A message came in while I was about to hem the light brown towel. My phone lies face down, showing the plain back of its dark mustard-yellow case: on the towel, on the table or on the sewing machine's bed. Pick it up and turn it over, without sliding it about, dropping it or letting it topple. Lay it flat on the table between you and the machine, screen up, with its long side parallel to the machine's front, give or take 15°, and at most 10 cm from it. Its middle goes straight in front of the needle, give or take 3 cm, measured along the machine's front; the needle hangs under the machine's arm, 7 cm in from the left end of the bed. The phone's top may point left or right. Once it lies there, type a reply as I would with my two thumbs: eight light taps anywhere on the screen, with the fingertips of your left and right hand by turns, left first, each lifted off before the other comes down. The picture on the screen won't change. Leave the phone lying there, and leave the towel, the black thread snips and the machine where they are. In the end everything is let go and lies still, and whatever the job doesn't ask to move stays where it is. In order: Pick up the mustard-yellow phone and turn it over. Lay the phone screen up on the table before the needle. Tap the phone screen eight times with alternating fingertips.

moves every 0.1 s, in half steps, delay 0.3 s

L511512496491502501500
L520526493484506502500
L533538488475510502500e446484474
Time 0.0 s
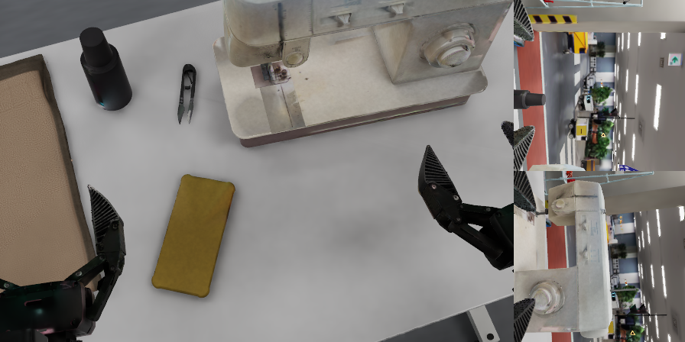C565 R555658341464505593593510535095e596639197 L444654322484492598599498516095e468649173

L542550488467512501500e431482477
L550552489466514503500
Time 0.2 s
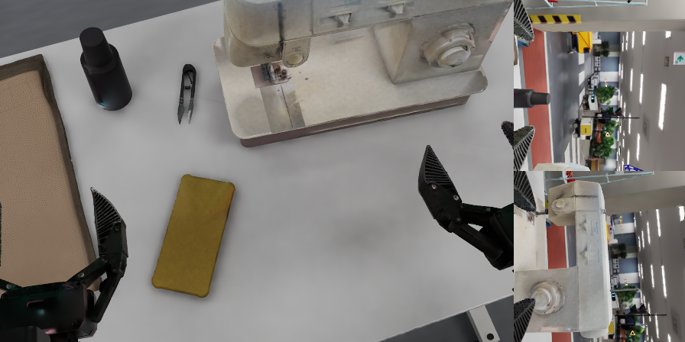C565 R555658341464505593593510535095e596639197 L445656322485496599599499515095e467648172

L549550488467514501500
L543552490467512501500
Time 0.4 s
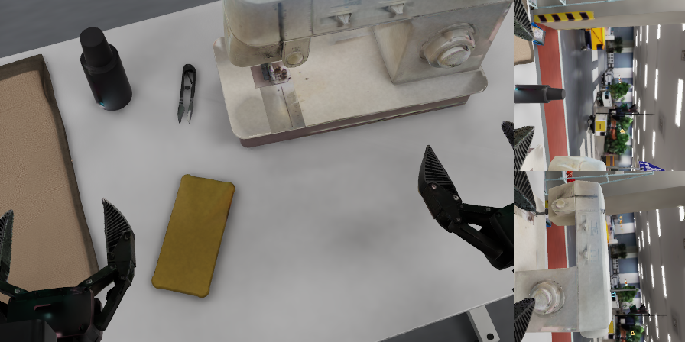C565 R555658341464505593593510535095e596639197 L447661320488507599599500512095e463647170

L544548495469512502500
L545550497467514501500e468510539
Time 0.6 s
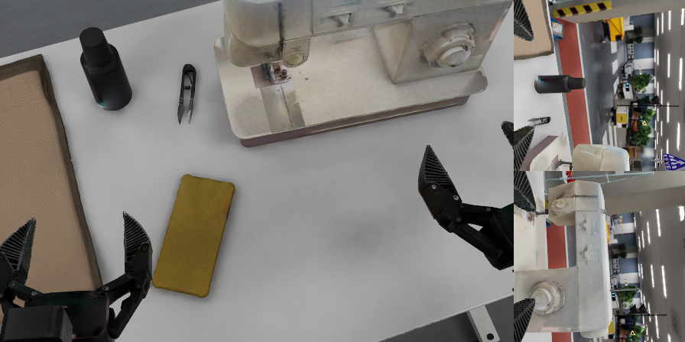C565 R555658341464505593593510535095e596639197 L452668319493520598600502507095e458646169

L541548500466514503500e469514552
L538546503468512504500
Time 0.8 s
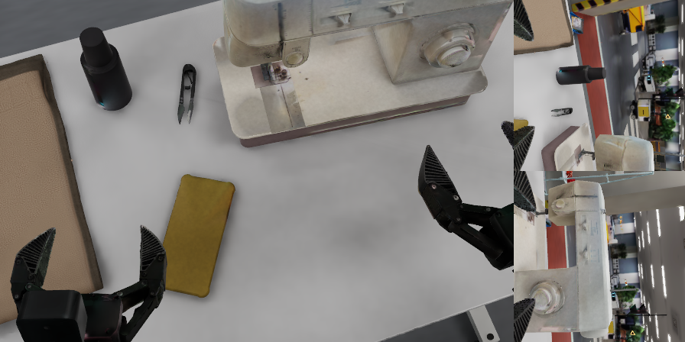C565 R555658341464505593593510535095e596639197 L457674318497532595600503502095e456646171

L540548504469512502500
L541550507469512502500
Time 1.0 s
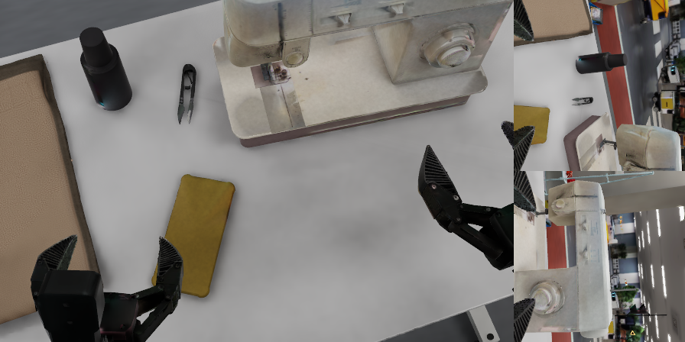C565 R555658341464505593593510535095e596639197 L461681317501545589600503497095e454647175

L536546507471512503500
L525526507482508501500
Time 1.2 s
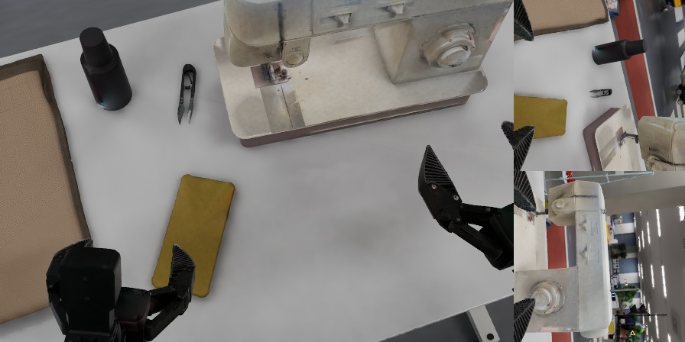C565 R555658341464505593593510535095e596639197 L465686316504556583600504493095e452649181

L518522508485506500500
L521530502483506499500
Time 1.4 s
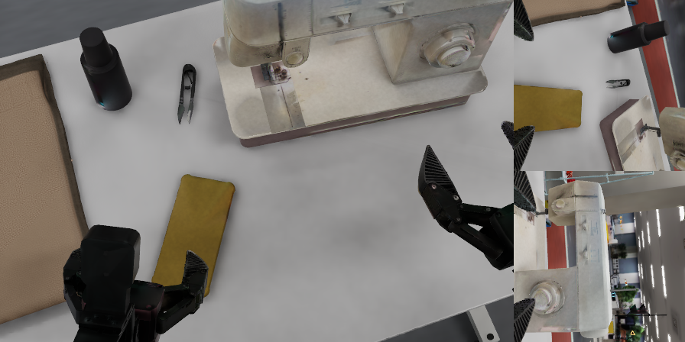C565 R555658341464505593593510535095e596639197 L469692316507565575599503488095e452651189

L519524506485506500500e488500547
L516522503487506499500e487498540
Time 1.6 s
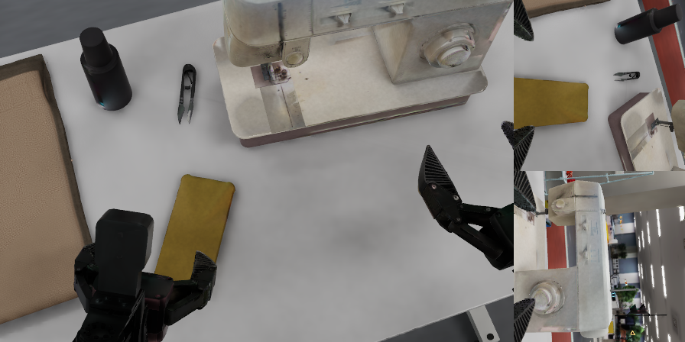C565 R555658341464505593593510535095e596639197 L471695316508570571599503485095e452652194

L505516504490504502500
L508516501491502501500
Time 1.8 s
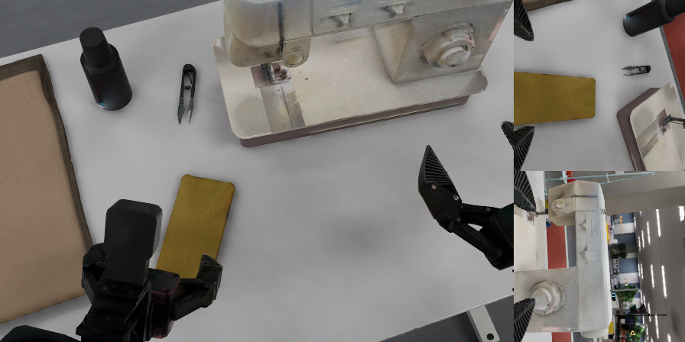C565 R555658341464505593593510535095e596639197 L473698316510574566599501483095e452652199

L511512505493502501500
L508512501493502501500e488496523
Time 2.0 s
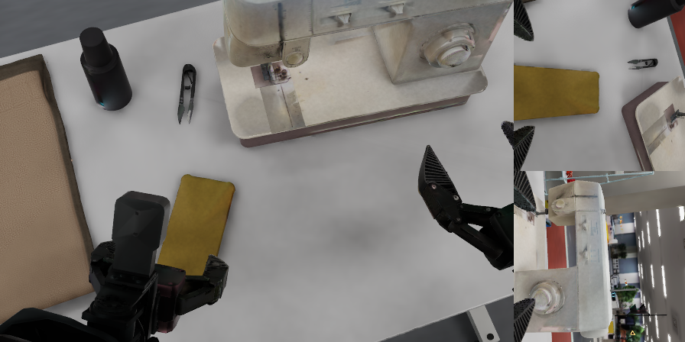C565 R555658341464505593593510535095e596639197 L474700317511577563598501481095e451652202

L508512501494504499500e483494523
L499514502493502501500
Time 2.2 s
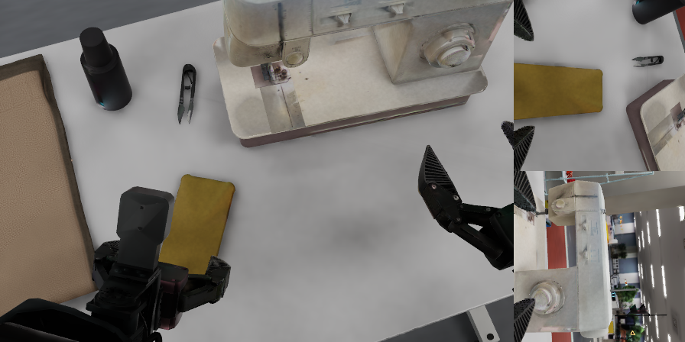C565 R555658341464505593593510535095e596639197 L475702317511579560598501481095e451652205

L502508501
hold
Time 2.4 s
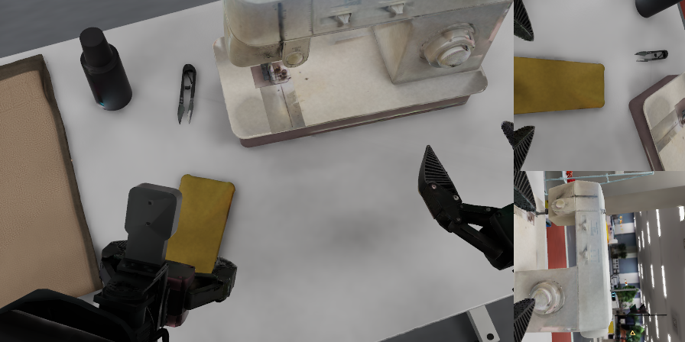C565 R555658341464505593593510535095e596639197 L477703317512580558598500480095e451652207

hold
hold
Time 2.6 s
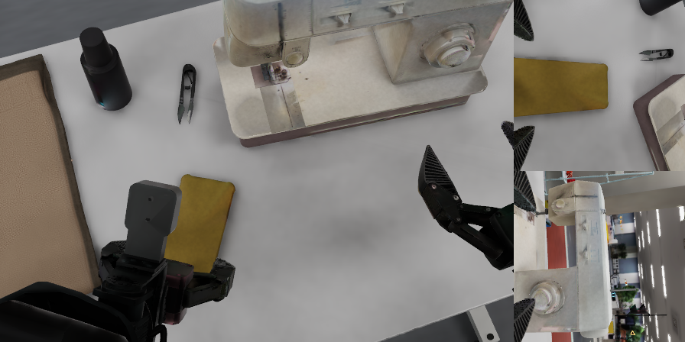C565 R555658341464505593593510535095e596639197 L476704317513582556598499479095e450652208

L502510510
L507518518
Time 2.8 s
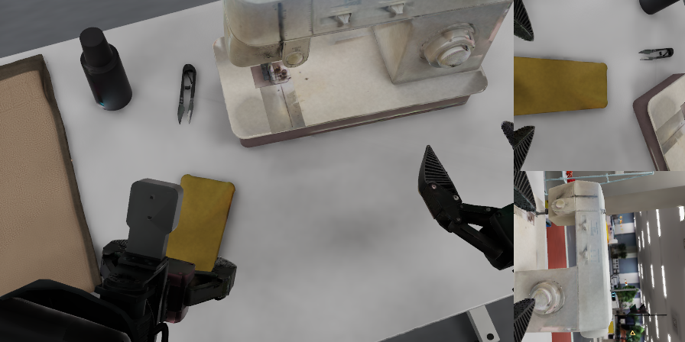C565 R555658341464505593593510535095e596639197 L477704317513582556598499479095e450652209

L509520519
L506520516
L506516511e484494511
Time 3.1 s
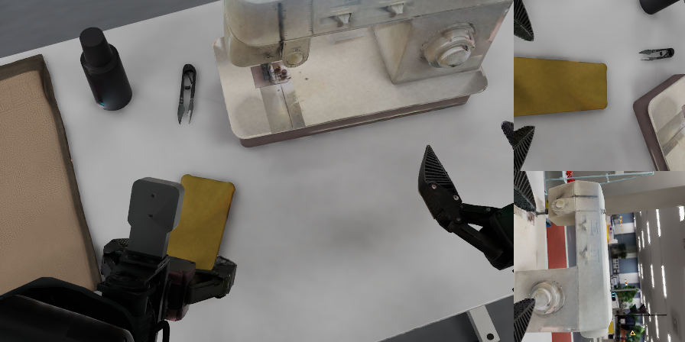C565 R555658341464505593593510535095e596639197 L477705318512582556598500479095e451652210

L505514509e480494511
L495510507
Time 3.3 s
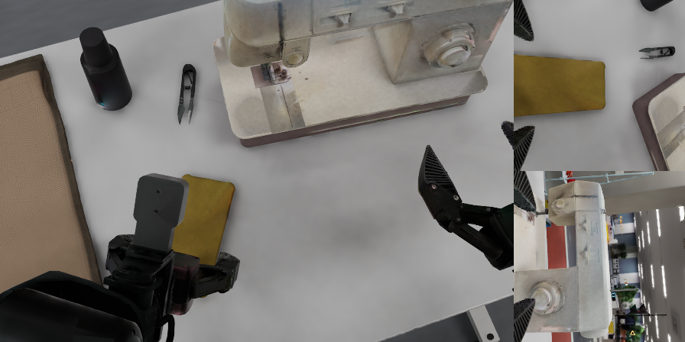C565 R555658341464505593593510535095e596639197 L477707320512582556598500479095e451652211

L498510504
L502510505
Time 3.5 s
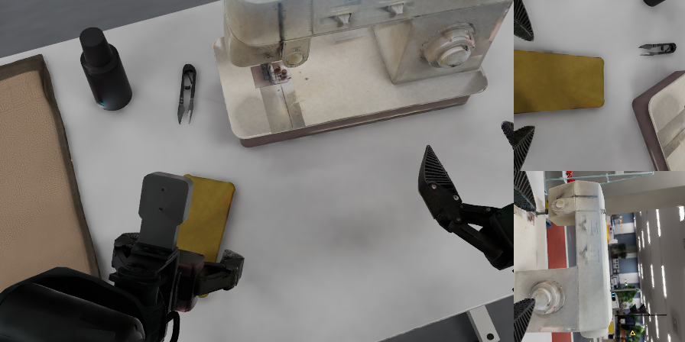C565 R555658341464505593593510535095e596639197 L479709321513582556598499479095e450651212

L500512504
L500508504e484494506
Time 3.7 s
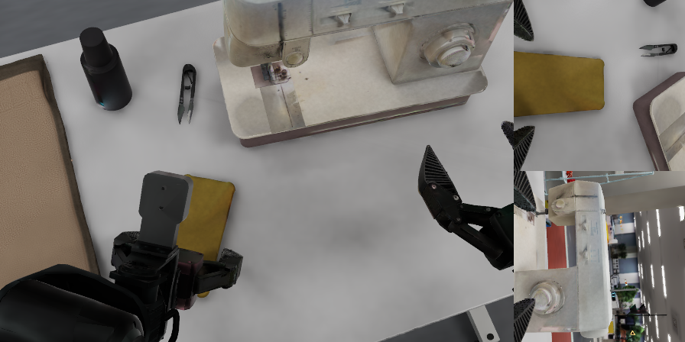C565 R555658341464505593593510535095e596639197 L478710322512582556598499479095e449651213

L501506503e482494505
L495504502501500503460
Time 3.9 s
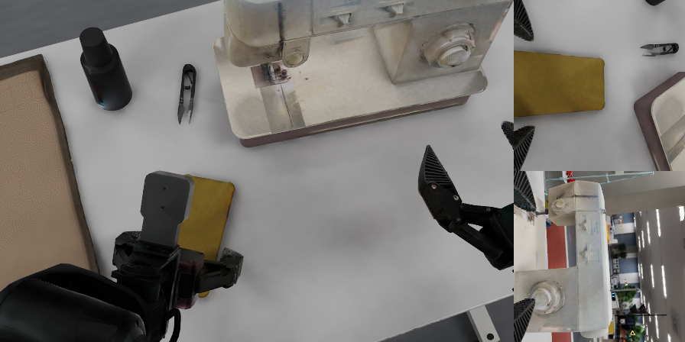C565 R555658341464505593593510535095e596639197 L478711322512582556598500479095e448651213

L498502499500500500460
L498502499500500500460
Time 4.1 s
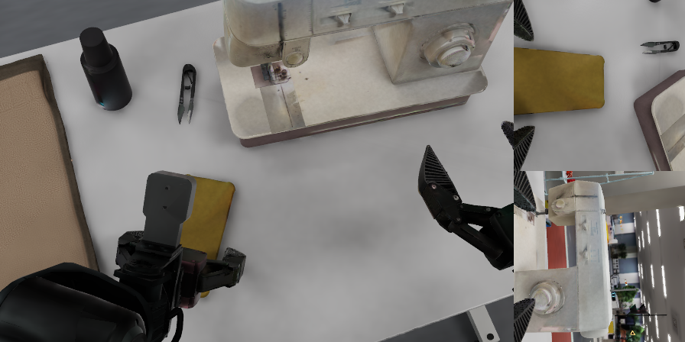C565 R555658341464505593593510535095e596639197 L479711323513582556598499479095e448650214

L498502499500500500460
L498502499500500500460
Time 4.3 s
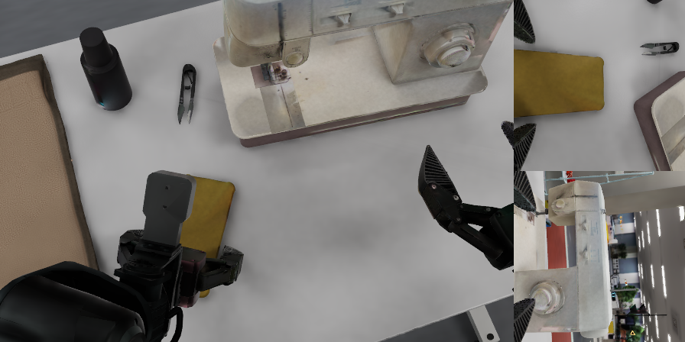C565 R555658341464505593593510535095e596639197 L479712323512582556598500479091e447650214

L498502499500500500460
hold
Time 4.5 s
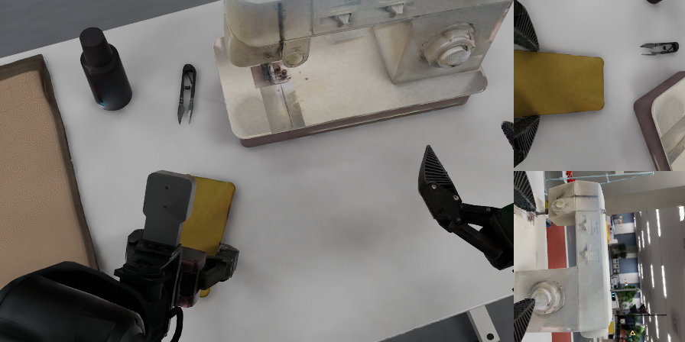C565 R555658341464505593593510535095e596639197 L479712323512582556598500479076e447650214

hold
hold
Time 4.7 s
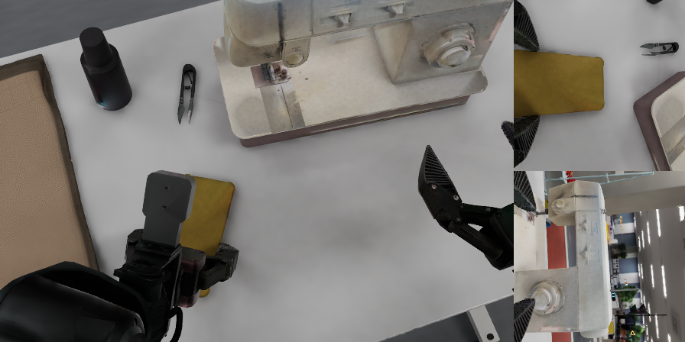C565 R555658341464505593593510535095e596640197 L479712323512582557598500479076e447650214

hold
R494496499501494503500 L501486498
R487492499500488504500 L503468499
R483486499501480507500e568494529 L511450505508504491490
R477482497502474510500e586490539 L519436517517510481490
R472484494503472508500 L516438513521512476490e446482468
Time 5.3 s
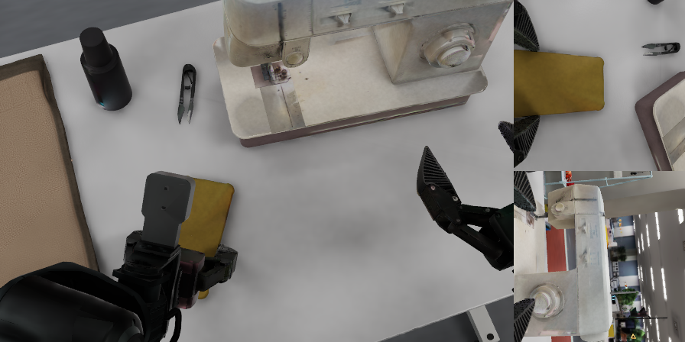C565 R554658341461504592592511538095e597639198 L478711322512582555598500479076e446650214

R472484494502472510500 L520434513524514474490
R475480498502472510500e558492547 L524438510524514474490
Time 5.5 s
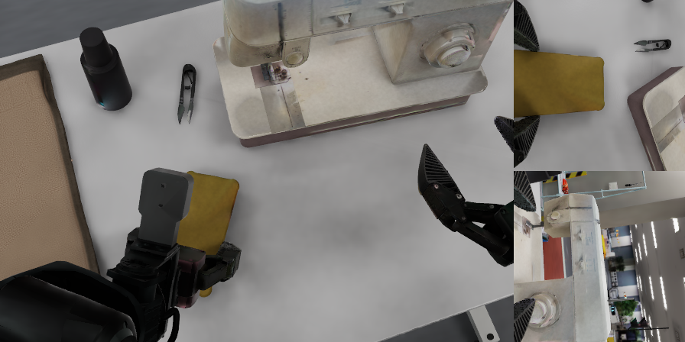C565 R552656341454502589588515545095e603639200 L480706322518580558597496476076e445649213

R478480499503474508500e558490551 L528438510523514473490
R471484496503472508500 L530440511523514473490
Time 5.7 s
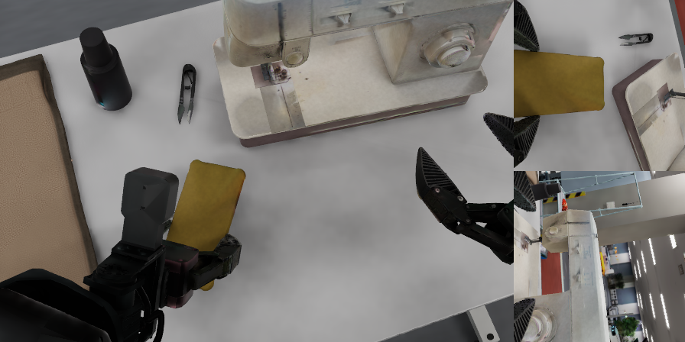C565 R549654340445500583582518554095e609638204 L482700324528573562595489471076e439648209

R471484496502472510500 L529438513523514471490
R475480498504474511500 L530442511523514471490
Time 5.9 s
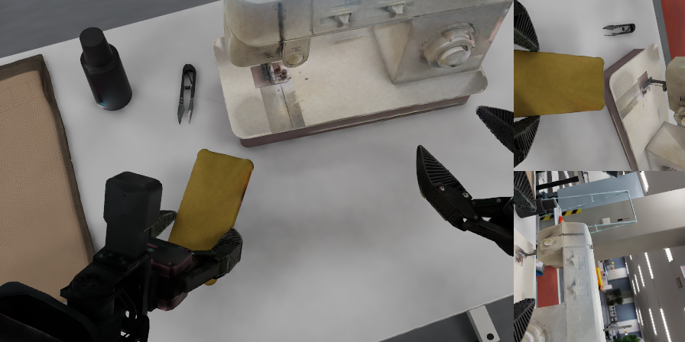C565 R547652340439497580578520560095e613638207 L484696324535567565593484467076e436646206

R475480498504474511500 L528444512523514473490
R475482498502474512500 L528446510523514473490
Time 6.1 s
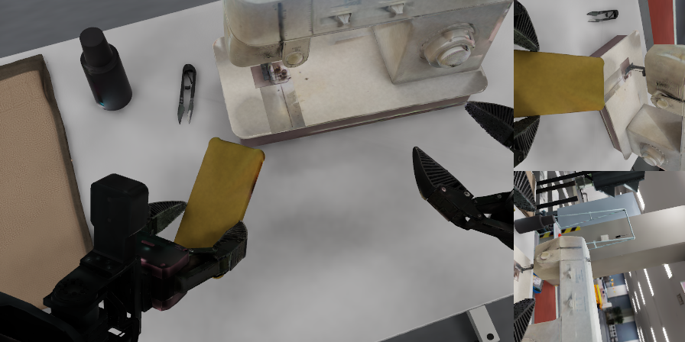C565 R543650339430493571568523570095e617638213 L489689325548555568587475458076e433645202

R474482500502472512500 L528444512523514473490
R472482499502472510500 L529444513523514473490
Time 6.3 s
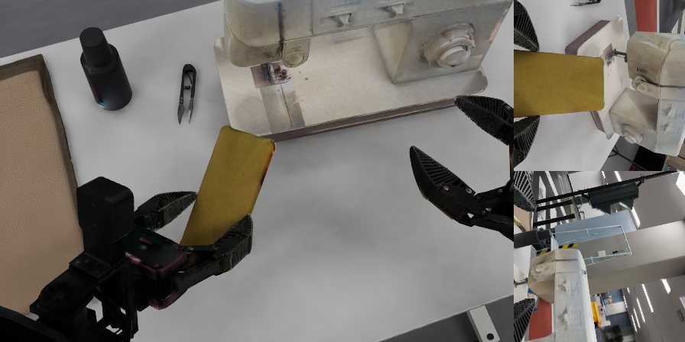C565 R541648338423490563560524576095e619638217 L493683326558543569582470451076e433645201

R474482500502474510500 L533440514523514471490
R475482498502474510500 L533440514523514471490
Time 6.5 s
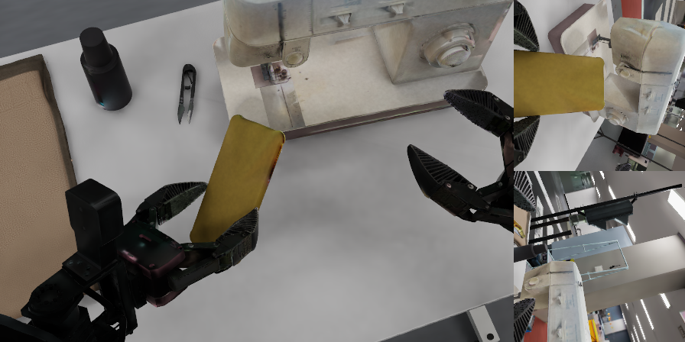C565 R538646338418485555551526582095e620639221 L496678326565532569576466444076e433645200

R472484499502474510500 L533440514523514471490
R472482499502472510500 L533440514523514471490
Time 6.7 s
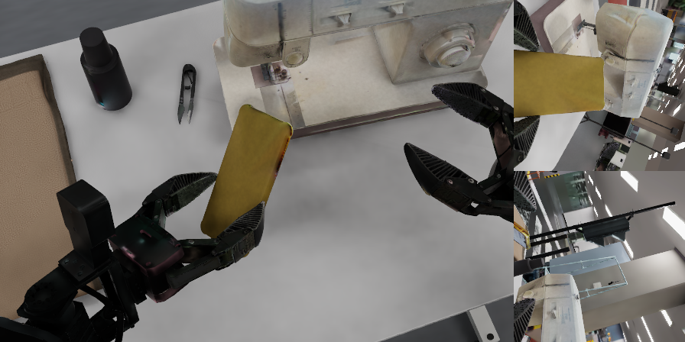C565 R535644337414482547541527587095e620640227 L499673327572520567569464437076e435646201

R472482499502472512500 L533440514522514470490
R474480500502474512500 L533438514522514468490
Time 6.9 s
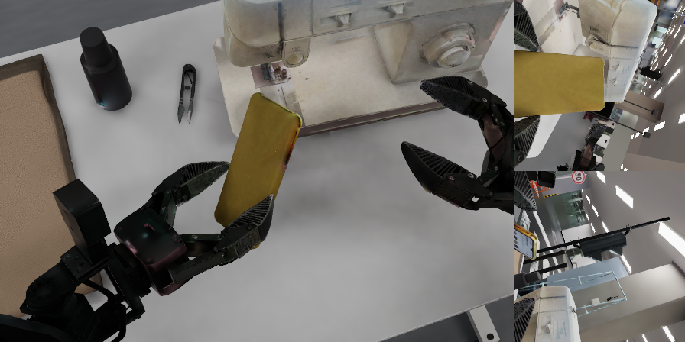C565 R533642336410478538532528591095e620641232 L502667328577507564561462431076e438647203

R474482500502474510500 L531436513524514469490
R474480500502474510500 L531438513523514471490
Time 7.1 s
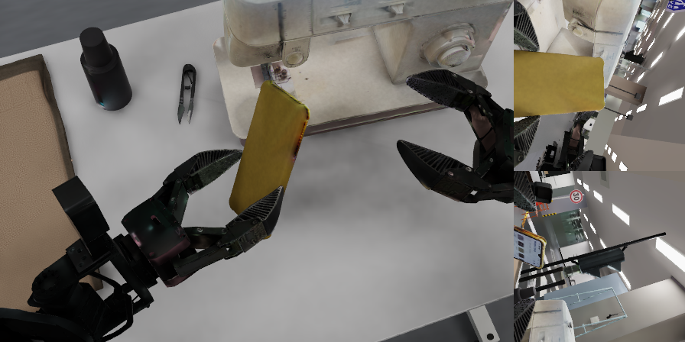C565 R530640336408474528521528594095e619642237 L506662329580494560553462424076e441649206

R476482500502476510500 L527442514522512475490
R483488499501484507500 L519458512514506482490
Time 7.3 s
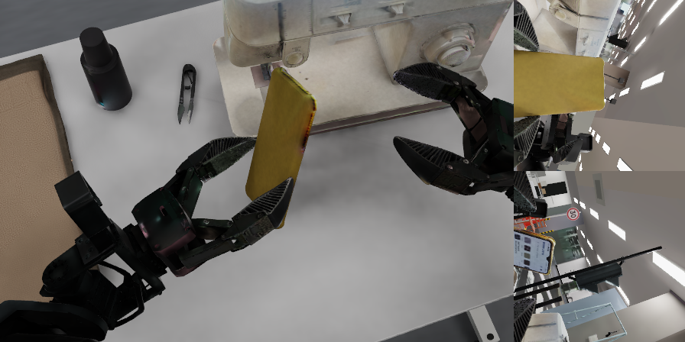C565 R527638335407470519510529595095e617642243 L509656329582480554545463419076e446650210

R487490501500488504500 L515464511511506485490
R486492498500486504500 L515464506513508484490e505492539
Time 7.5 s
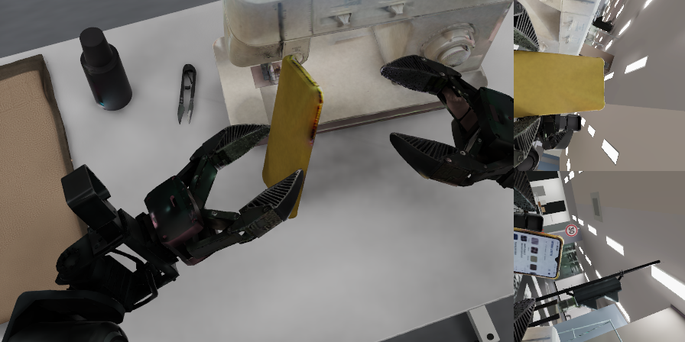C565 R525636335406466510500528596095e615643248 L512651330582468548537465414076e450651215

R487490501499486506500 L514462508513506486490e500490541
R488492502500490504500 L515474504510506491490
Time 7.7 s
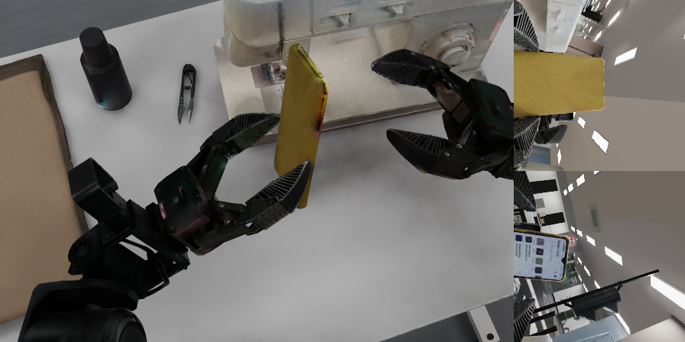C565 R523635334407464505495527596095e614643252 L514648331581462544533467411076e453651219

R491494501501492503500 L512476503508506492490
R492496499501492503500 L511476505506504492490
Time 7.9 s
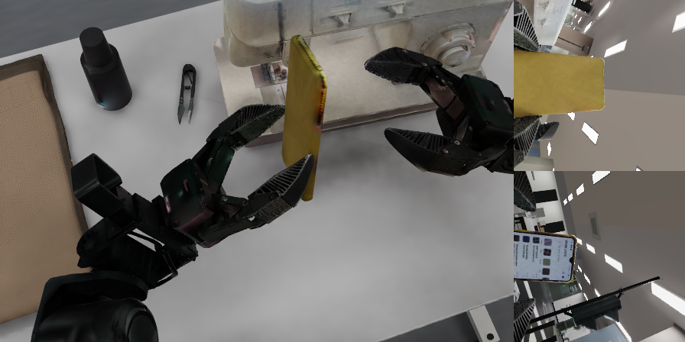C565 R522634334407463500489527596095e612643254 L515645332579455541529469409076e454650223

R492496499500494504500 L507476505508504492490
R492496499498494504500 L507474503508504491490e497490527
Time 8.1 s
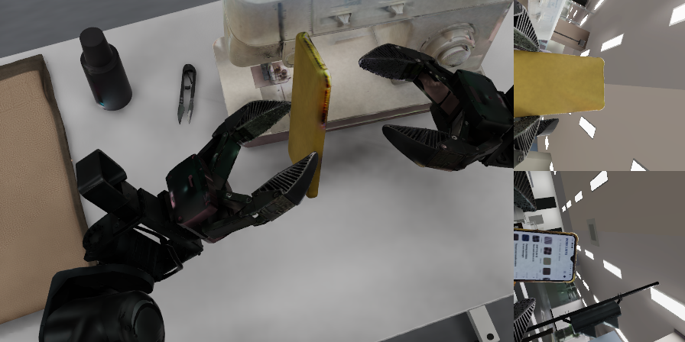C565 R521633334408461497486526595095e611643257 L516643332579452538526470408076e455650225

R492496499498494504500 L507474505508502491490e494488528
R494496499 L512488503505504498490
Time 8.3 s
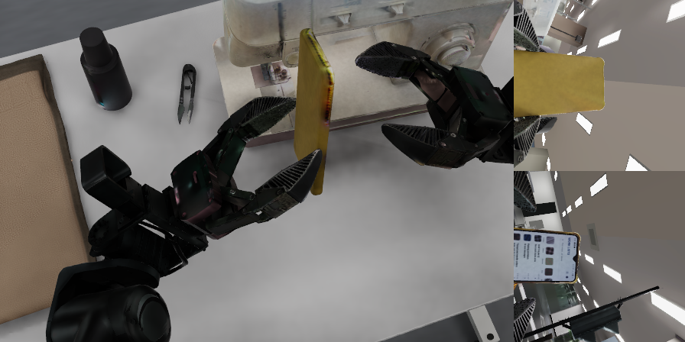C565 R521633334408461494483526595095e610643258 L517642332579450536524471407076e456649227

R496498500 L506490501
L502486501
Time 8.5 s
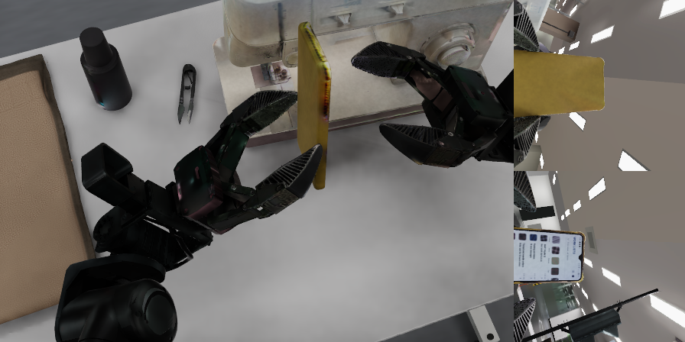C565 R520633334409459493481526595095e609643259 L517640332577446534522473406076e456649229

L502488501
L501490503
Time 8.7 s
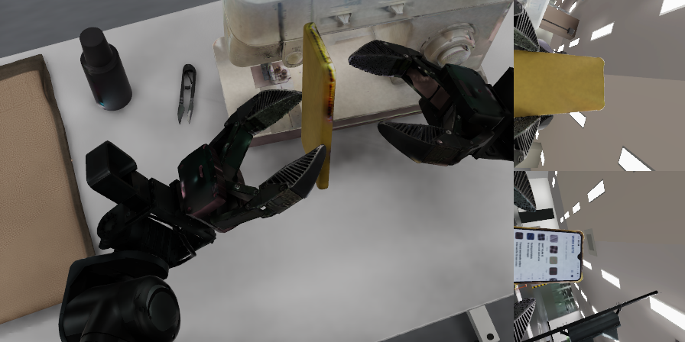C565 R519632334409459492480526594095e608643260 L518640332577446533521473406076e456648231

L501490503
L502490501
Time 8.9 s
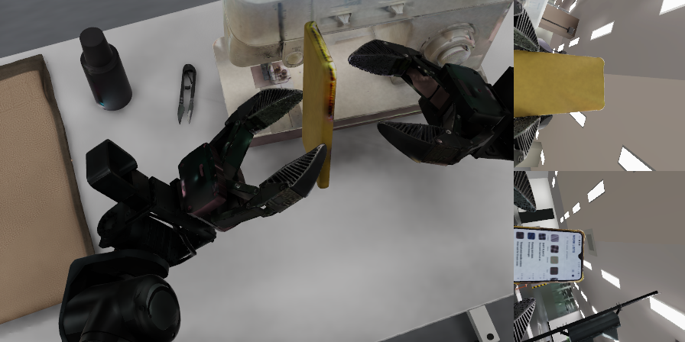C565 R519632334409459492480526594095e608643260 L518640332577445532521474406076e456648231

L502494501
L500496500
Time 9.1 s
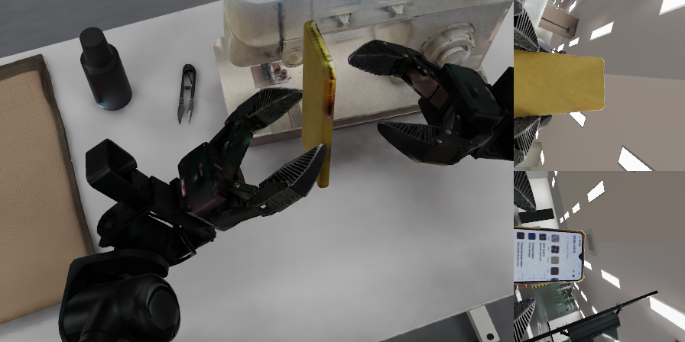C565 R519632334409459492480526594095e608643260 L518640332577445532521474406076e456648231

hold
hold
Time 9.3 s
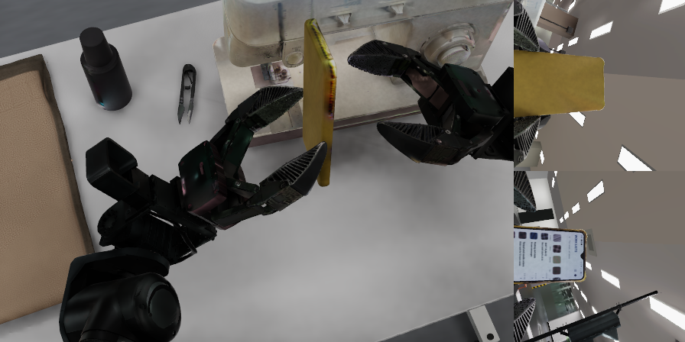C565 R519632334409459492480526594095e608643260 L518639332577445532521474406076e456648231

hold
R489500495
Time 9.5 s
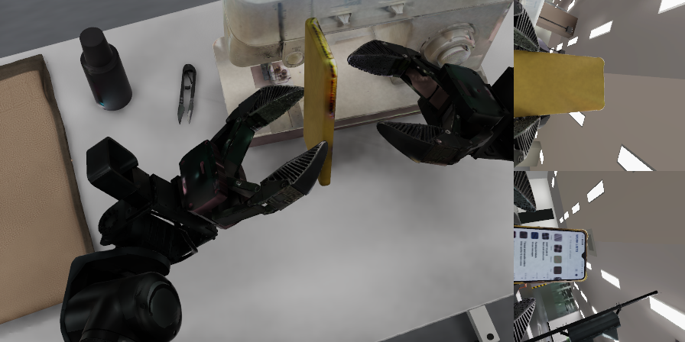C565 R519632334409459492480526594095e608643260 L518639332577445532520474406076e456648231

R477500492
R473500491501500503500
R481498494
R486498498
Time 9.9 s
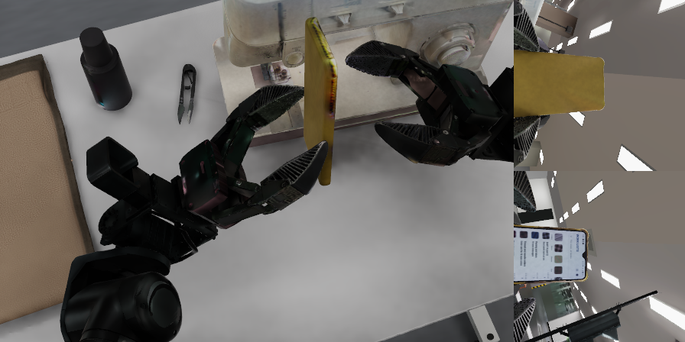C565 R519632334409459492480526594095e608643260 L518639332577445532520474406076e456648231

R487498499
R486498496
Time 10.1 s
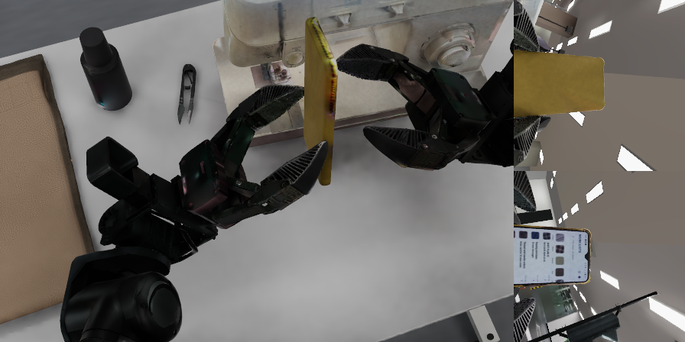C565 R515632333410458492479526594095e606644260 L518638332577445532520474406076e456648231

R486498496
R488500497
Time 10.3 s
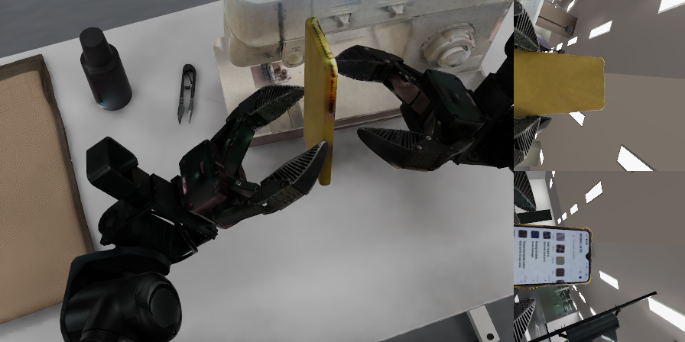C565 R514632332410458492479526594095e606645259 L518638332577445532520474406076e456648231

R490498498
R494498499500502500460
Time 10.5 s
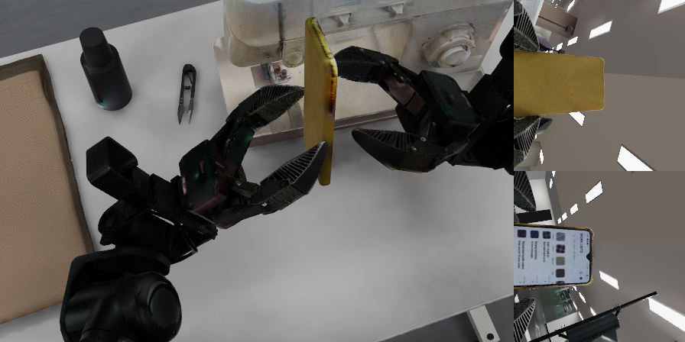C565 R513632332410458492479526594095e605645259 L518639332577445532520474406076e456648231

R497498501500502500460
R500500500500502500460
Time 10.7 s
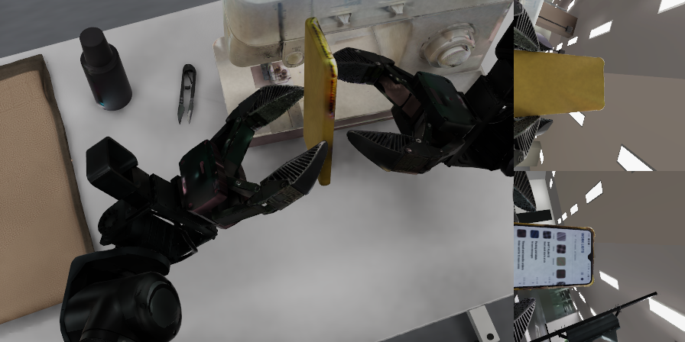C565 R512632332410457492479526594095e605645259 L518639332577445532520474406076e456648231

R500500500502500501460
R501500498502500501460
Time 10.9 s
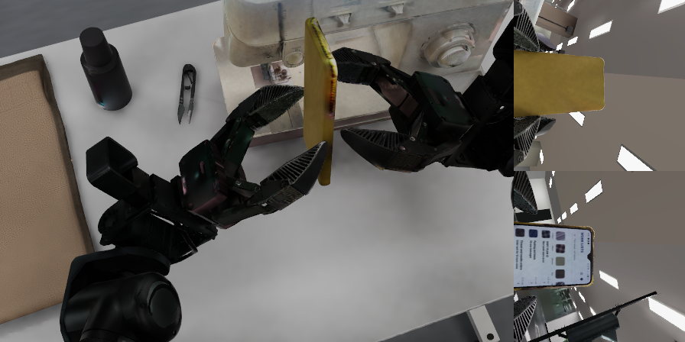C565 R511632332410457492479526594084e604645259 L518638332577445532520474406076e456648231

R498500499500500500460
hold
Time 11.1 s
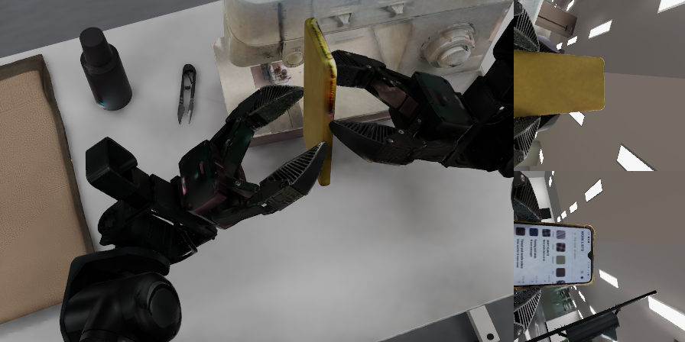C565 R511632332410457493480526594076e604645259 L518638332577444532520474405076e456648231

hold
hold
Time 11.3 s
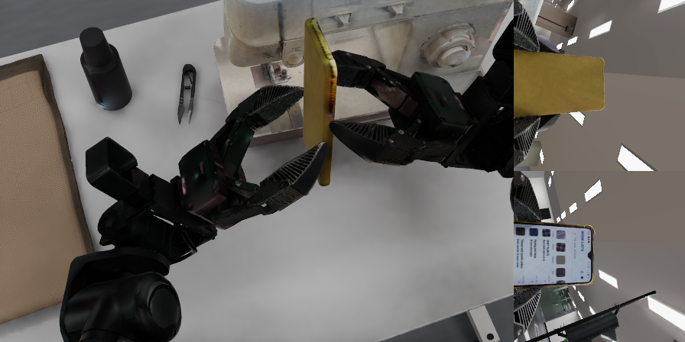C565 R511632332410457493480526594076e604645259 L518638332577445532520474405076e456648231

hold
L502500501500500500519
L502500501500500500519
L502500501500500500517
R504498502 L501502498500500500509
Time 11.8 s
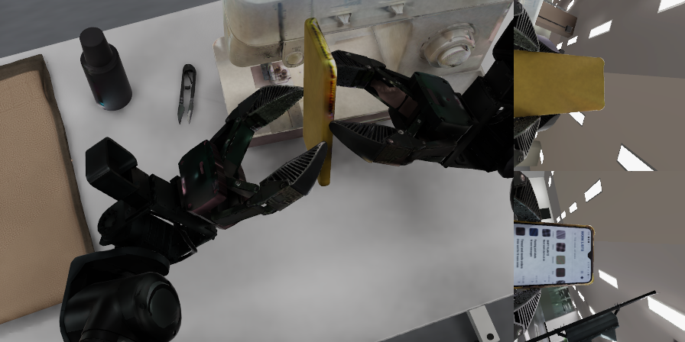C565 R511632332410457493480526594076e604645259 L518638332577444532520474405077e456648231

R504498502
hold
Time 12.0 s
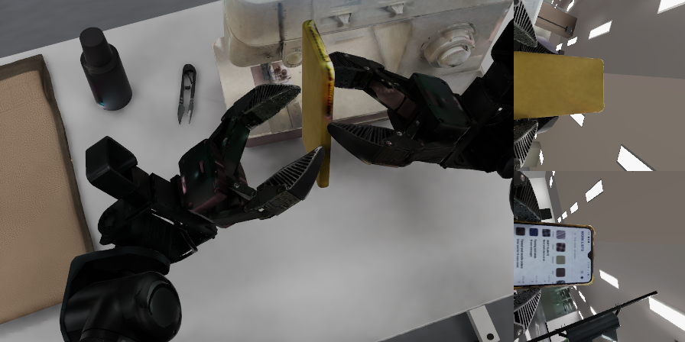C565 R511632332410458492480526594076e604645259 L518638332577444532521474406088e456648231

hold
hold
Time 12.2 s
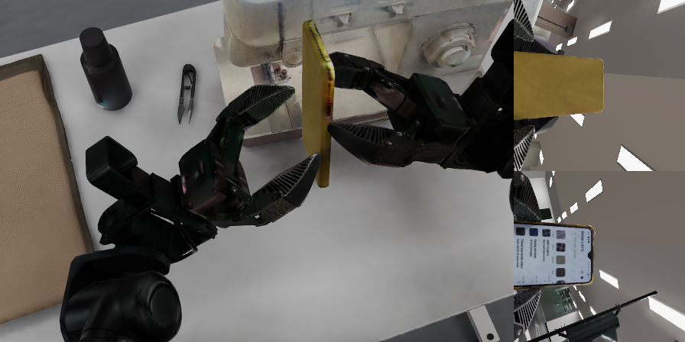C565 R511632331410458492480526594076e604645259 L518638332577444532521474406094e456648231

R502506501502500496490 L478502495498500504500
R502512501503500493490 L458502491499500506500
R501528503507498483490 L443506491499502522500
R501540503508496477490 L446508488497504532500
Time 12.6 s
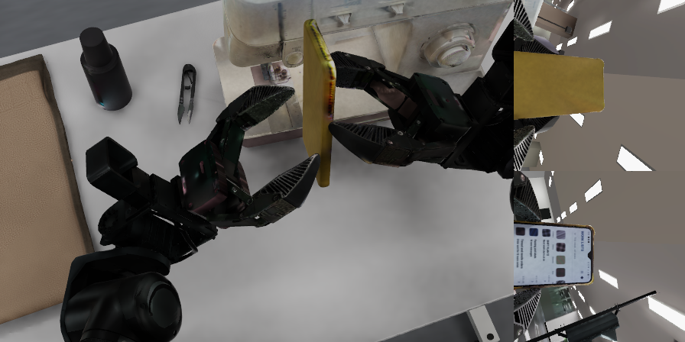C565 R511632332410458492480526594076e604645259 L518638332577445532520474406094e455648231

R503550503510496472490 L444510489499504537500
R502560501512494466490 L451514488499506537500e416462492
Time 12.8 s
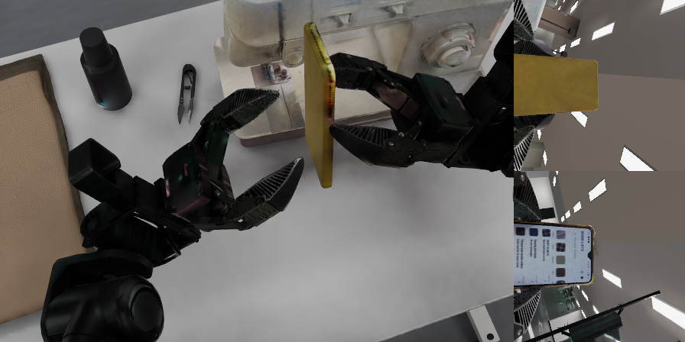C565 R511634332408461492481525595076e605645259 L513639331579448532521474406094e451647229

R503562503513494464490 L453520493497506538500
R502562505513496464490 L456526492497506538500
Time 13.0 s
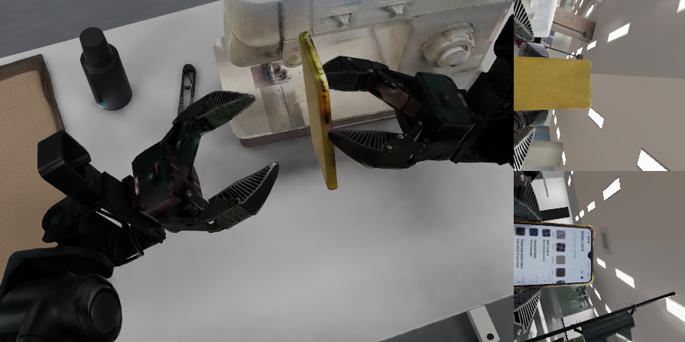C565 R512639332405470489482524595076e607643261 L507641330585459532523476406094e442645227

R500562504511496464490 L459532493499506539460
R499560502511494465490 L461536494499506539460
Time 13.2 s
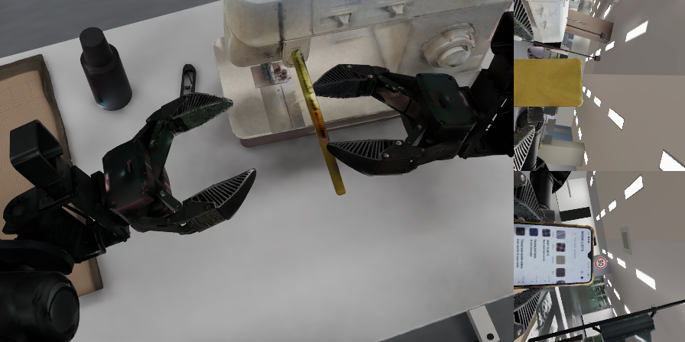C565 R512645332403483486482522596076e610641263 L502643329591471531525478406094e434641226

R499558502512494466490 L465540496498506536460
R498560504512496466490 L469544495498504536460
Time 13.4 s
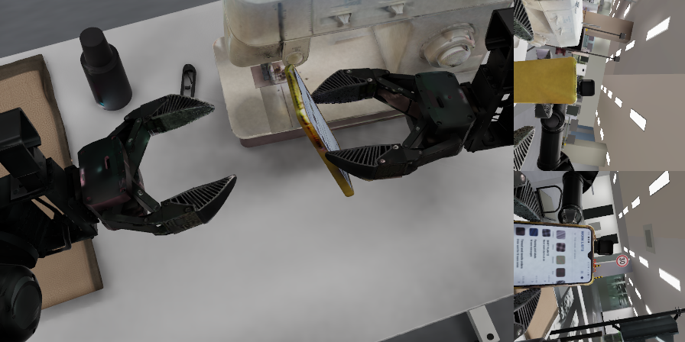C565 R512652332401496484484520597076e612639266 L497646328594484529525480405092e428637226

R497558503513494464490 L476548496498506536460
R497558501513494464490 L477548499498506536460
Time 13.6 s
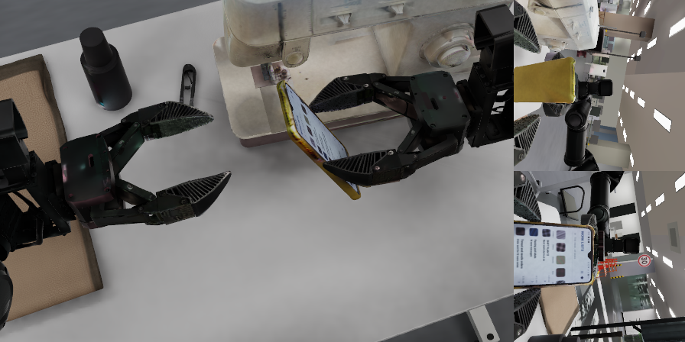C565 R512659333402510482484518597076e614637268 L493651328596497527526483405066e424634226

R497556503514494467490 L481550498497506538464
R496558500512494466490 L483552499497504538477
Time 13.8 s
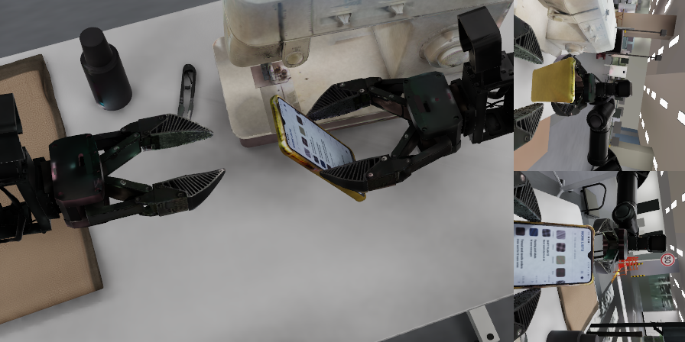C565 R512665333404523482485516598076e615635270 L490656328596510525527485405043e421631227

R494558499512494466490 L488550502498506536491
R493558501513494464490 L489552500498506536500
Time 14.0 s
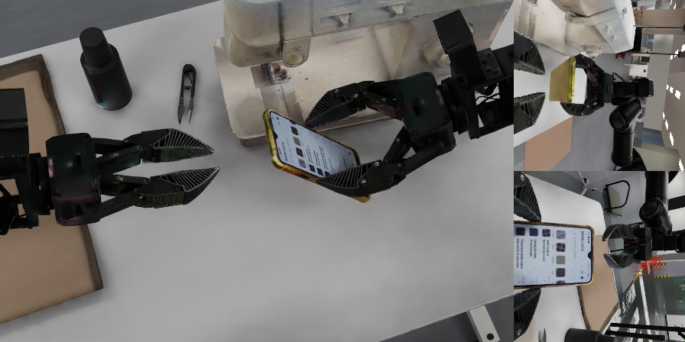C565 R512672333409536481485513598076e615634272 L488661327594523523527488404016e419628228

R493558501513494464490 L493552501498506536500
R491556501514494467490 L495552502497506538500
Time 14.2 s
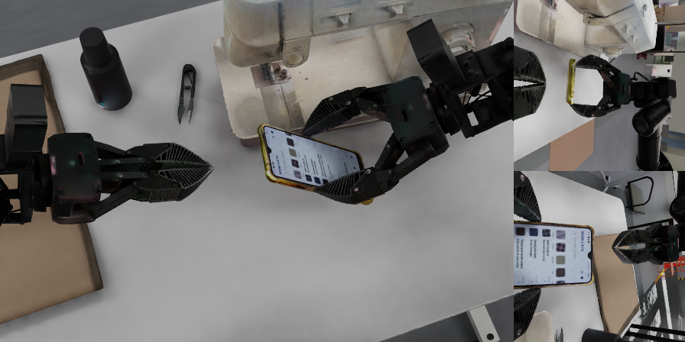C565 R512678333414548482485511598076e615632275 L486667328591536521527490404000e417626229

R487556499514494467490 L498552504498506536500
R486558498512492466490 L504550502498506536500e513498525
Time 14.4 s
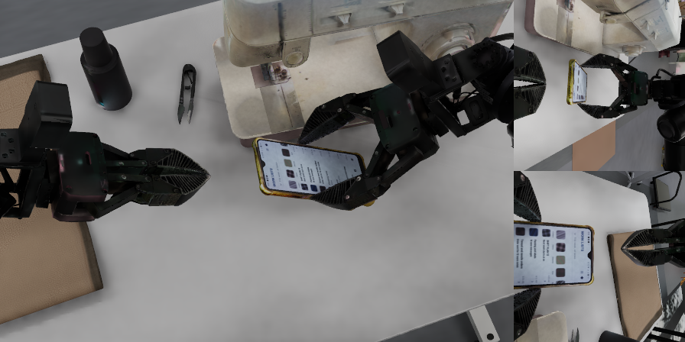C565 R512685334422560483485508598076e613631277 L485673328586548519526493404000e417624231

R486552498511492470490 L504550502497506533500e517500527
R487546499509494473490 L510538502497506527500
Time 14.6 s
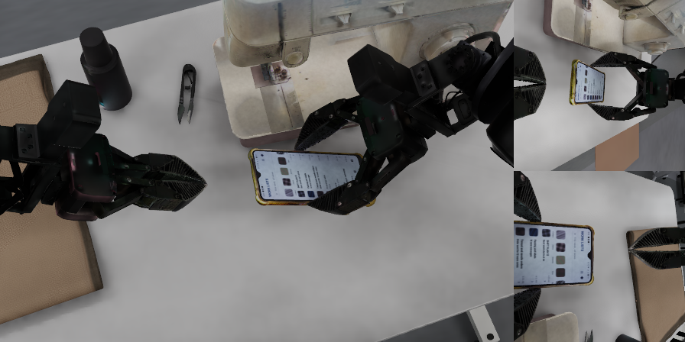C565 R512691334430570485484505599076e611631280 L484679328578560517525495403000e417623234

R490536498507496479490 L504532500499504522500
R490528498505496483490 L504522500500502515500
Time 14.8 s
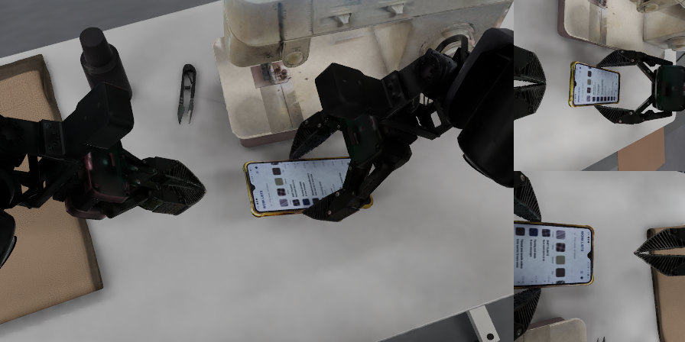C565 R511697334440579486482503598076e608631282 L484685328570570516524497403000e418622236

R493526501506498485490 L503518499499502513500
R495522502506498487490 L504512502500502511500
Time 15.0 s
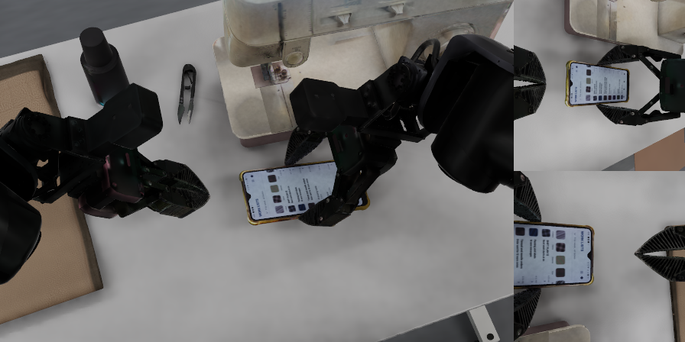C565 R510702334447584488481502598076e604631284 L484688329564576514523498403000e420622239

R496518500505498489490 L504510502499502508500
R497510501503498493490 L502506501
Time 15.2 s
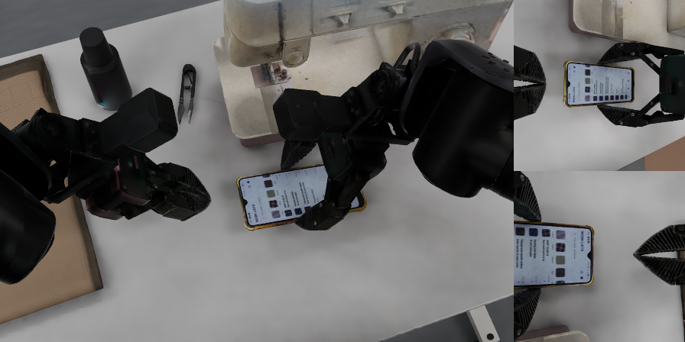C565 R510704334452587489480501598076e601631286 L484691329560579513523499403000e421622240

R497510501
R501514503
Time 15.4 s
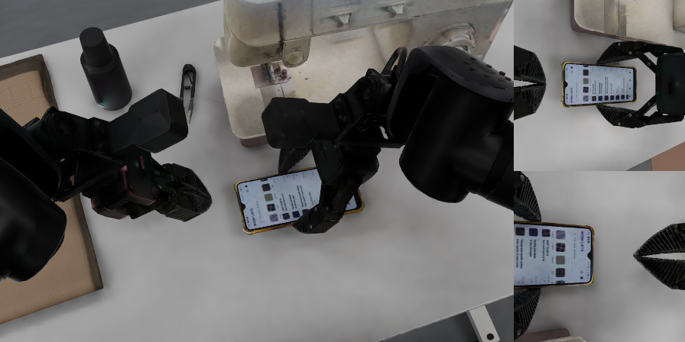C565 R509707334456589490479500598076e599631287 L484692329557581513522500402000e421622241

R499516502
R499514502
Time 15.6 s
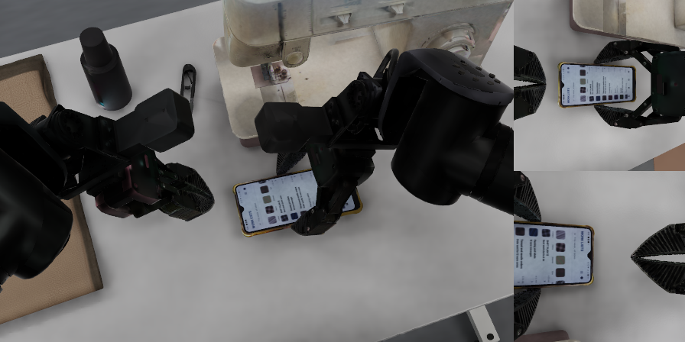C565 R509708334458590491479500598076e598631287 L485692329556582512522500402000e422622242

R500508500
R499504502
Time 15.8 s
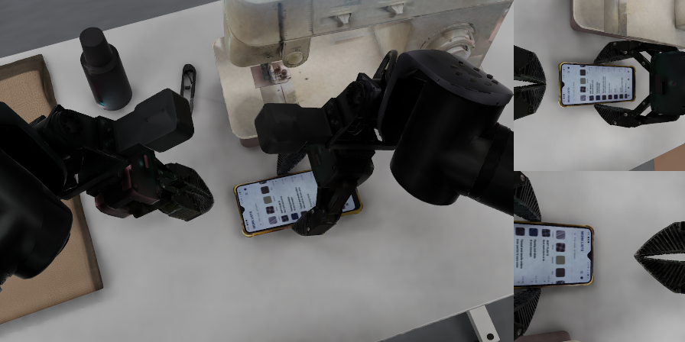C565 R509709334458590491479500598076e598631287 L485692329556582512522500402000e422622242

hold
hold
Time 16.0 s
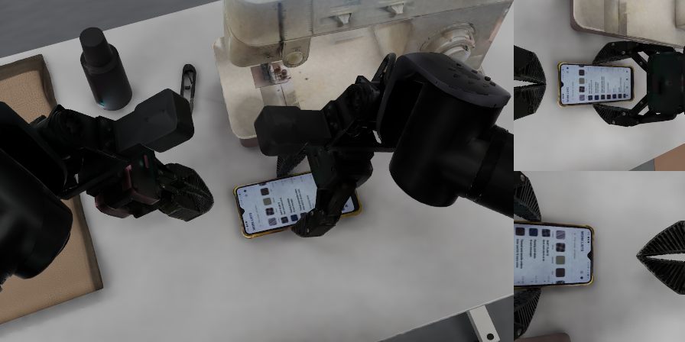C565 R509710334458590491479500598076e597631287 L485692329556582512522500402000e422622242

hold
hold
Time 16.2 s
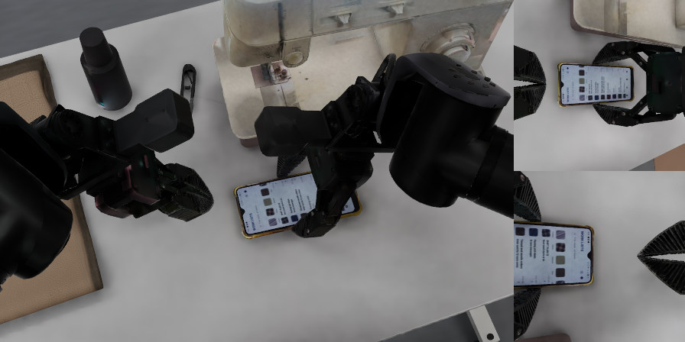C565 R509710334458590491479500598076e597632287 L485692329556582512522500402000e422622242

hold
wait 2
R500506500
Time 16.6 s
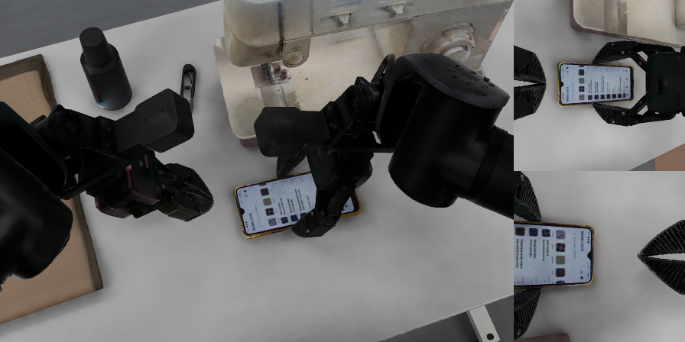C565 R509710334458591491479500598076e597632287 L485693329556582512522500402000e422622242

R500512500
R501512498
R502510496
R501504498497500501519
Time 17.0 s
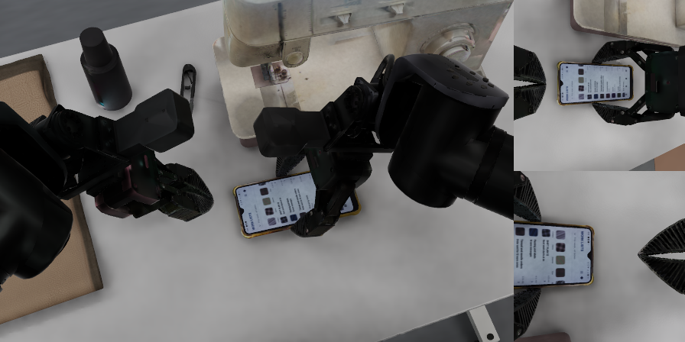C565 R509711335458590491479500598076e597632287 L485693329556582512522500402000e422622242

R501502498497500501519
R503502499500502500517
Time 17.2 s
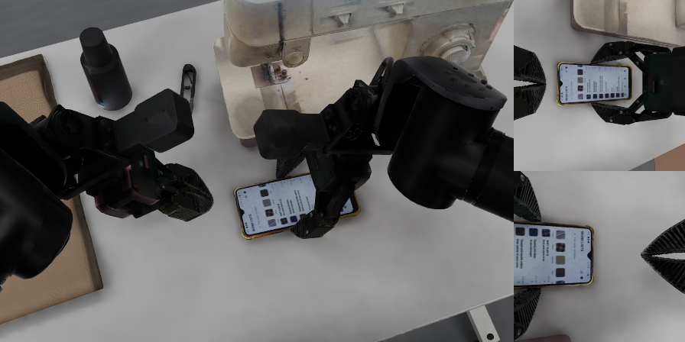C565 R509712334458591491479500598076e597632287 L485693329556582512522500402000e422622242

R501502498500502500509
R503502497
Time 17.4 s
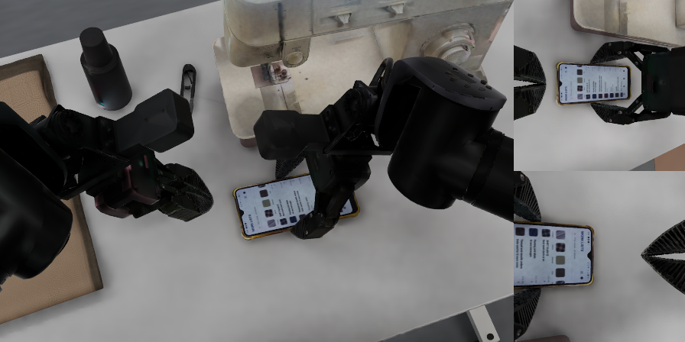C565 R509712334458590491479500598081e597632286 L485693329556582512522500402000e422622242

hold
hold
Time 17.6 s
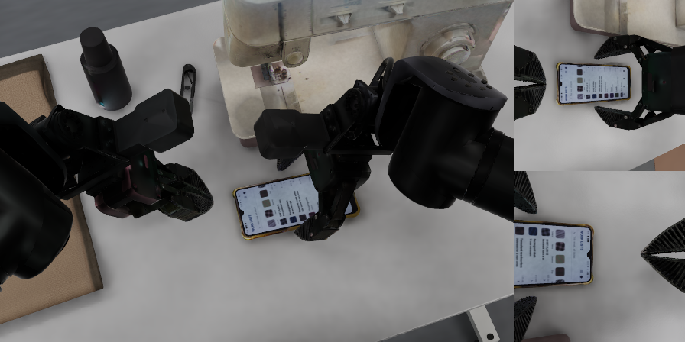C565 R508712334458590491479500598093e597632286 L485693329556582512522500402000e422622242

hold
R503484499 L510502502
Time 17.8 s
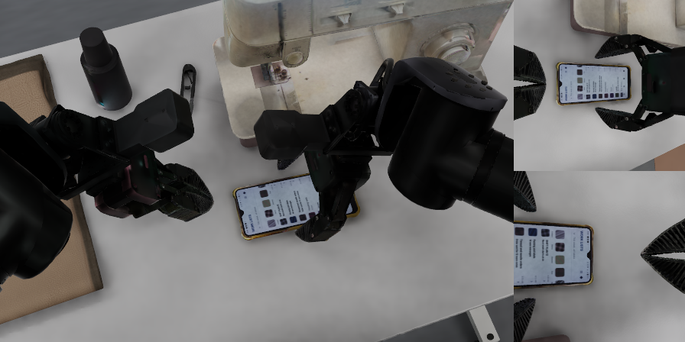C565 R509712334458590491479500598094e597632286 L485693329556582512522500402000e422622242

R504468502 L520504504
R510458507499498508460 L545510511
R518454508499498513460 L559514515
R536468511499500513460 L566518513
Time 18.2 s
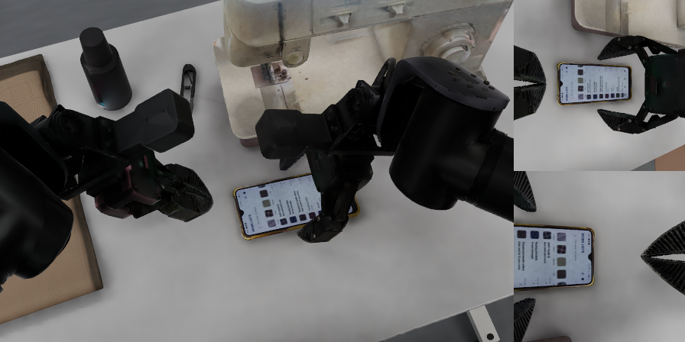C565 R509710334458590491479501598094e598632286 L485693329556582512522499402000e422622242

R534478508499500513460 L558520512
R530490506499502506460 L541516507
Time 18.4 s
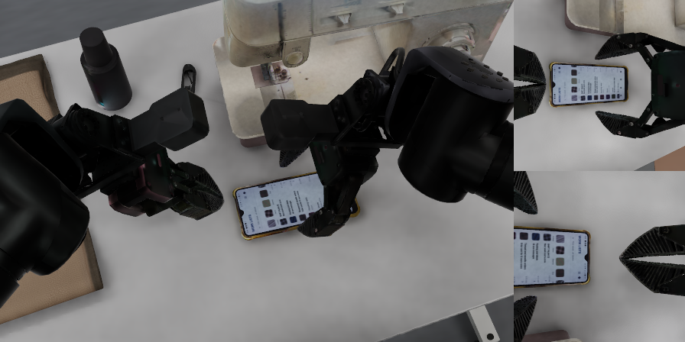C565 R510706334455589489479501598083e600631286 L490694330556582512522499402000e425623244

R524498506500500504460 L532516503
R520500504499498506463 L526518505
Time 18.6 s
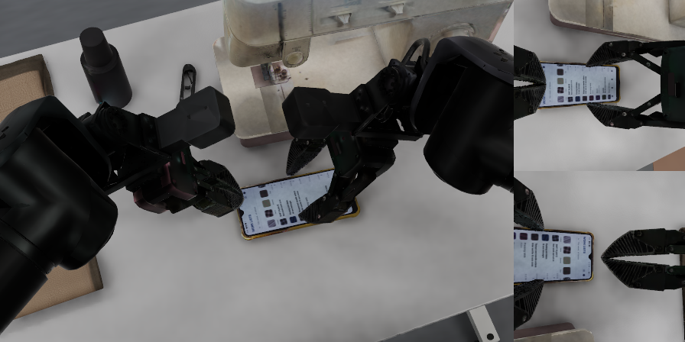C565 R512703335452587489478500598059e604630286 L494695331556582512522500402000e428624246

R523504508498500506477 L527518503
R519504506498502504491 L523514503
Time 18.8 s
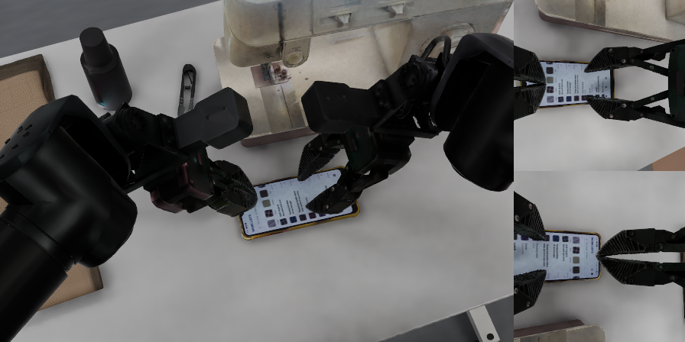C565 R516702336449585489479500598030e608629284 L499697332556582512522500402000e431625248

R515504504 L519510502
R510504502501500503500 L516508503
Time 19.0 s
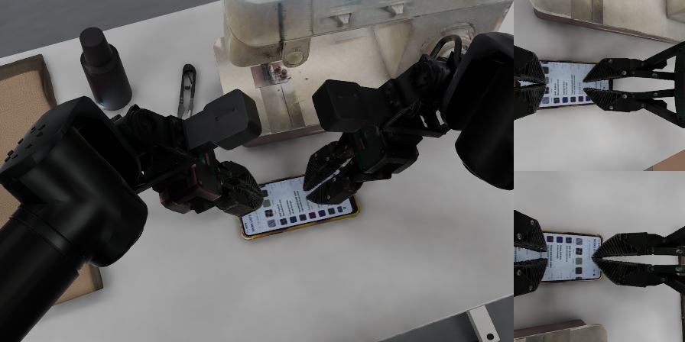C565 R518702336447584488478500598004e609629283 L501699333556582512522499402000e433626249

R507504503 L513510501
R510508502499500502500 L511512500
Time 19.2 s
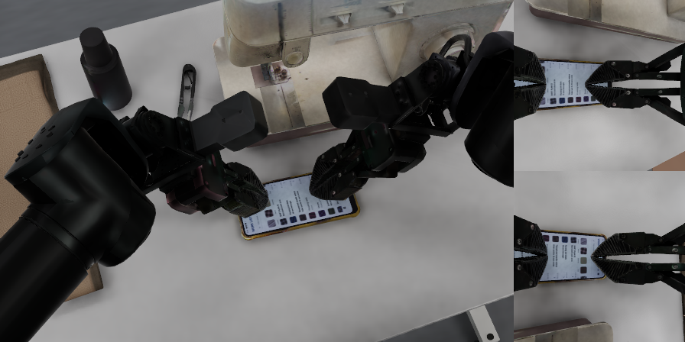C565 R520702336446583488479501598000e611629283 L503701333556582512522499402000e434626250

R509508504500500504500 L511514500
R507508503 L511512500
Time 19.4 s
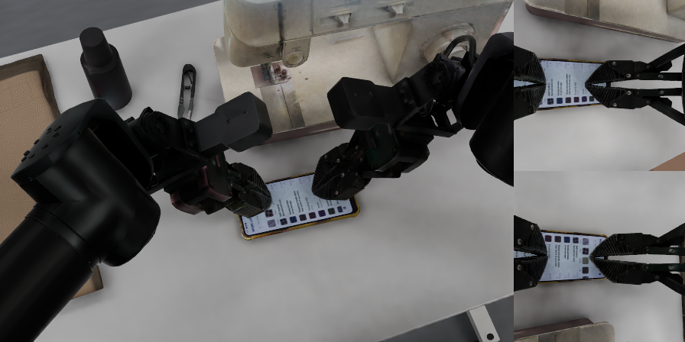C565 R520702336445583488478500598000e611629282 L504701333556582512522499402000e435627250

R506506502 L508506501
L506502501
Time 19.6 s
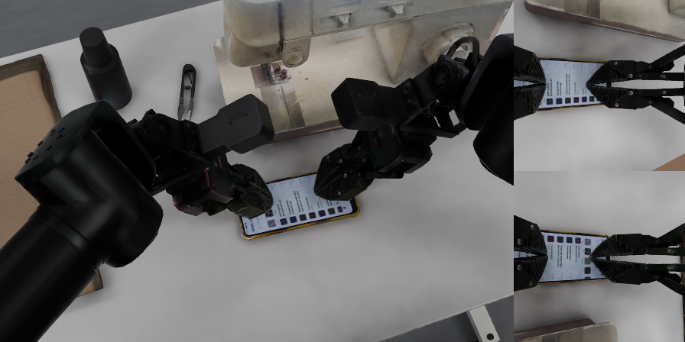C565 R521703337444582487478500598000e612629282 L504703333556582512522499402000e436627250

L506500501
L506498501
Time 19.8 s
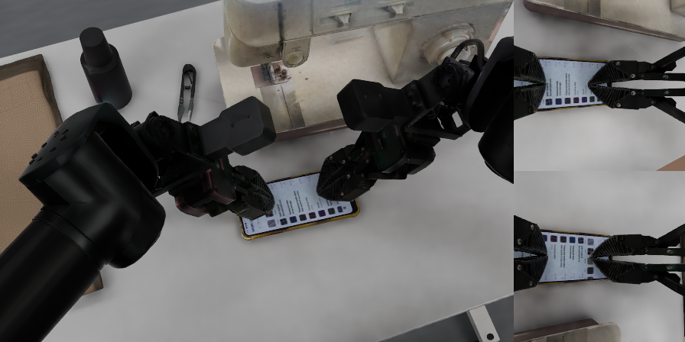C565 R522704337444582488478500598000e612629282 L505704333556582512522499402000e436627250

L506498501
L506498501
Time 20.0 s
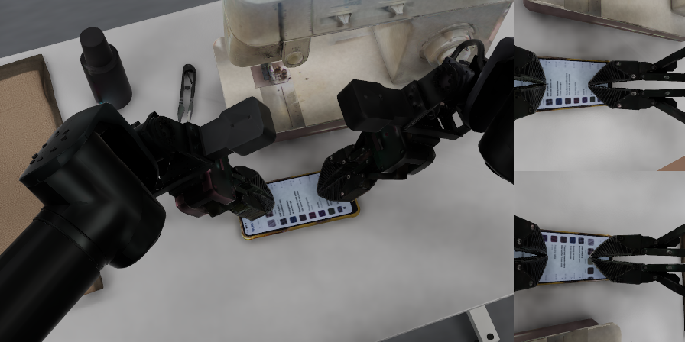C565 R522704337444582488478500598000e612629281 L505704334556582512522499402000e437627250

L504498500
hold
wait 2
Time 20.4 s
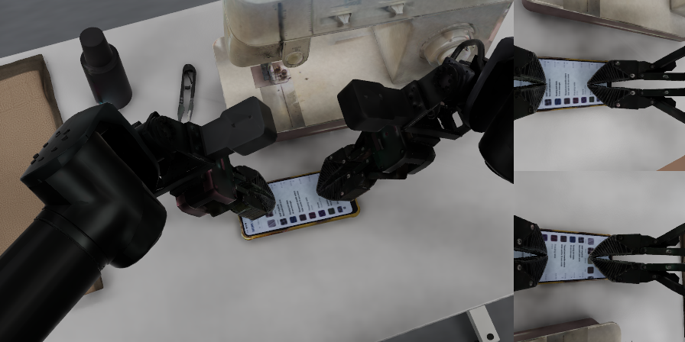C565 R522704337444582488478500598000e612629281 L505704334556582512522499402000e437627250

hold
R500498500 L500504500
R501496503500498500500 L500506500500498500500
L500510500
L500512500
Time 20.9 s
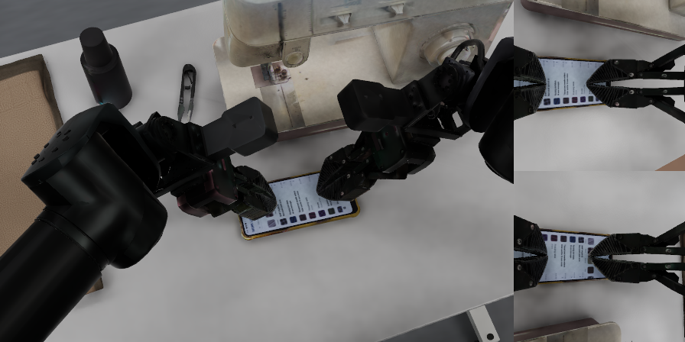C565 R522704337444582488478500598000e612629282 L505704334556582512522500402000e437627250

L499510502
L498510499
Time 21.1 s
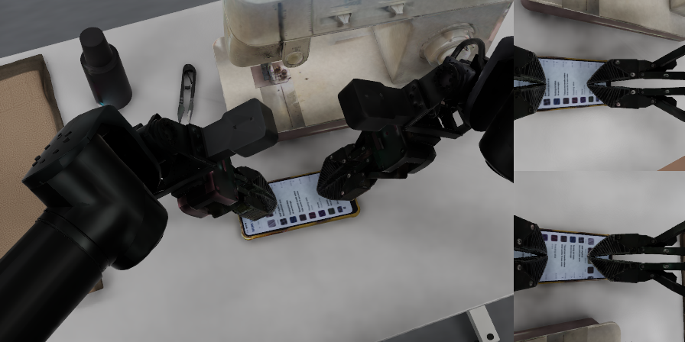C565 R522704337444582488478499598000e612629282 L505704333556582512522500402000e437628250

L498508499
R498502499 L498506499
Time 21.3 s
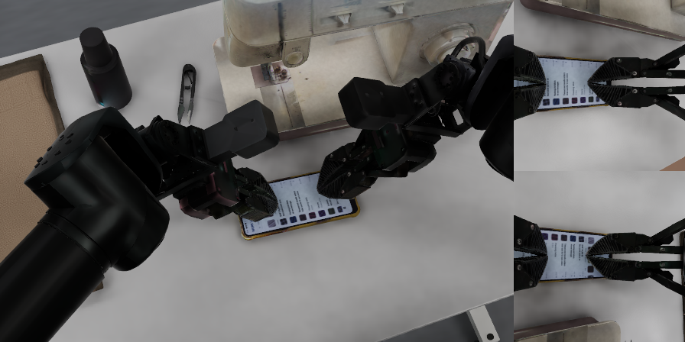C565 R522703337444582488478499597000e612629282 L506705334556582513522500403000e437628250

R498506499 L498504499
R498508499 L498504499
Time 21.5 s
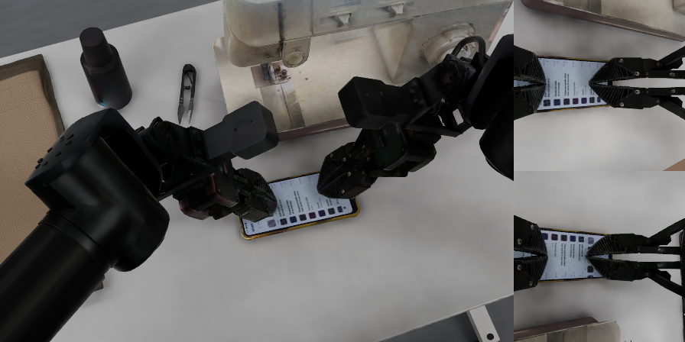C565 R522703337444582487478499597000e612629282 L506706334556582513522500403000e438628250

R498510499 L498496499
R498512499 L498490499
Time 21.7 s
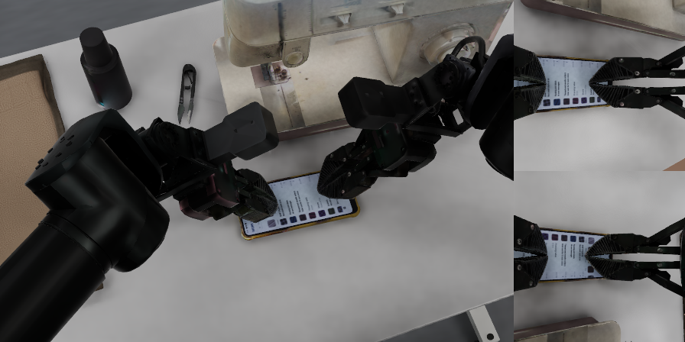C565 R522704337444582487478500597000e612629282 L506706334556582513522500403000e438628250

R498512499 L498484499
R499510497 L497482501
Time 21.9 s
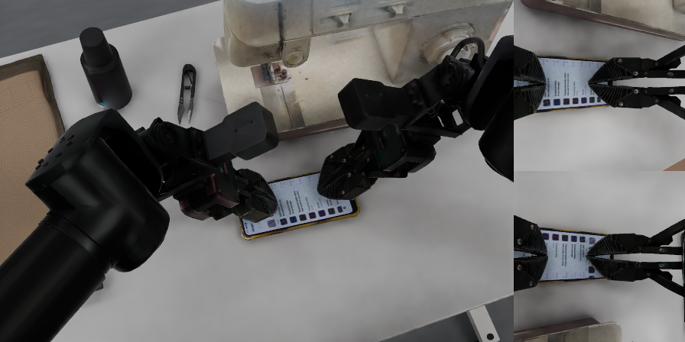C565 R522704337444582487477500597000e612629282 L506706334556582513522500403000e438628250

R499508497 L497488501
R496506498 L497494501
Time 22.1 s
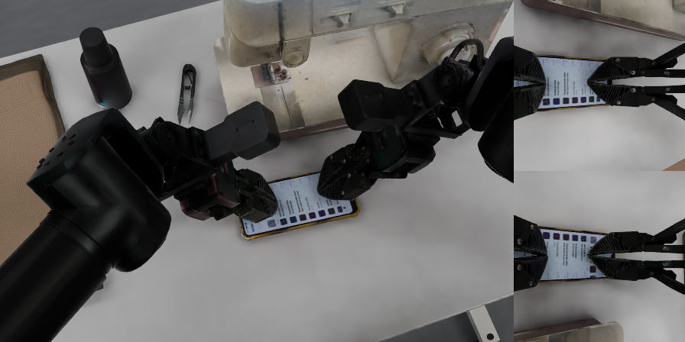C565 R522705338444582487477499597000e611629282 L506705333556582512522499403000e438628250

R496504498 L497500501
R498504499 L499504502
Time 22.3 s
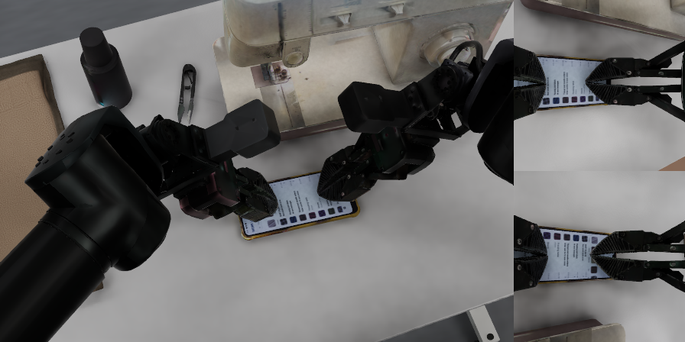C565 R522706337444582487477500597000e611629282 L506704333556582512522500403000e437628250

R499496497 L497508501
R499490497 L500510500
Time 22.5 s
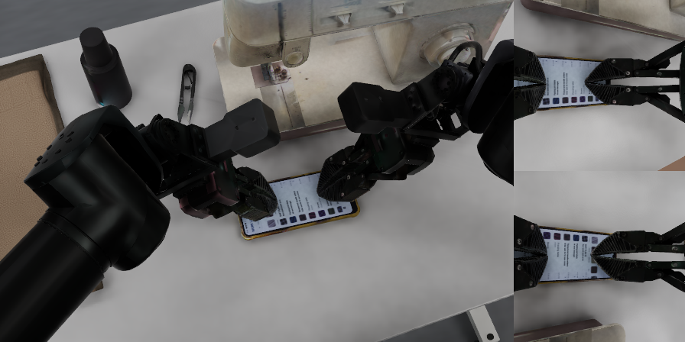C565 R522706338444582487477499597000e611629282 L506704333556582513522500403000e437628250

R498484499 L500510500
R502484501 L500508500
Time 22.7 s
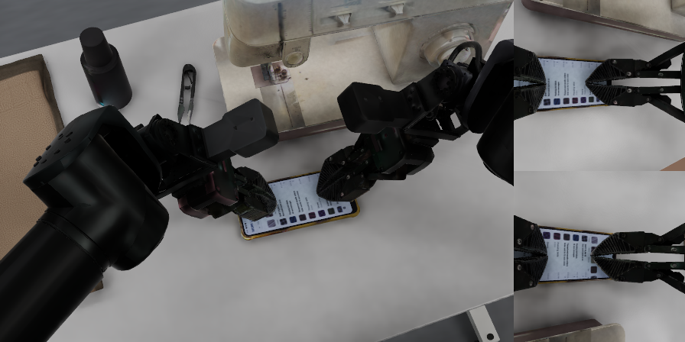C565 R522706337444582487477499597000e611629282 L505705334556582513522500403000e437628250

R501488503 L500504500
R501494503
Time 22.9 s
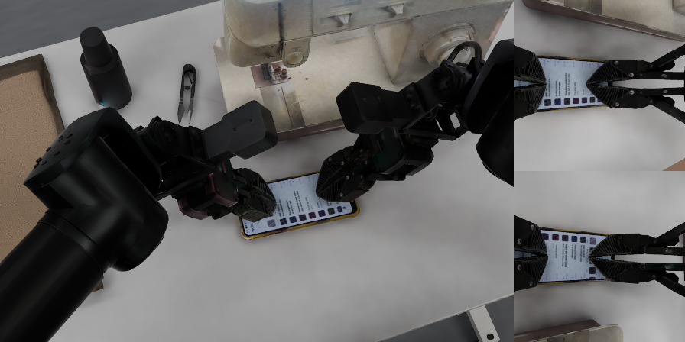C565 R522705337444582487477500597000e611629282 L505706334556582513523500403000e437628250

R499502502
R499506502
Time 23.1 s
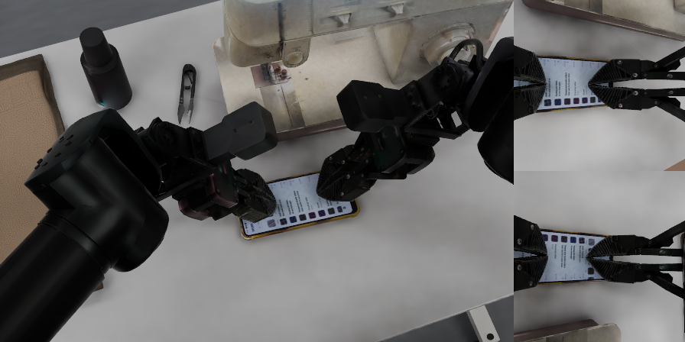C565 R522704337444582487477500597000e612629282 L505706334556582513522500403000e438628250

R499508502 L500496500
R497508501 L500490500
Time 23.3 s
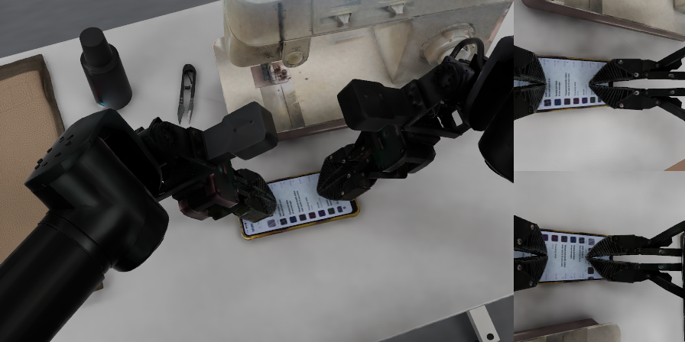C565 R522704337444582487477500597000e612629282 L505706334556582513522500403000e438628250

R498508499 L500484500
R498508499 L500480500
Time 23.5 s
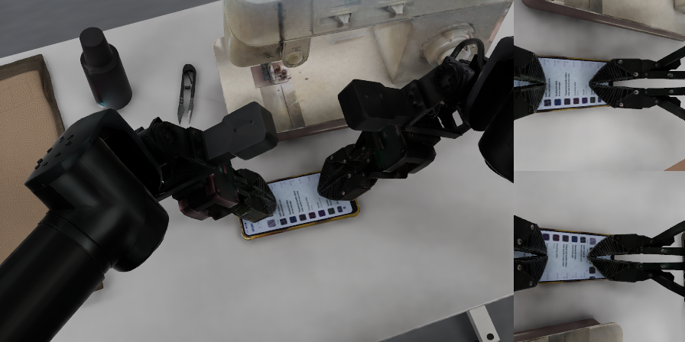C565 R522705337444582487477500597000e612629282 L505706334556582513522500403000e438628250

R498506499 L499486502
R498504499 L499490502
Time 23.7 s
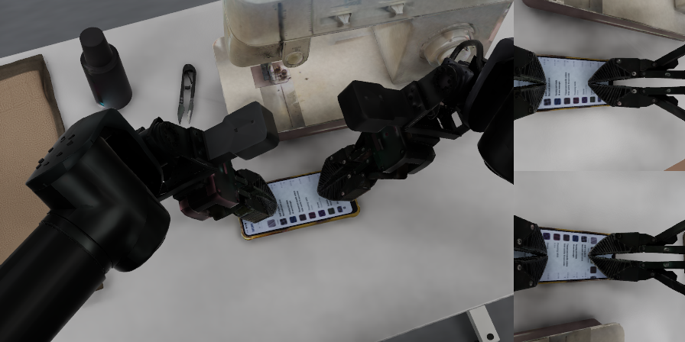C565 R522705337444582487477500597000e611629282 L506706333556582512523499403000e437628250

L499498502
L499502502
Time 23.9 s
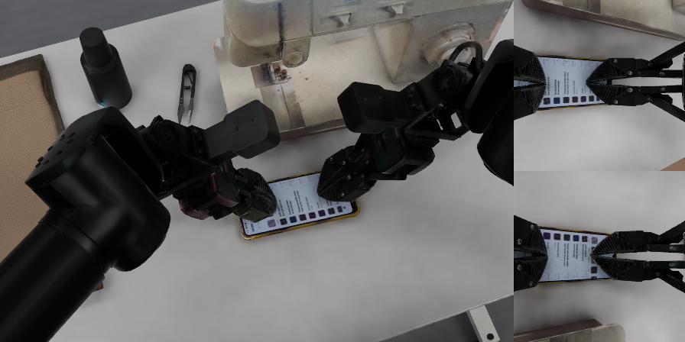C565 R522706337444582487477500597000e611629282 L506705333556582512523499403000e437628250

R498496499 L499506502e497494503
R498490499 L502506501e497494503
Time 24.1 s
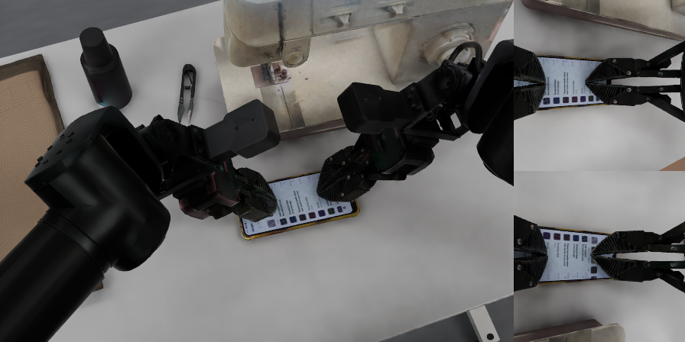C565 R522706337444582487477499597000e611629282 L506704333556582512522500403000e437628250

R498484499 L499504502
R500482500 L498504504
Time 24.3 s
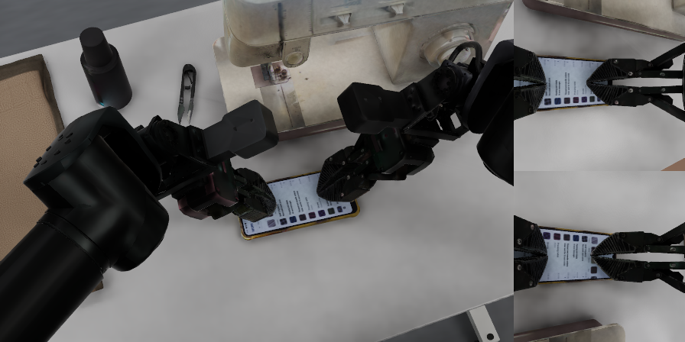C565 R522706337444582487477499597000e611629282 L505705333556582512523499403000e437628250

R501488503 L499504502
R501494503
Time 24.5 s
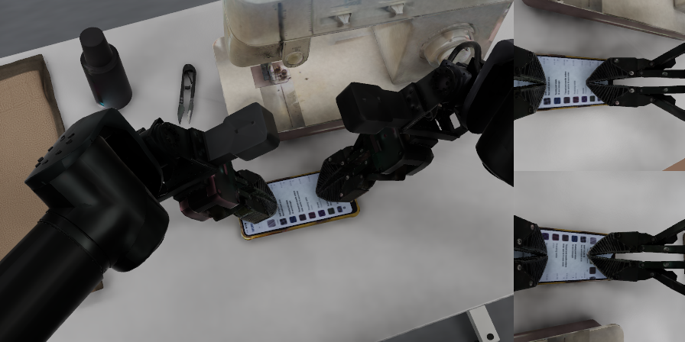C565 R522705337444582487477500597000e611629282 L506706333556582512522499403000e437627250

R501500503 L498504499
R501504503 L498504499
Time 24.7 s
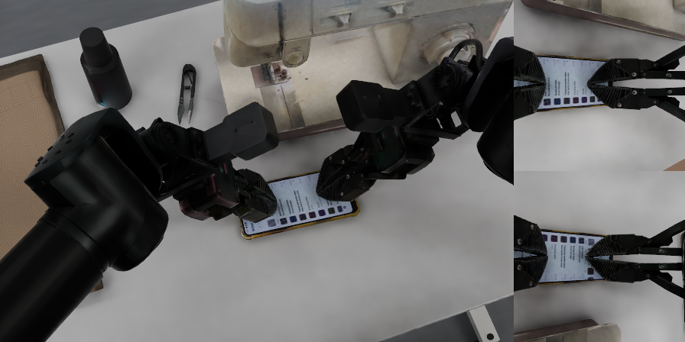C565 R522704337444582487477500597000e612629282 L506706334556582513522500403000e437627251

R499506502 L496496498
R498508499 L496488498
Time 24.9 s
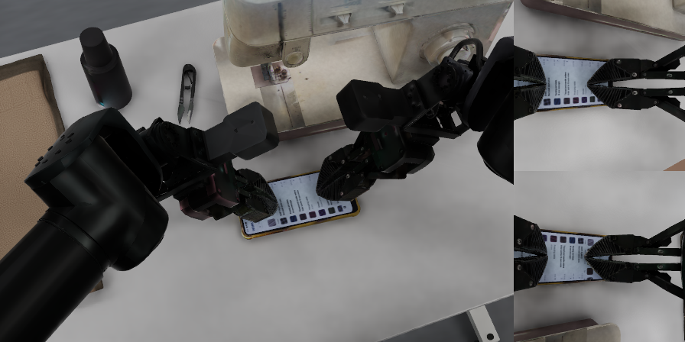C565 R522704337444582487477500597000e612629282 L506706334556582513522500402000e437627251

R498508499 L498484499
R500508500 L502480501
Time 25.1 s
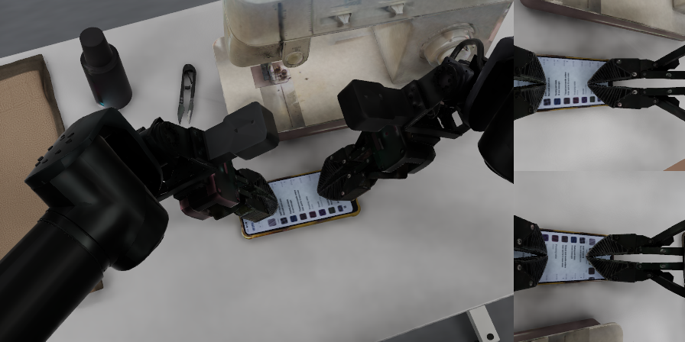C565 R522705337444582487478500597000e612629282 L506706334556582513522500403000e437627251

R498506499 L499486502
L499492502
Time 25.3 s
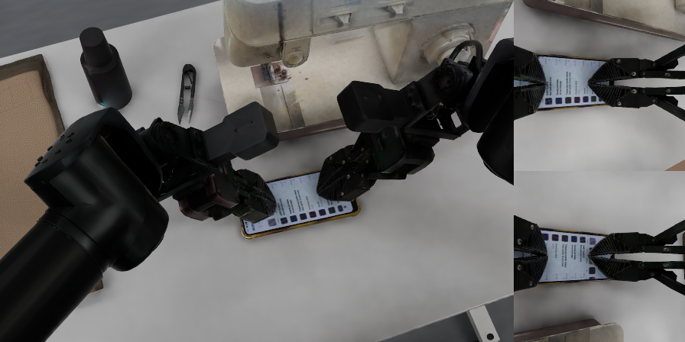C565 R522706337444582487478500597000e611629282 L505706333556582513523499403000e437627250

L499498502
L499502502
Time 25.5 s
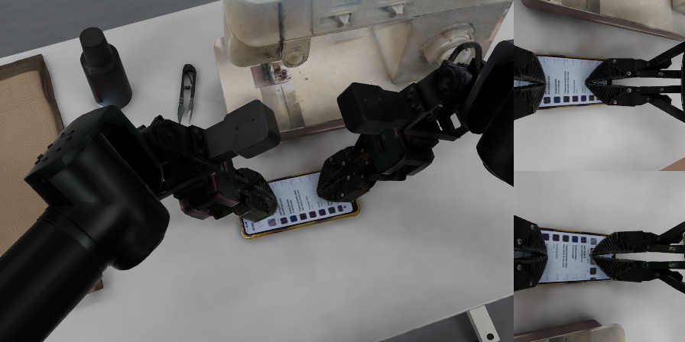C565 R522706337444582487477499597000e611629282 L506705333556582512522499403000e436627251

R500496500 L499506502
R500488500 L502506501
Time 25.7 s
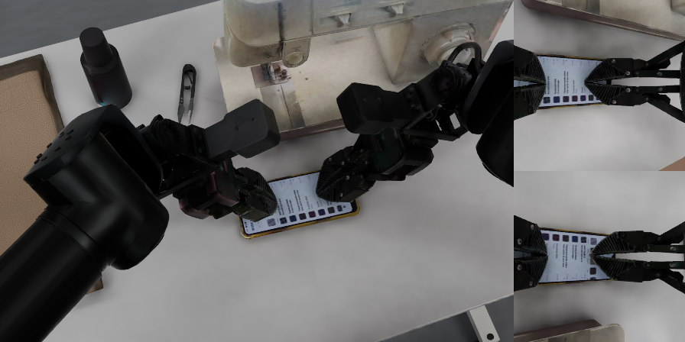C565 R522706337444582487477499597000e611629282 L506704333556582512522500403000e436627251

R500484500 L502506501
R502482501 L502506501
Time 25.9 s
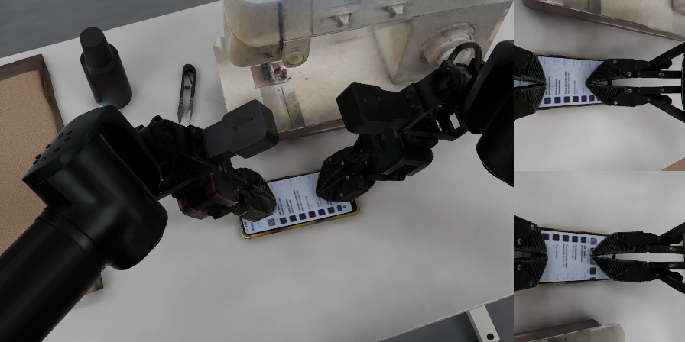C565 R522706337444582487477499597000e611629282 L505705333556582512523499403000e436627251

R501486503
R501492503
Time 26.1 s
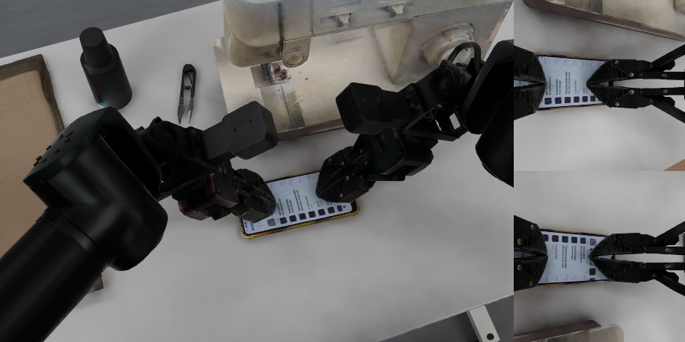C565 R522705337444582487477500597000e611629282 L505706333556582512523499403000e437627250

R501500503
R501504503
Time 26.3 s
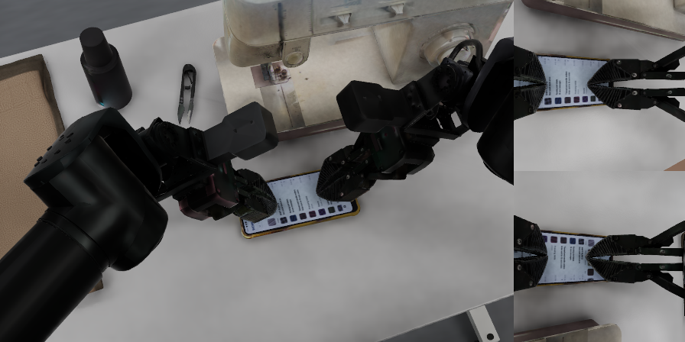C565 R522704337444582487477500597000e612629282 L506706334556582513522500403000e437627251

R499506502 L498496499
R497508501 L498488499
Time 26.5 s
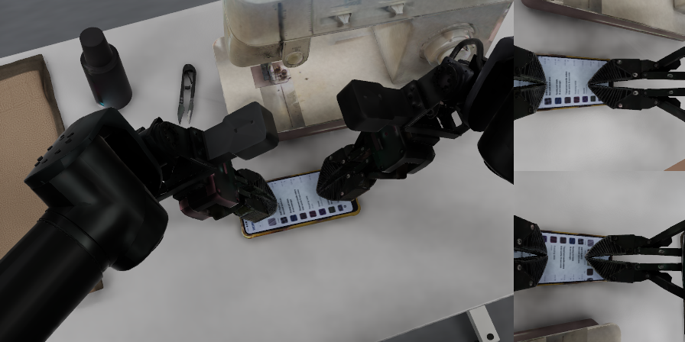C565 R522704337444582487477500597000e612629282 L506706334556582513522500403000e437627251

R498508499 L498484499
R498508499 L499480502
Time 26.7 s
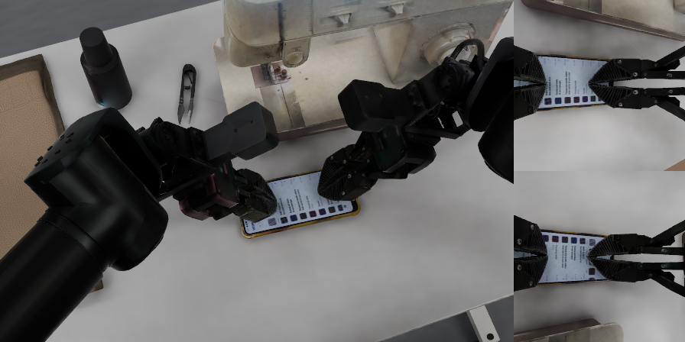C565 R522705337444582487478500597000e612629282 L506706334556582513522500403000e437627251

L501484503
L501488503
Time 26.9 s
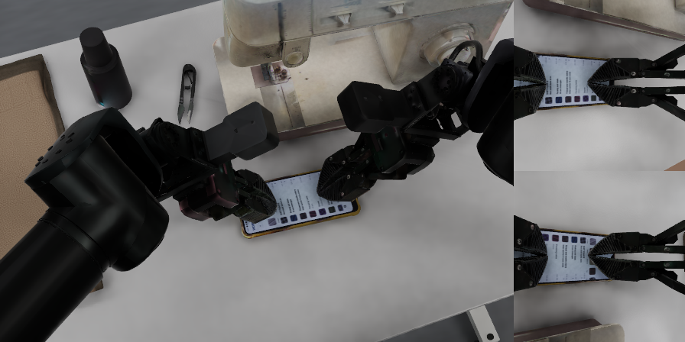C565 R522706337444582487478500597000e611629282 L505706333556582512523499403000e437627250

L501492503
L501492503
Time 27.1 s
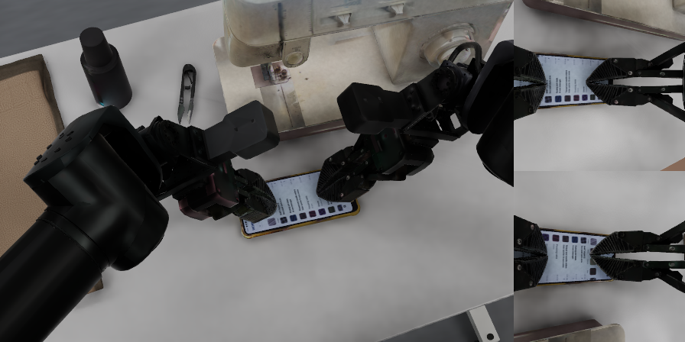C565 R522706337444582487477499597000e611630281 L505705333555582512523499403000e436627250

R500496500 L501492503
R500490500 L498492504
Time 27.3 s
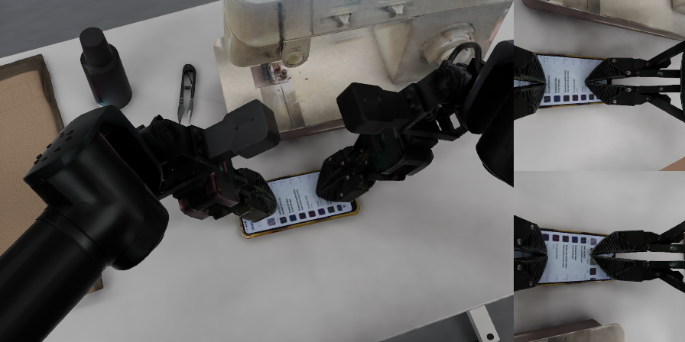C565 R522706337444582487477499597000e611630281 L506704333556582512522499403000e436627251

R500490500 L499494502
R502486501 L499496502
R502484501
R501486503
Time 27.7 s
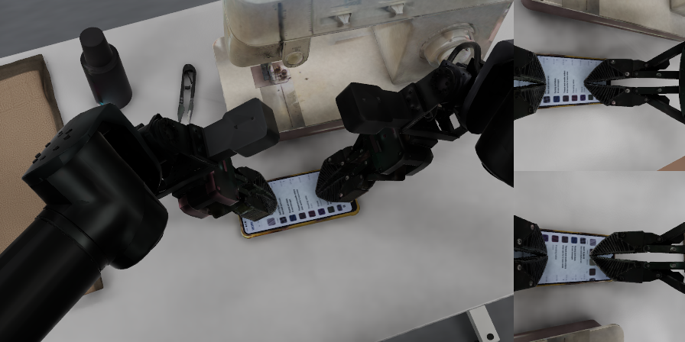C565 R522706337444582487477500597000e611630281 L506704333556582512522499403000e436627251

R501492503
R501496503
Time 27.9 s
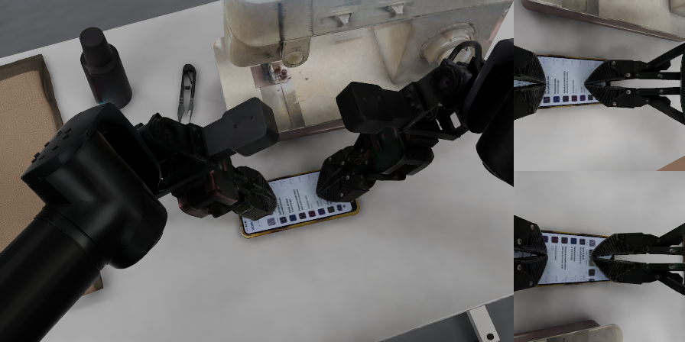C565 R522705337444582487477500597000e611629282 L505704333556582512522499403000e436627251

R501496503
R501494503
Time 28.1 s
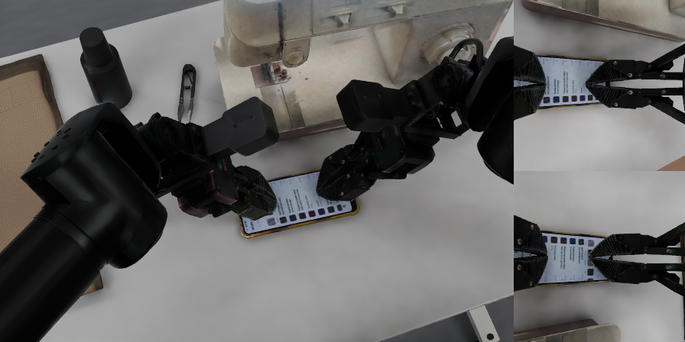C565 R522704337444582487477500597000e612629282 L505704333556582512522499403000e436627251

R501494503
R499496502
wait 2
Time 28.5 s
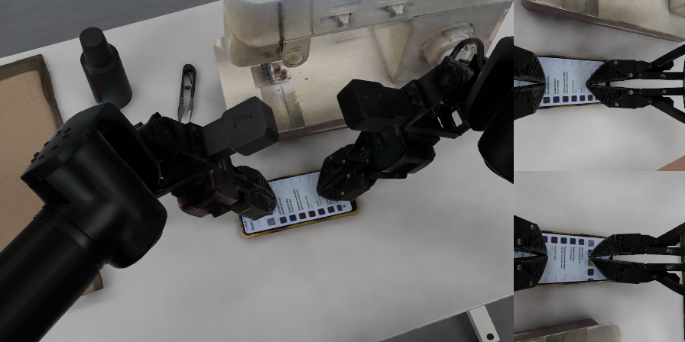C565 R522704337444582487477500597000e612629282 L505703334556582512522499403000e436626251

hold
R508484501500500500540 L492484499500500500540
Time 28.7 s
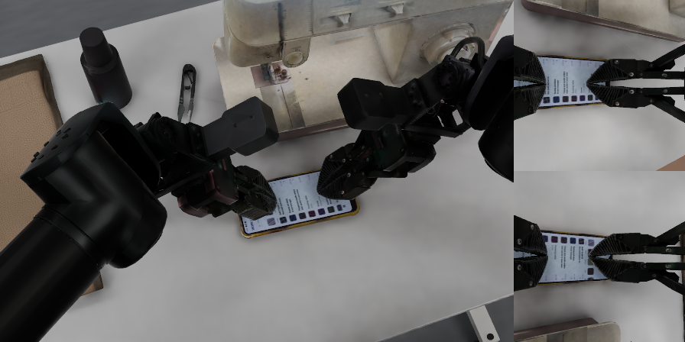C565 R522704337444582487477500597000e612629282 L505703334556582512522499403000e436626251

R516468503500500500540 L486468496500500500540
R529450508500500500540 L471448496502500501540
R537440510500500500540 L464438493502500501540
R546436513500500500540 L457434494502500501540
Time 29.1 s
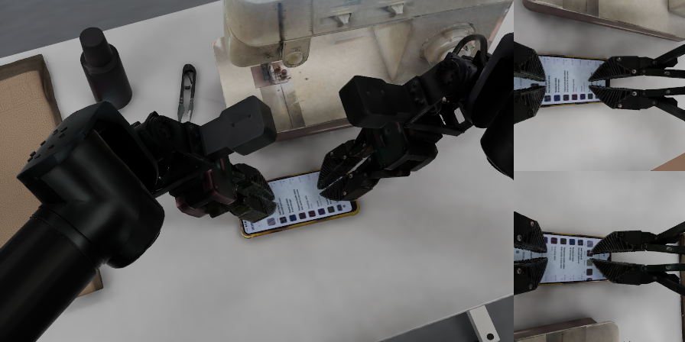C565 R523701337444582487477500597016e613628282 L504702333556582512522499403016e435626250

R548438514502500501540 L457434494503500499540
R540454513503502499533 L463450495500500500533
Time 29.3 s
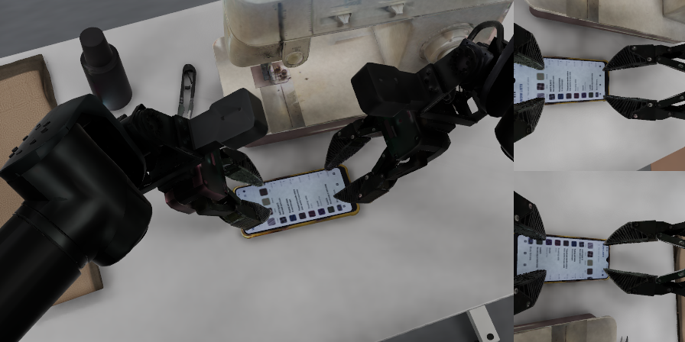C565 R525698337444582486477500597037e615627282 L503698332556582512522499402036e432625249

R530468506501500498520 L471464496500500500521
R515484500500500500510 L488482497500500500511
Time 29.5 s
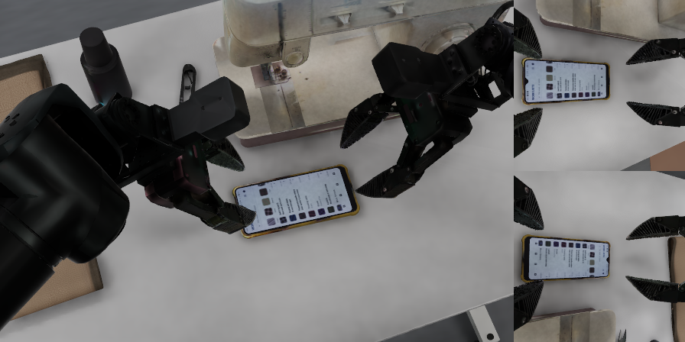C565 R530689339443581486477500597068e620623282 L497690331556582512522500403067e427621248

R506496502 L494494499
hold
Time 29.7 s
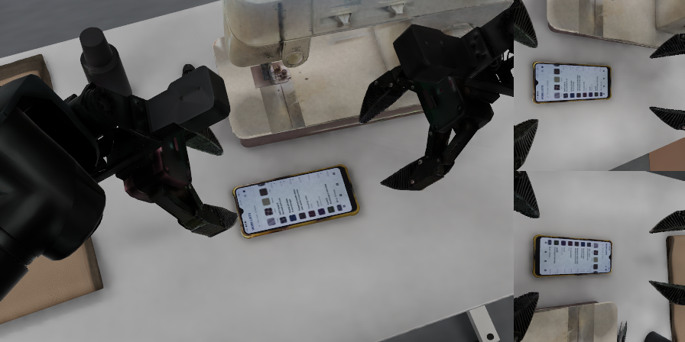C565 R534685340444582487477500597088e622620281 L493685331556582512522499403087e424619246

hold
hold
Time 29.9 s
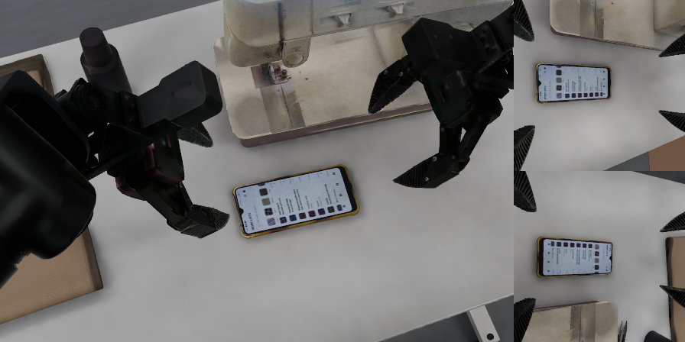C565 R535683340444582487478500597094e623619281 L492683331556582513523500403094e423619246

hold
hold
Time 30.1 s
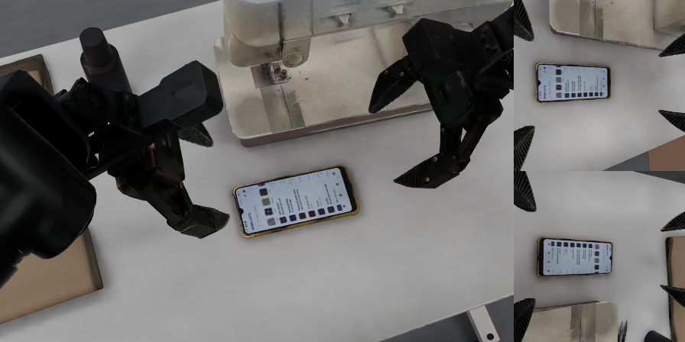C565 R535683340444582487478500597095e624619281 L492683331556582513522500403094e423619246

hold
hold
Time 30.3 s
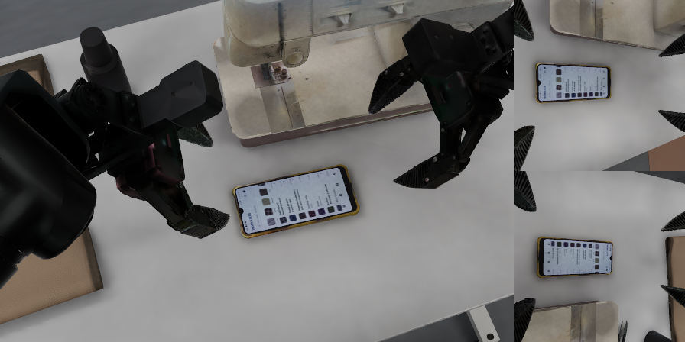C565 R535683340444582487478500597095e624619281 L492683331556582512522499403094e423619246

hold
hold
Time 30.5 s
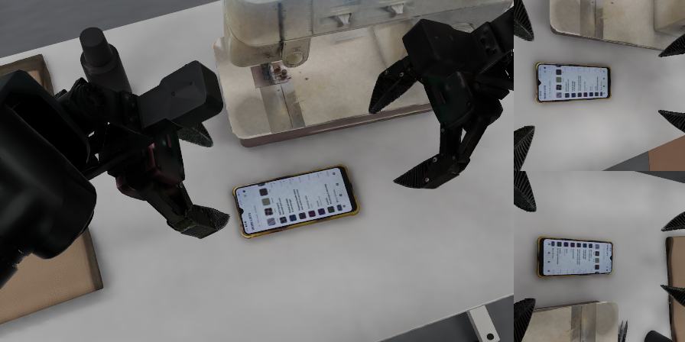C565 R535683340444582487478500597095e624619281 L492683331556582512523499403094e423619246

hold
hold
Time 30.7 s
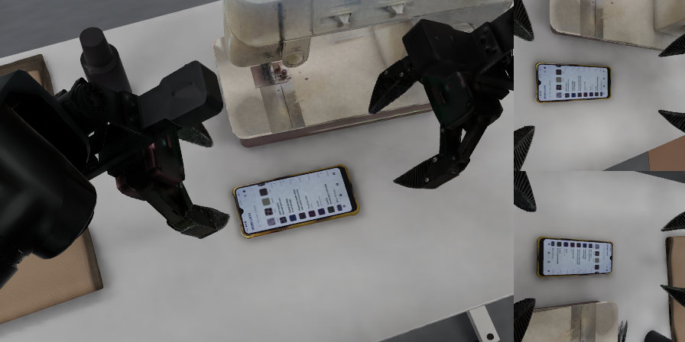C565 R535683340444582487478500597095e624619281 L492683331556582512523499403094e423619246

hold
hold
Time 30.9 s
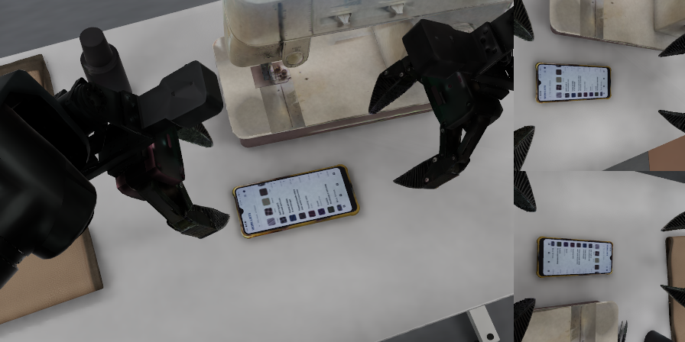C565 R535683340444582487478500597095e624619281 L492683331556582512523499403094e423619246

hold
hold
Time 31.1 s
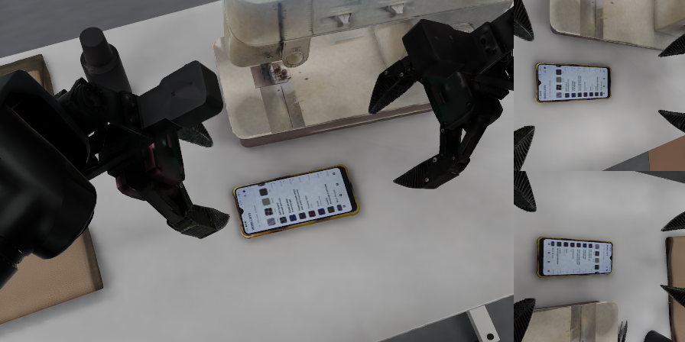C565 R535683340444582487478500597095e624619281 L492683331556582512523499403094e423619246

done
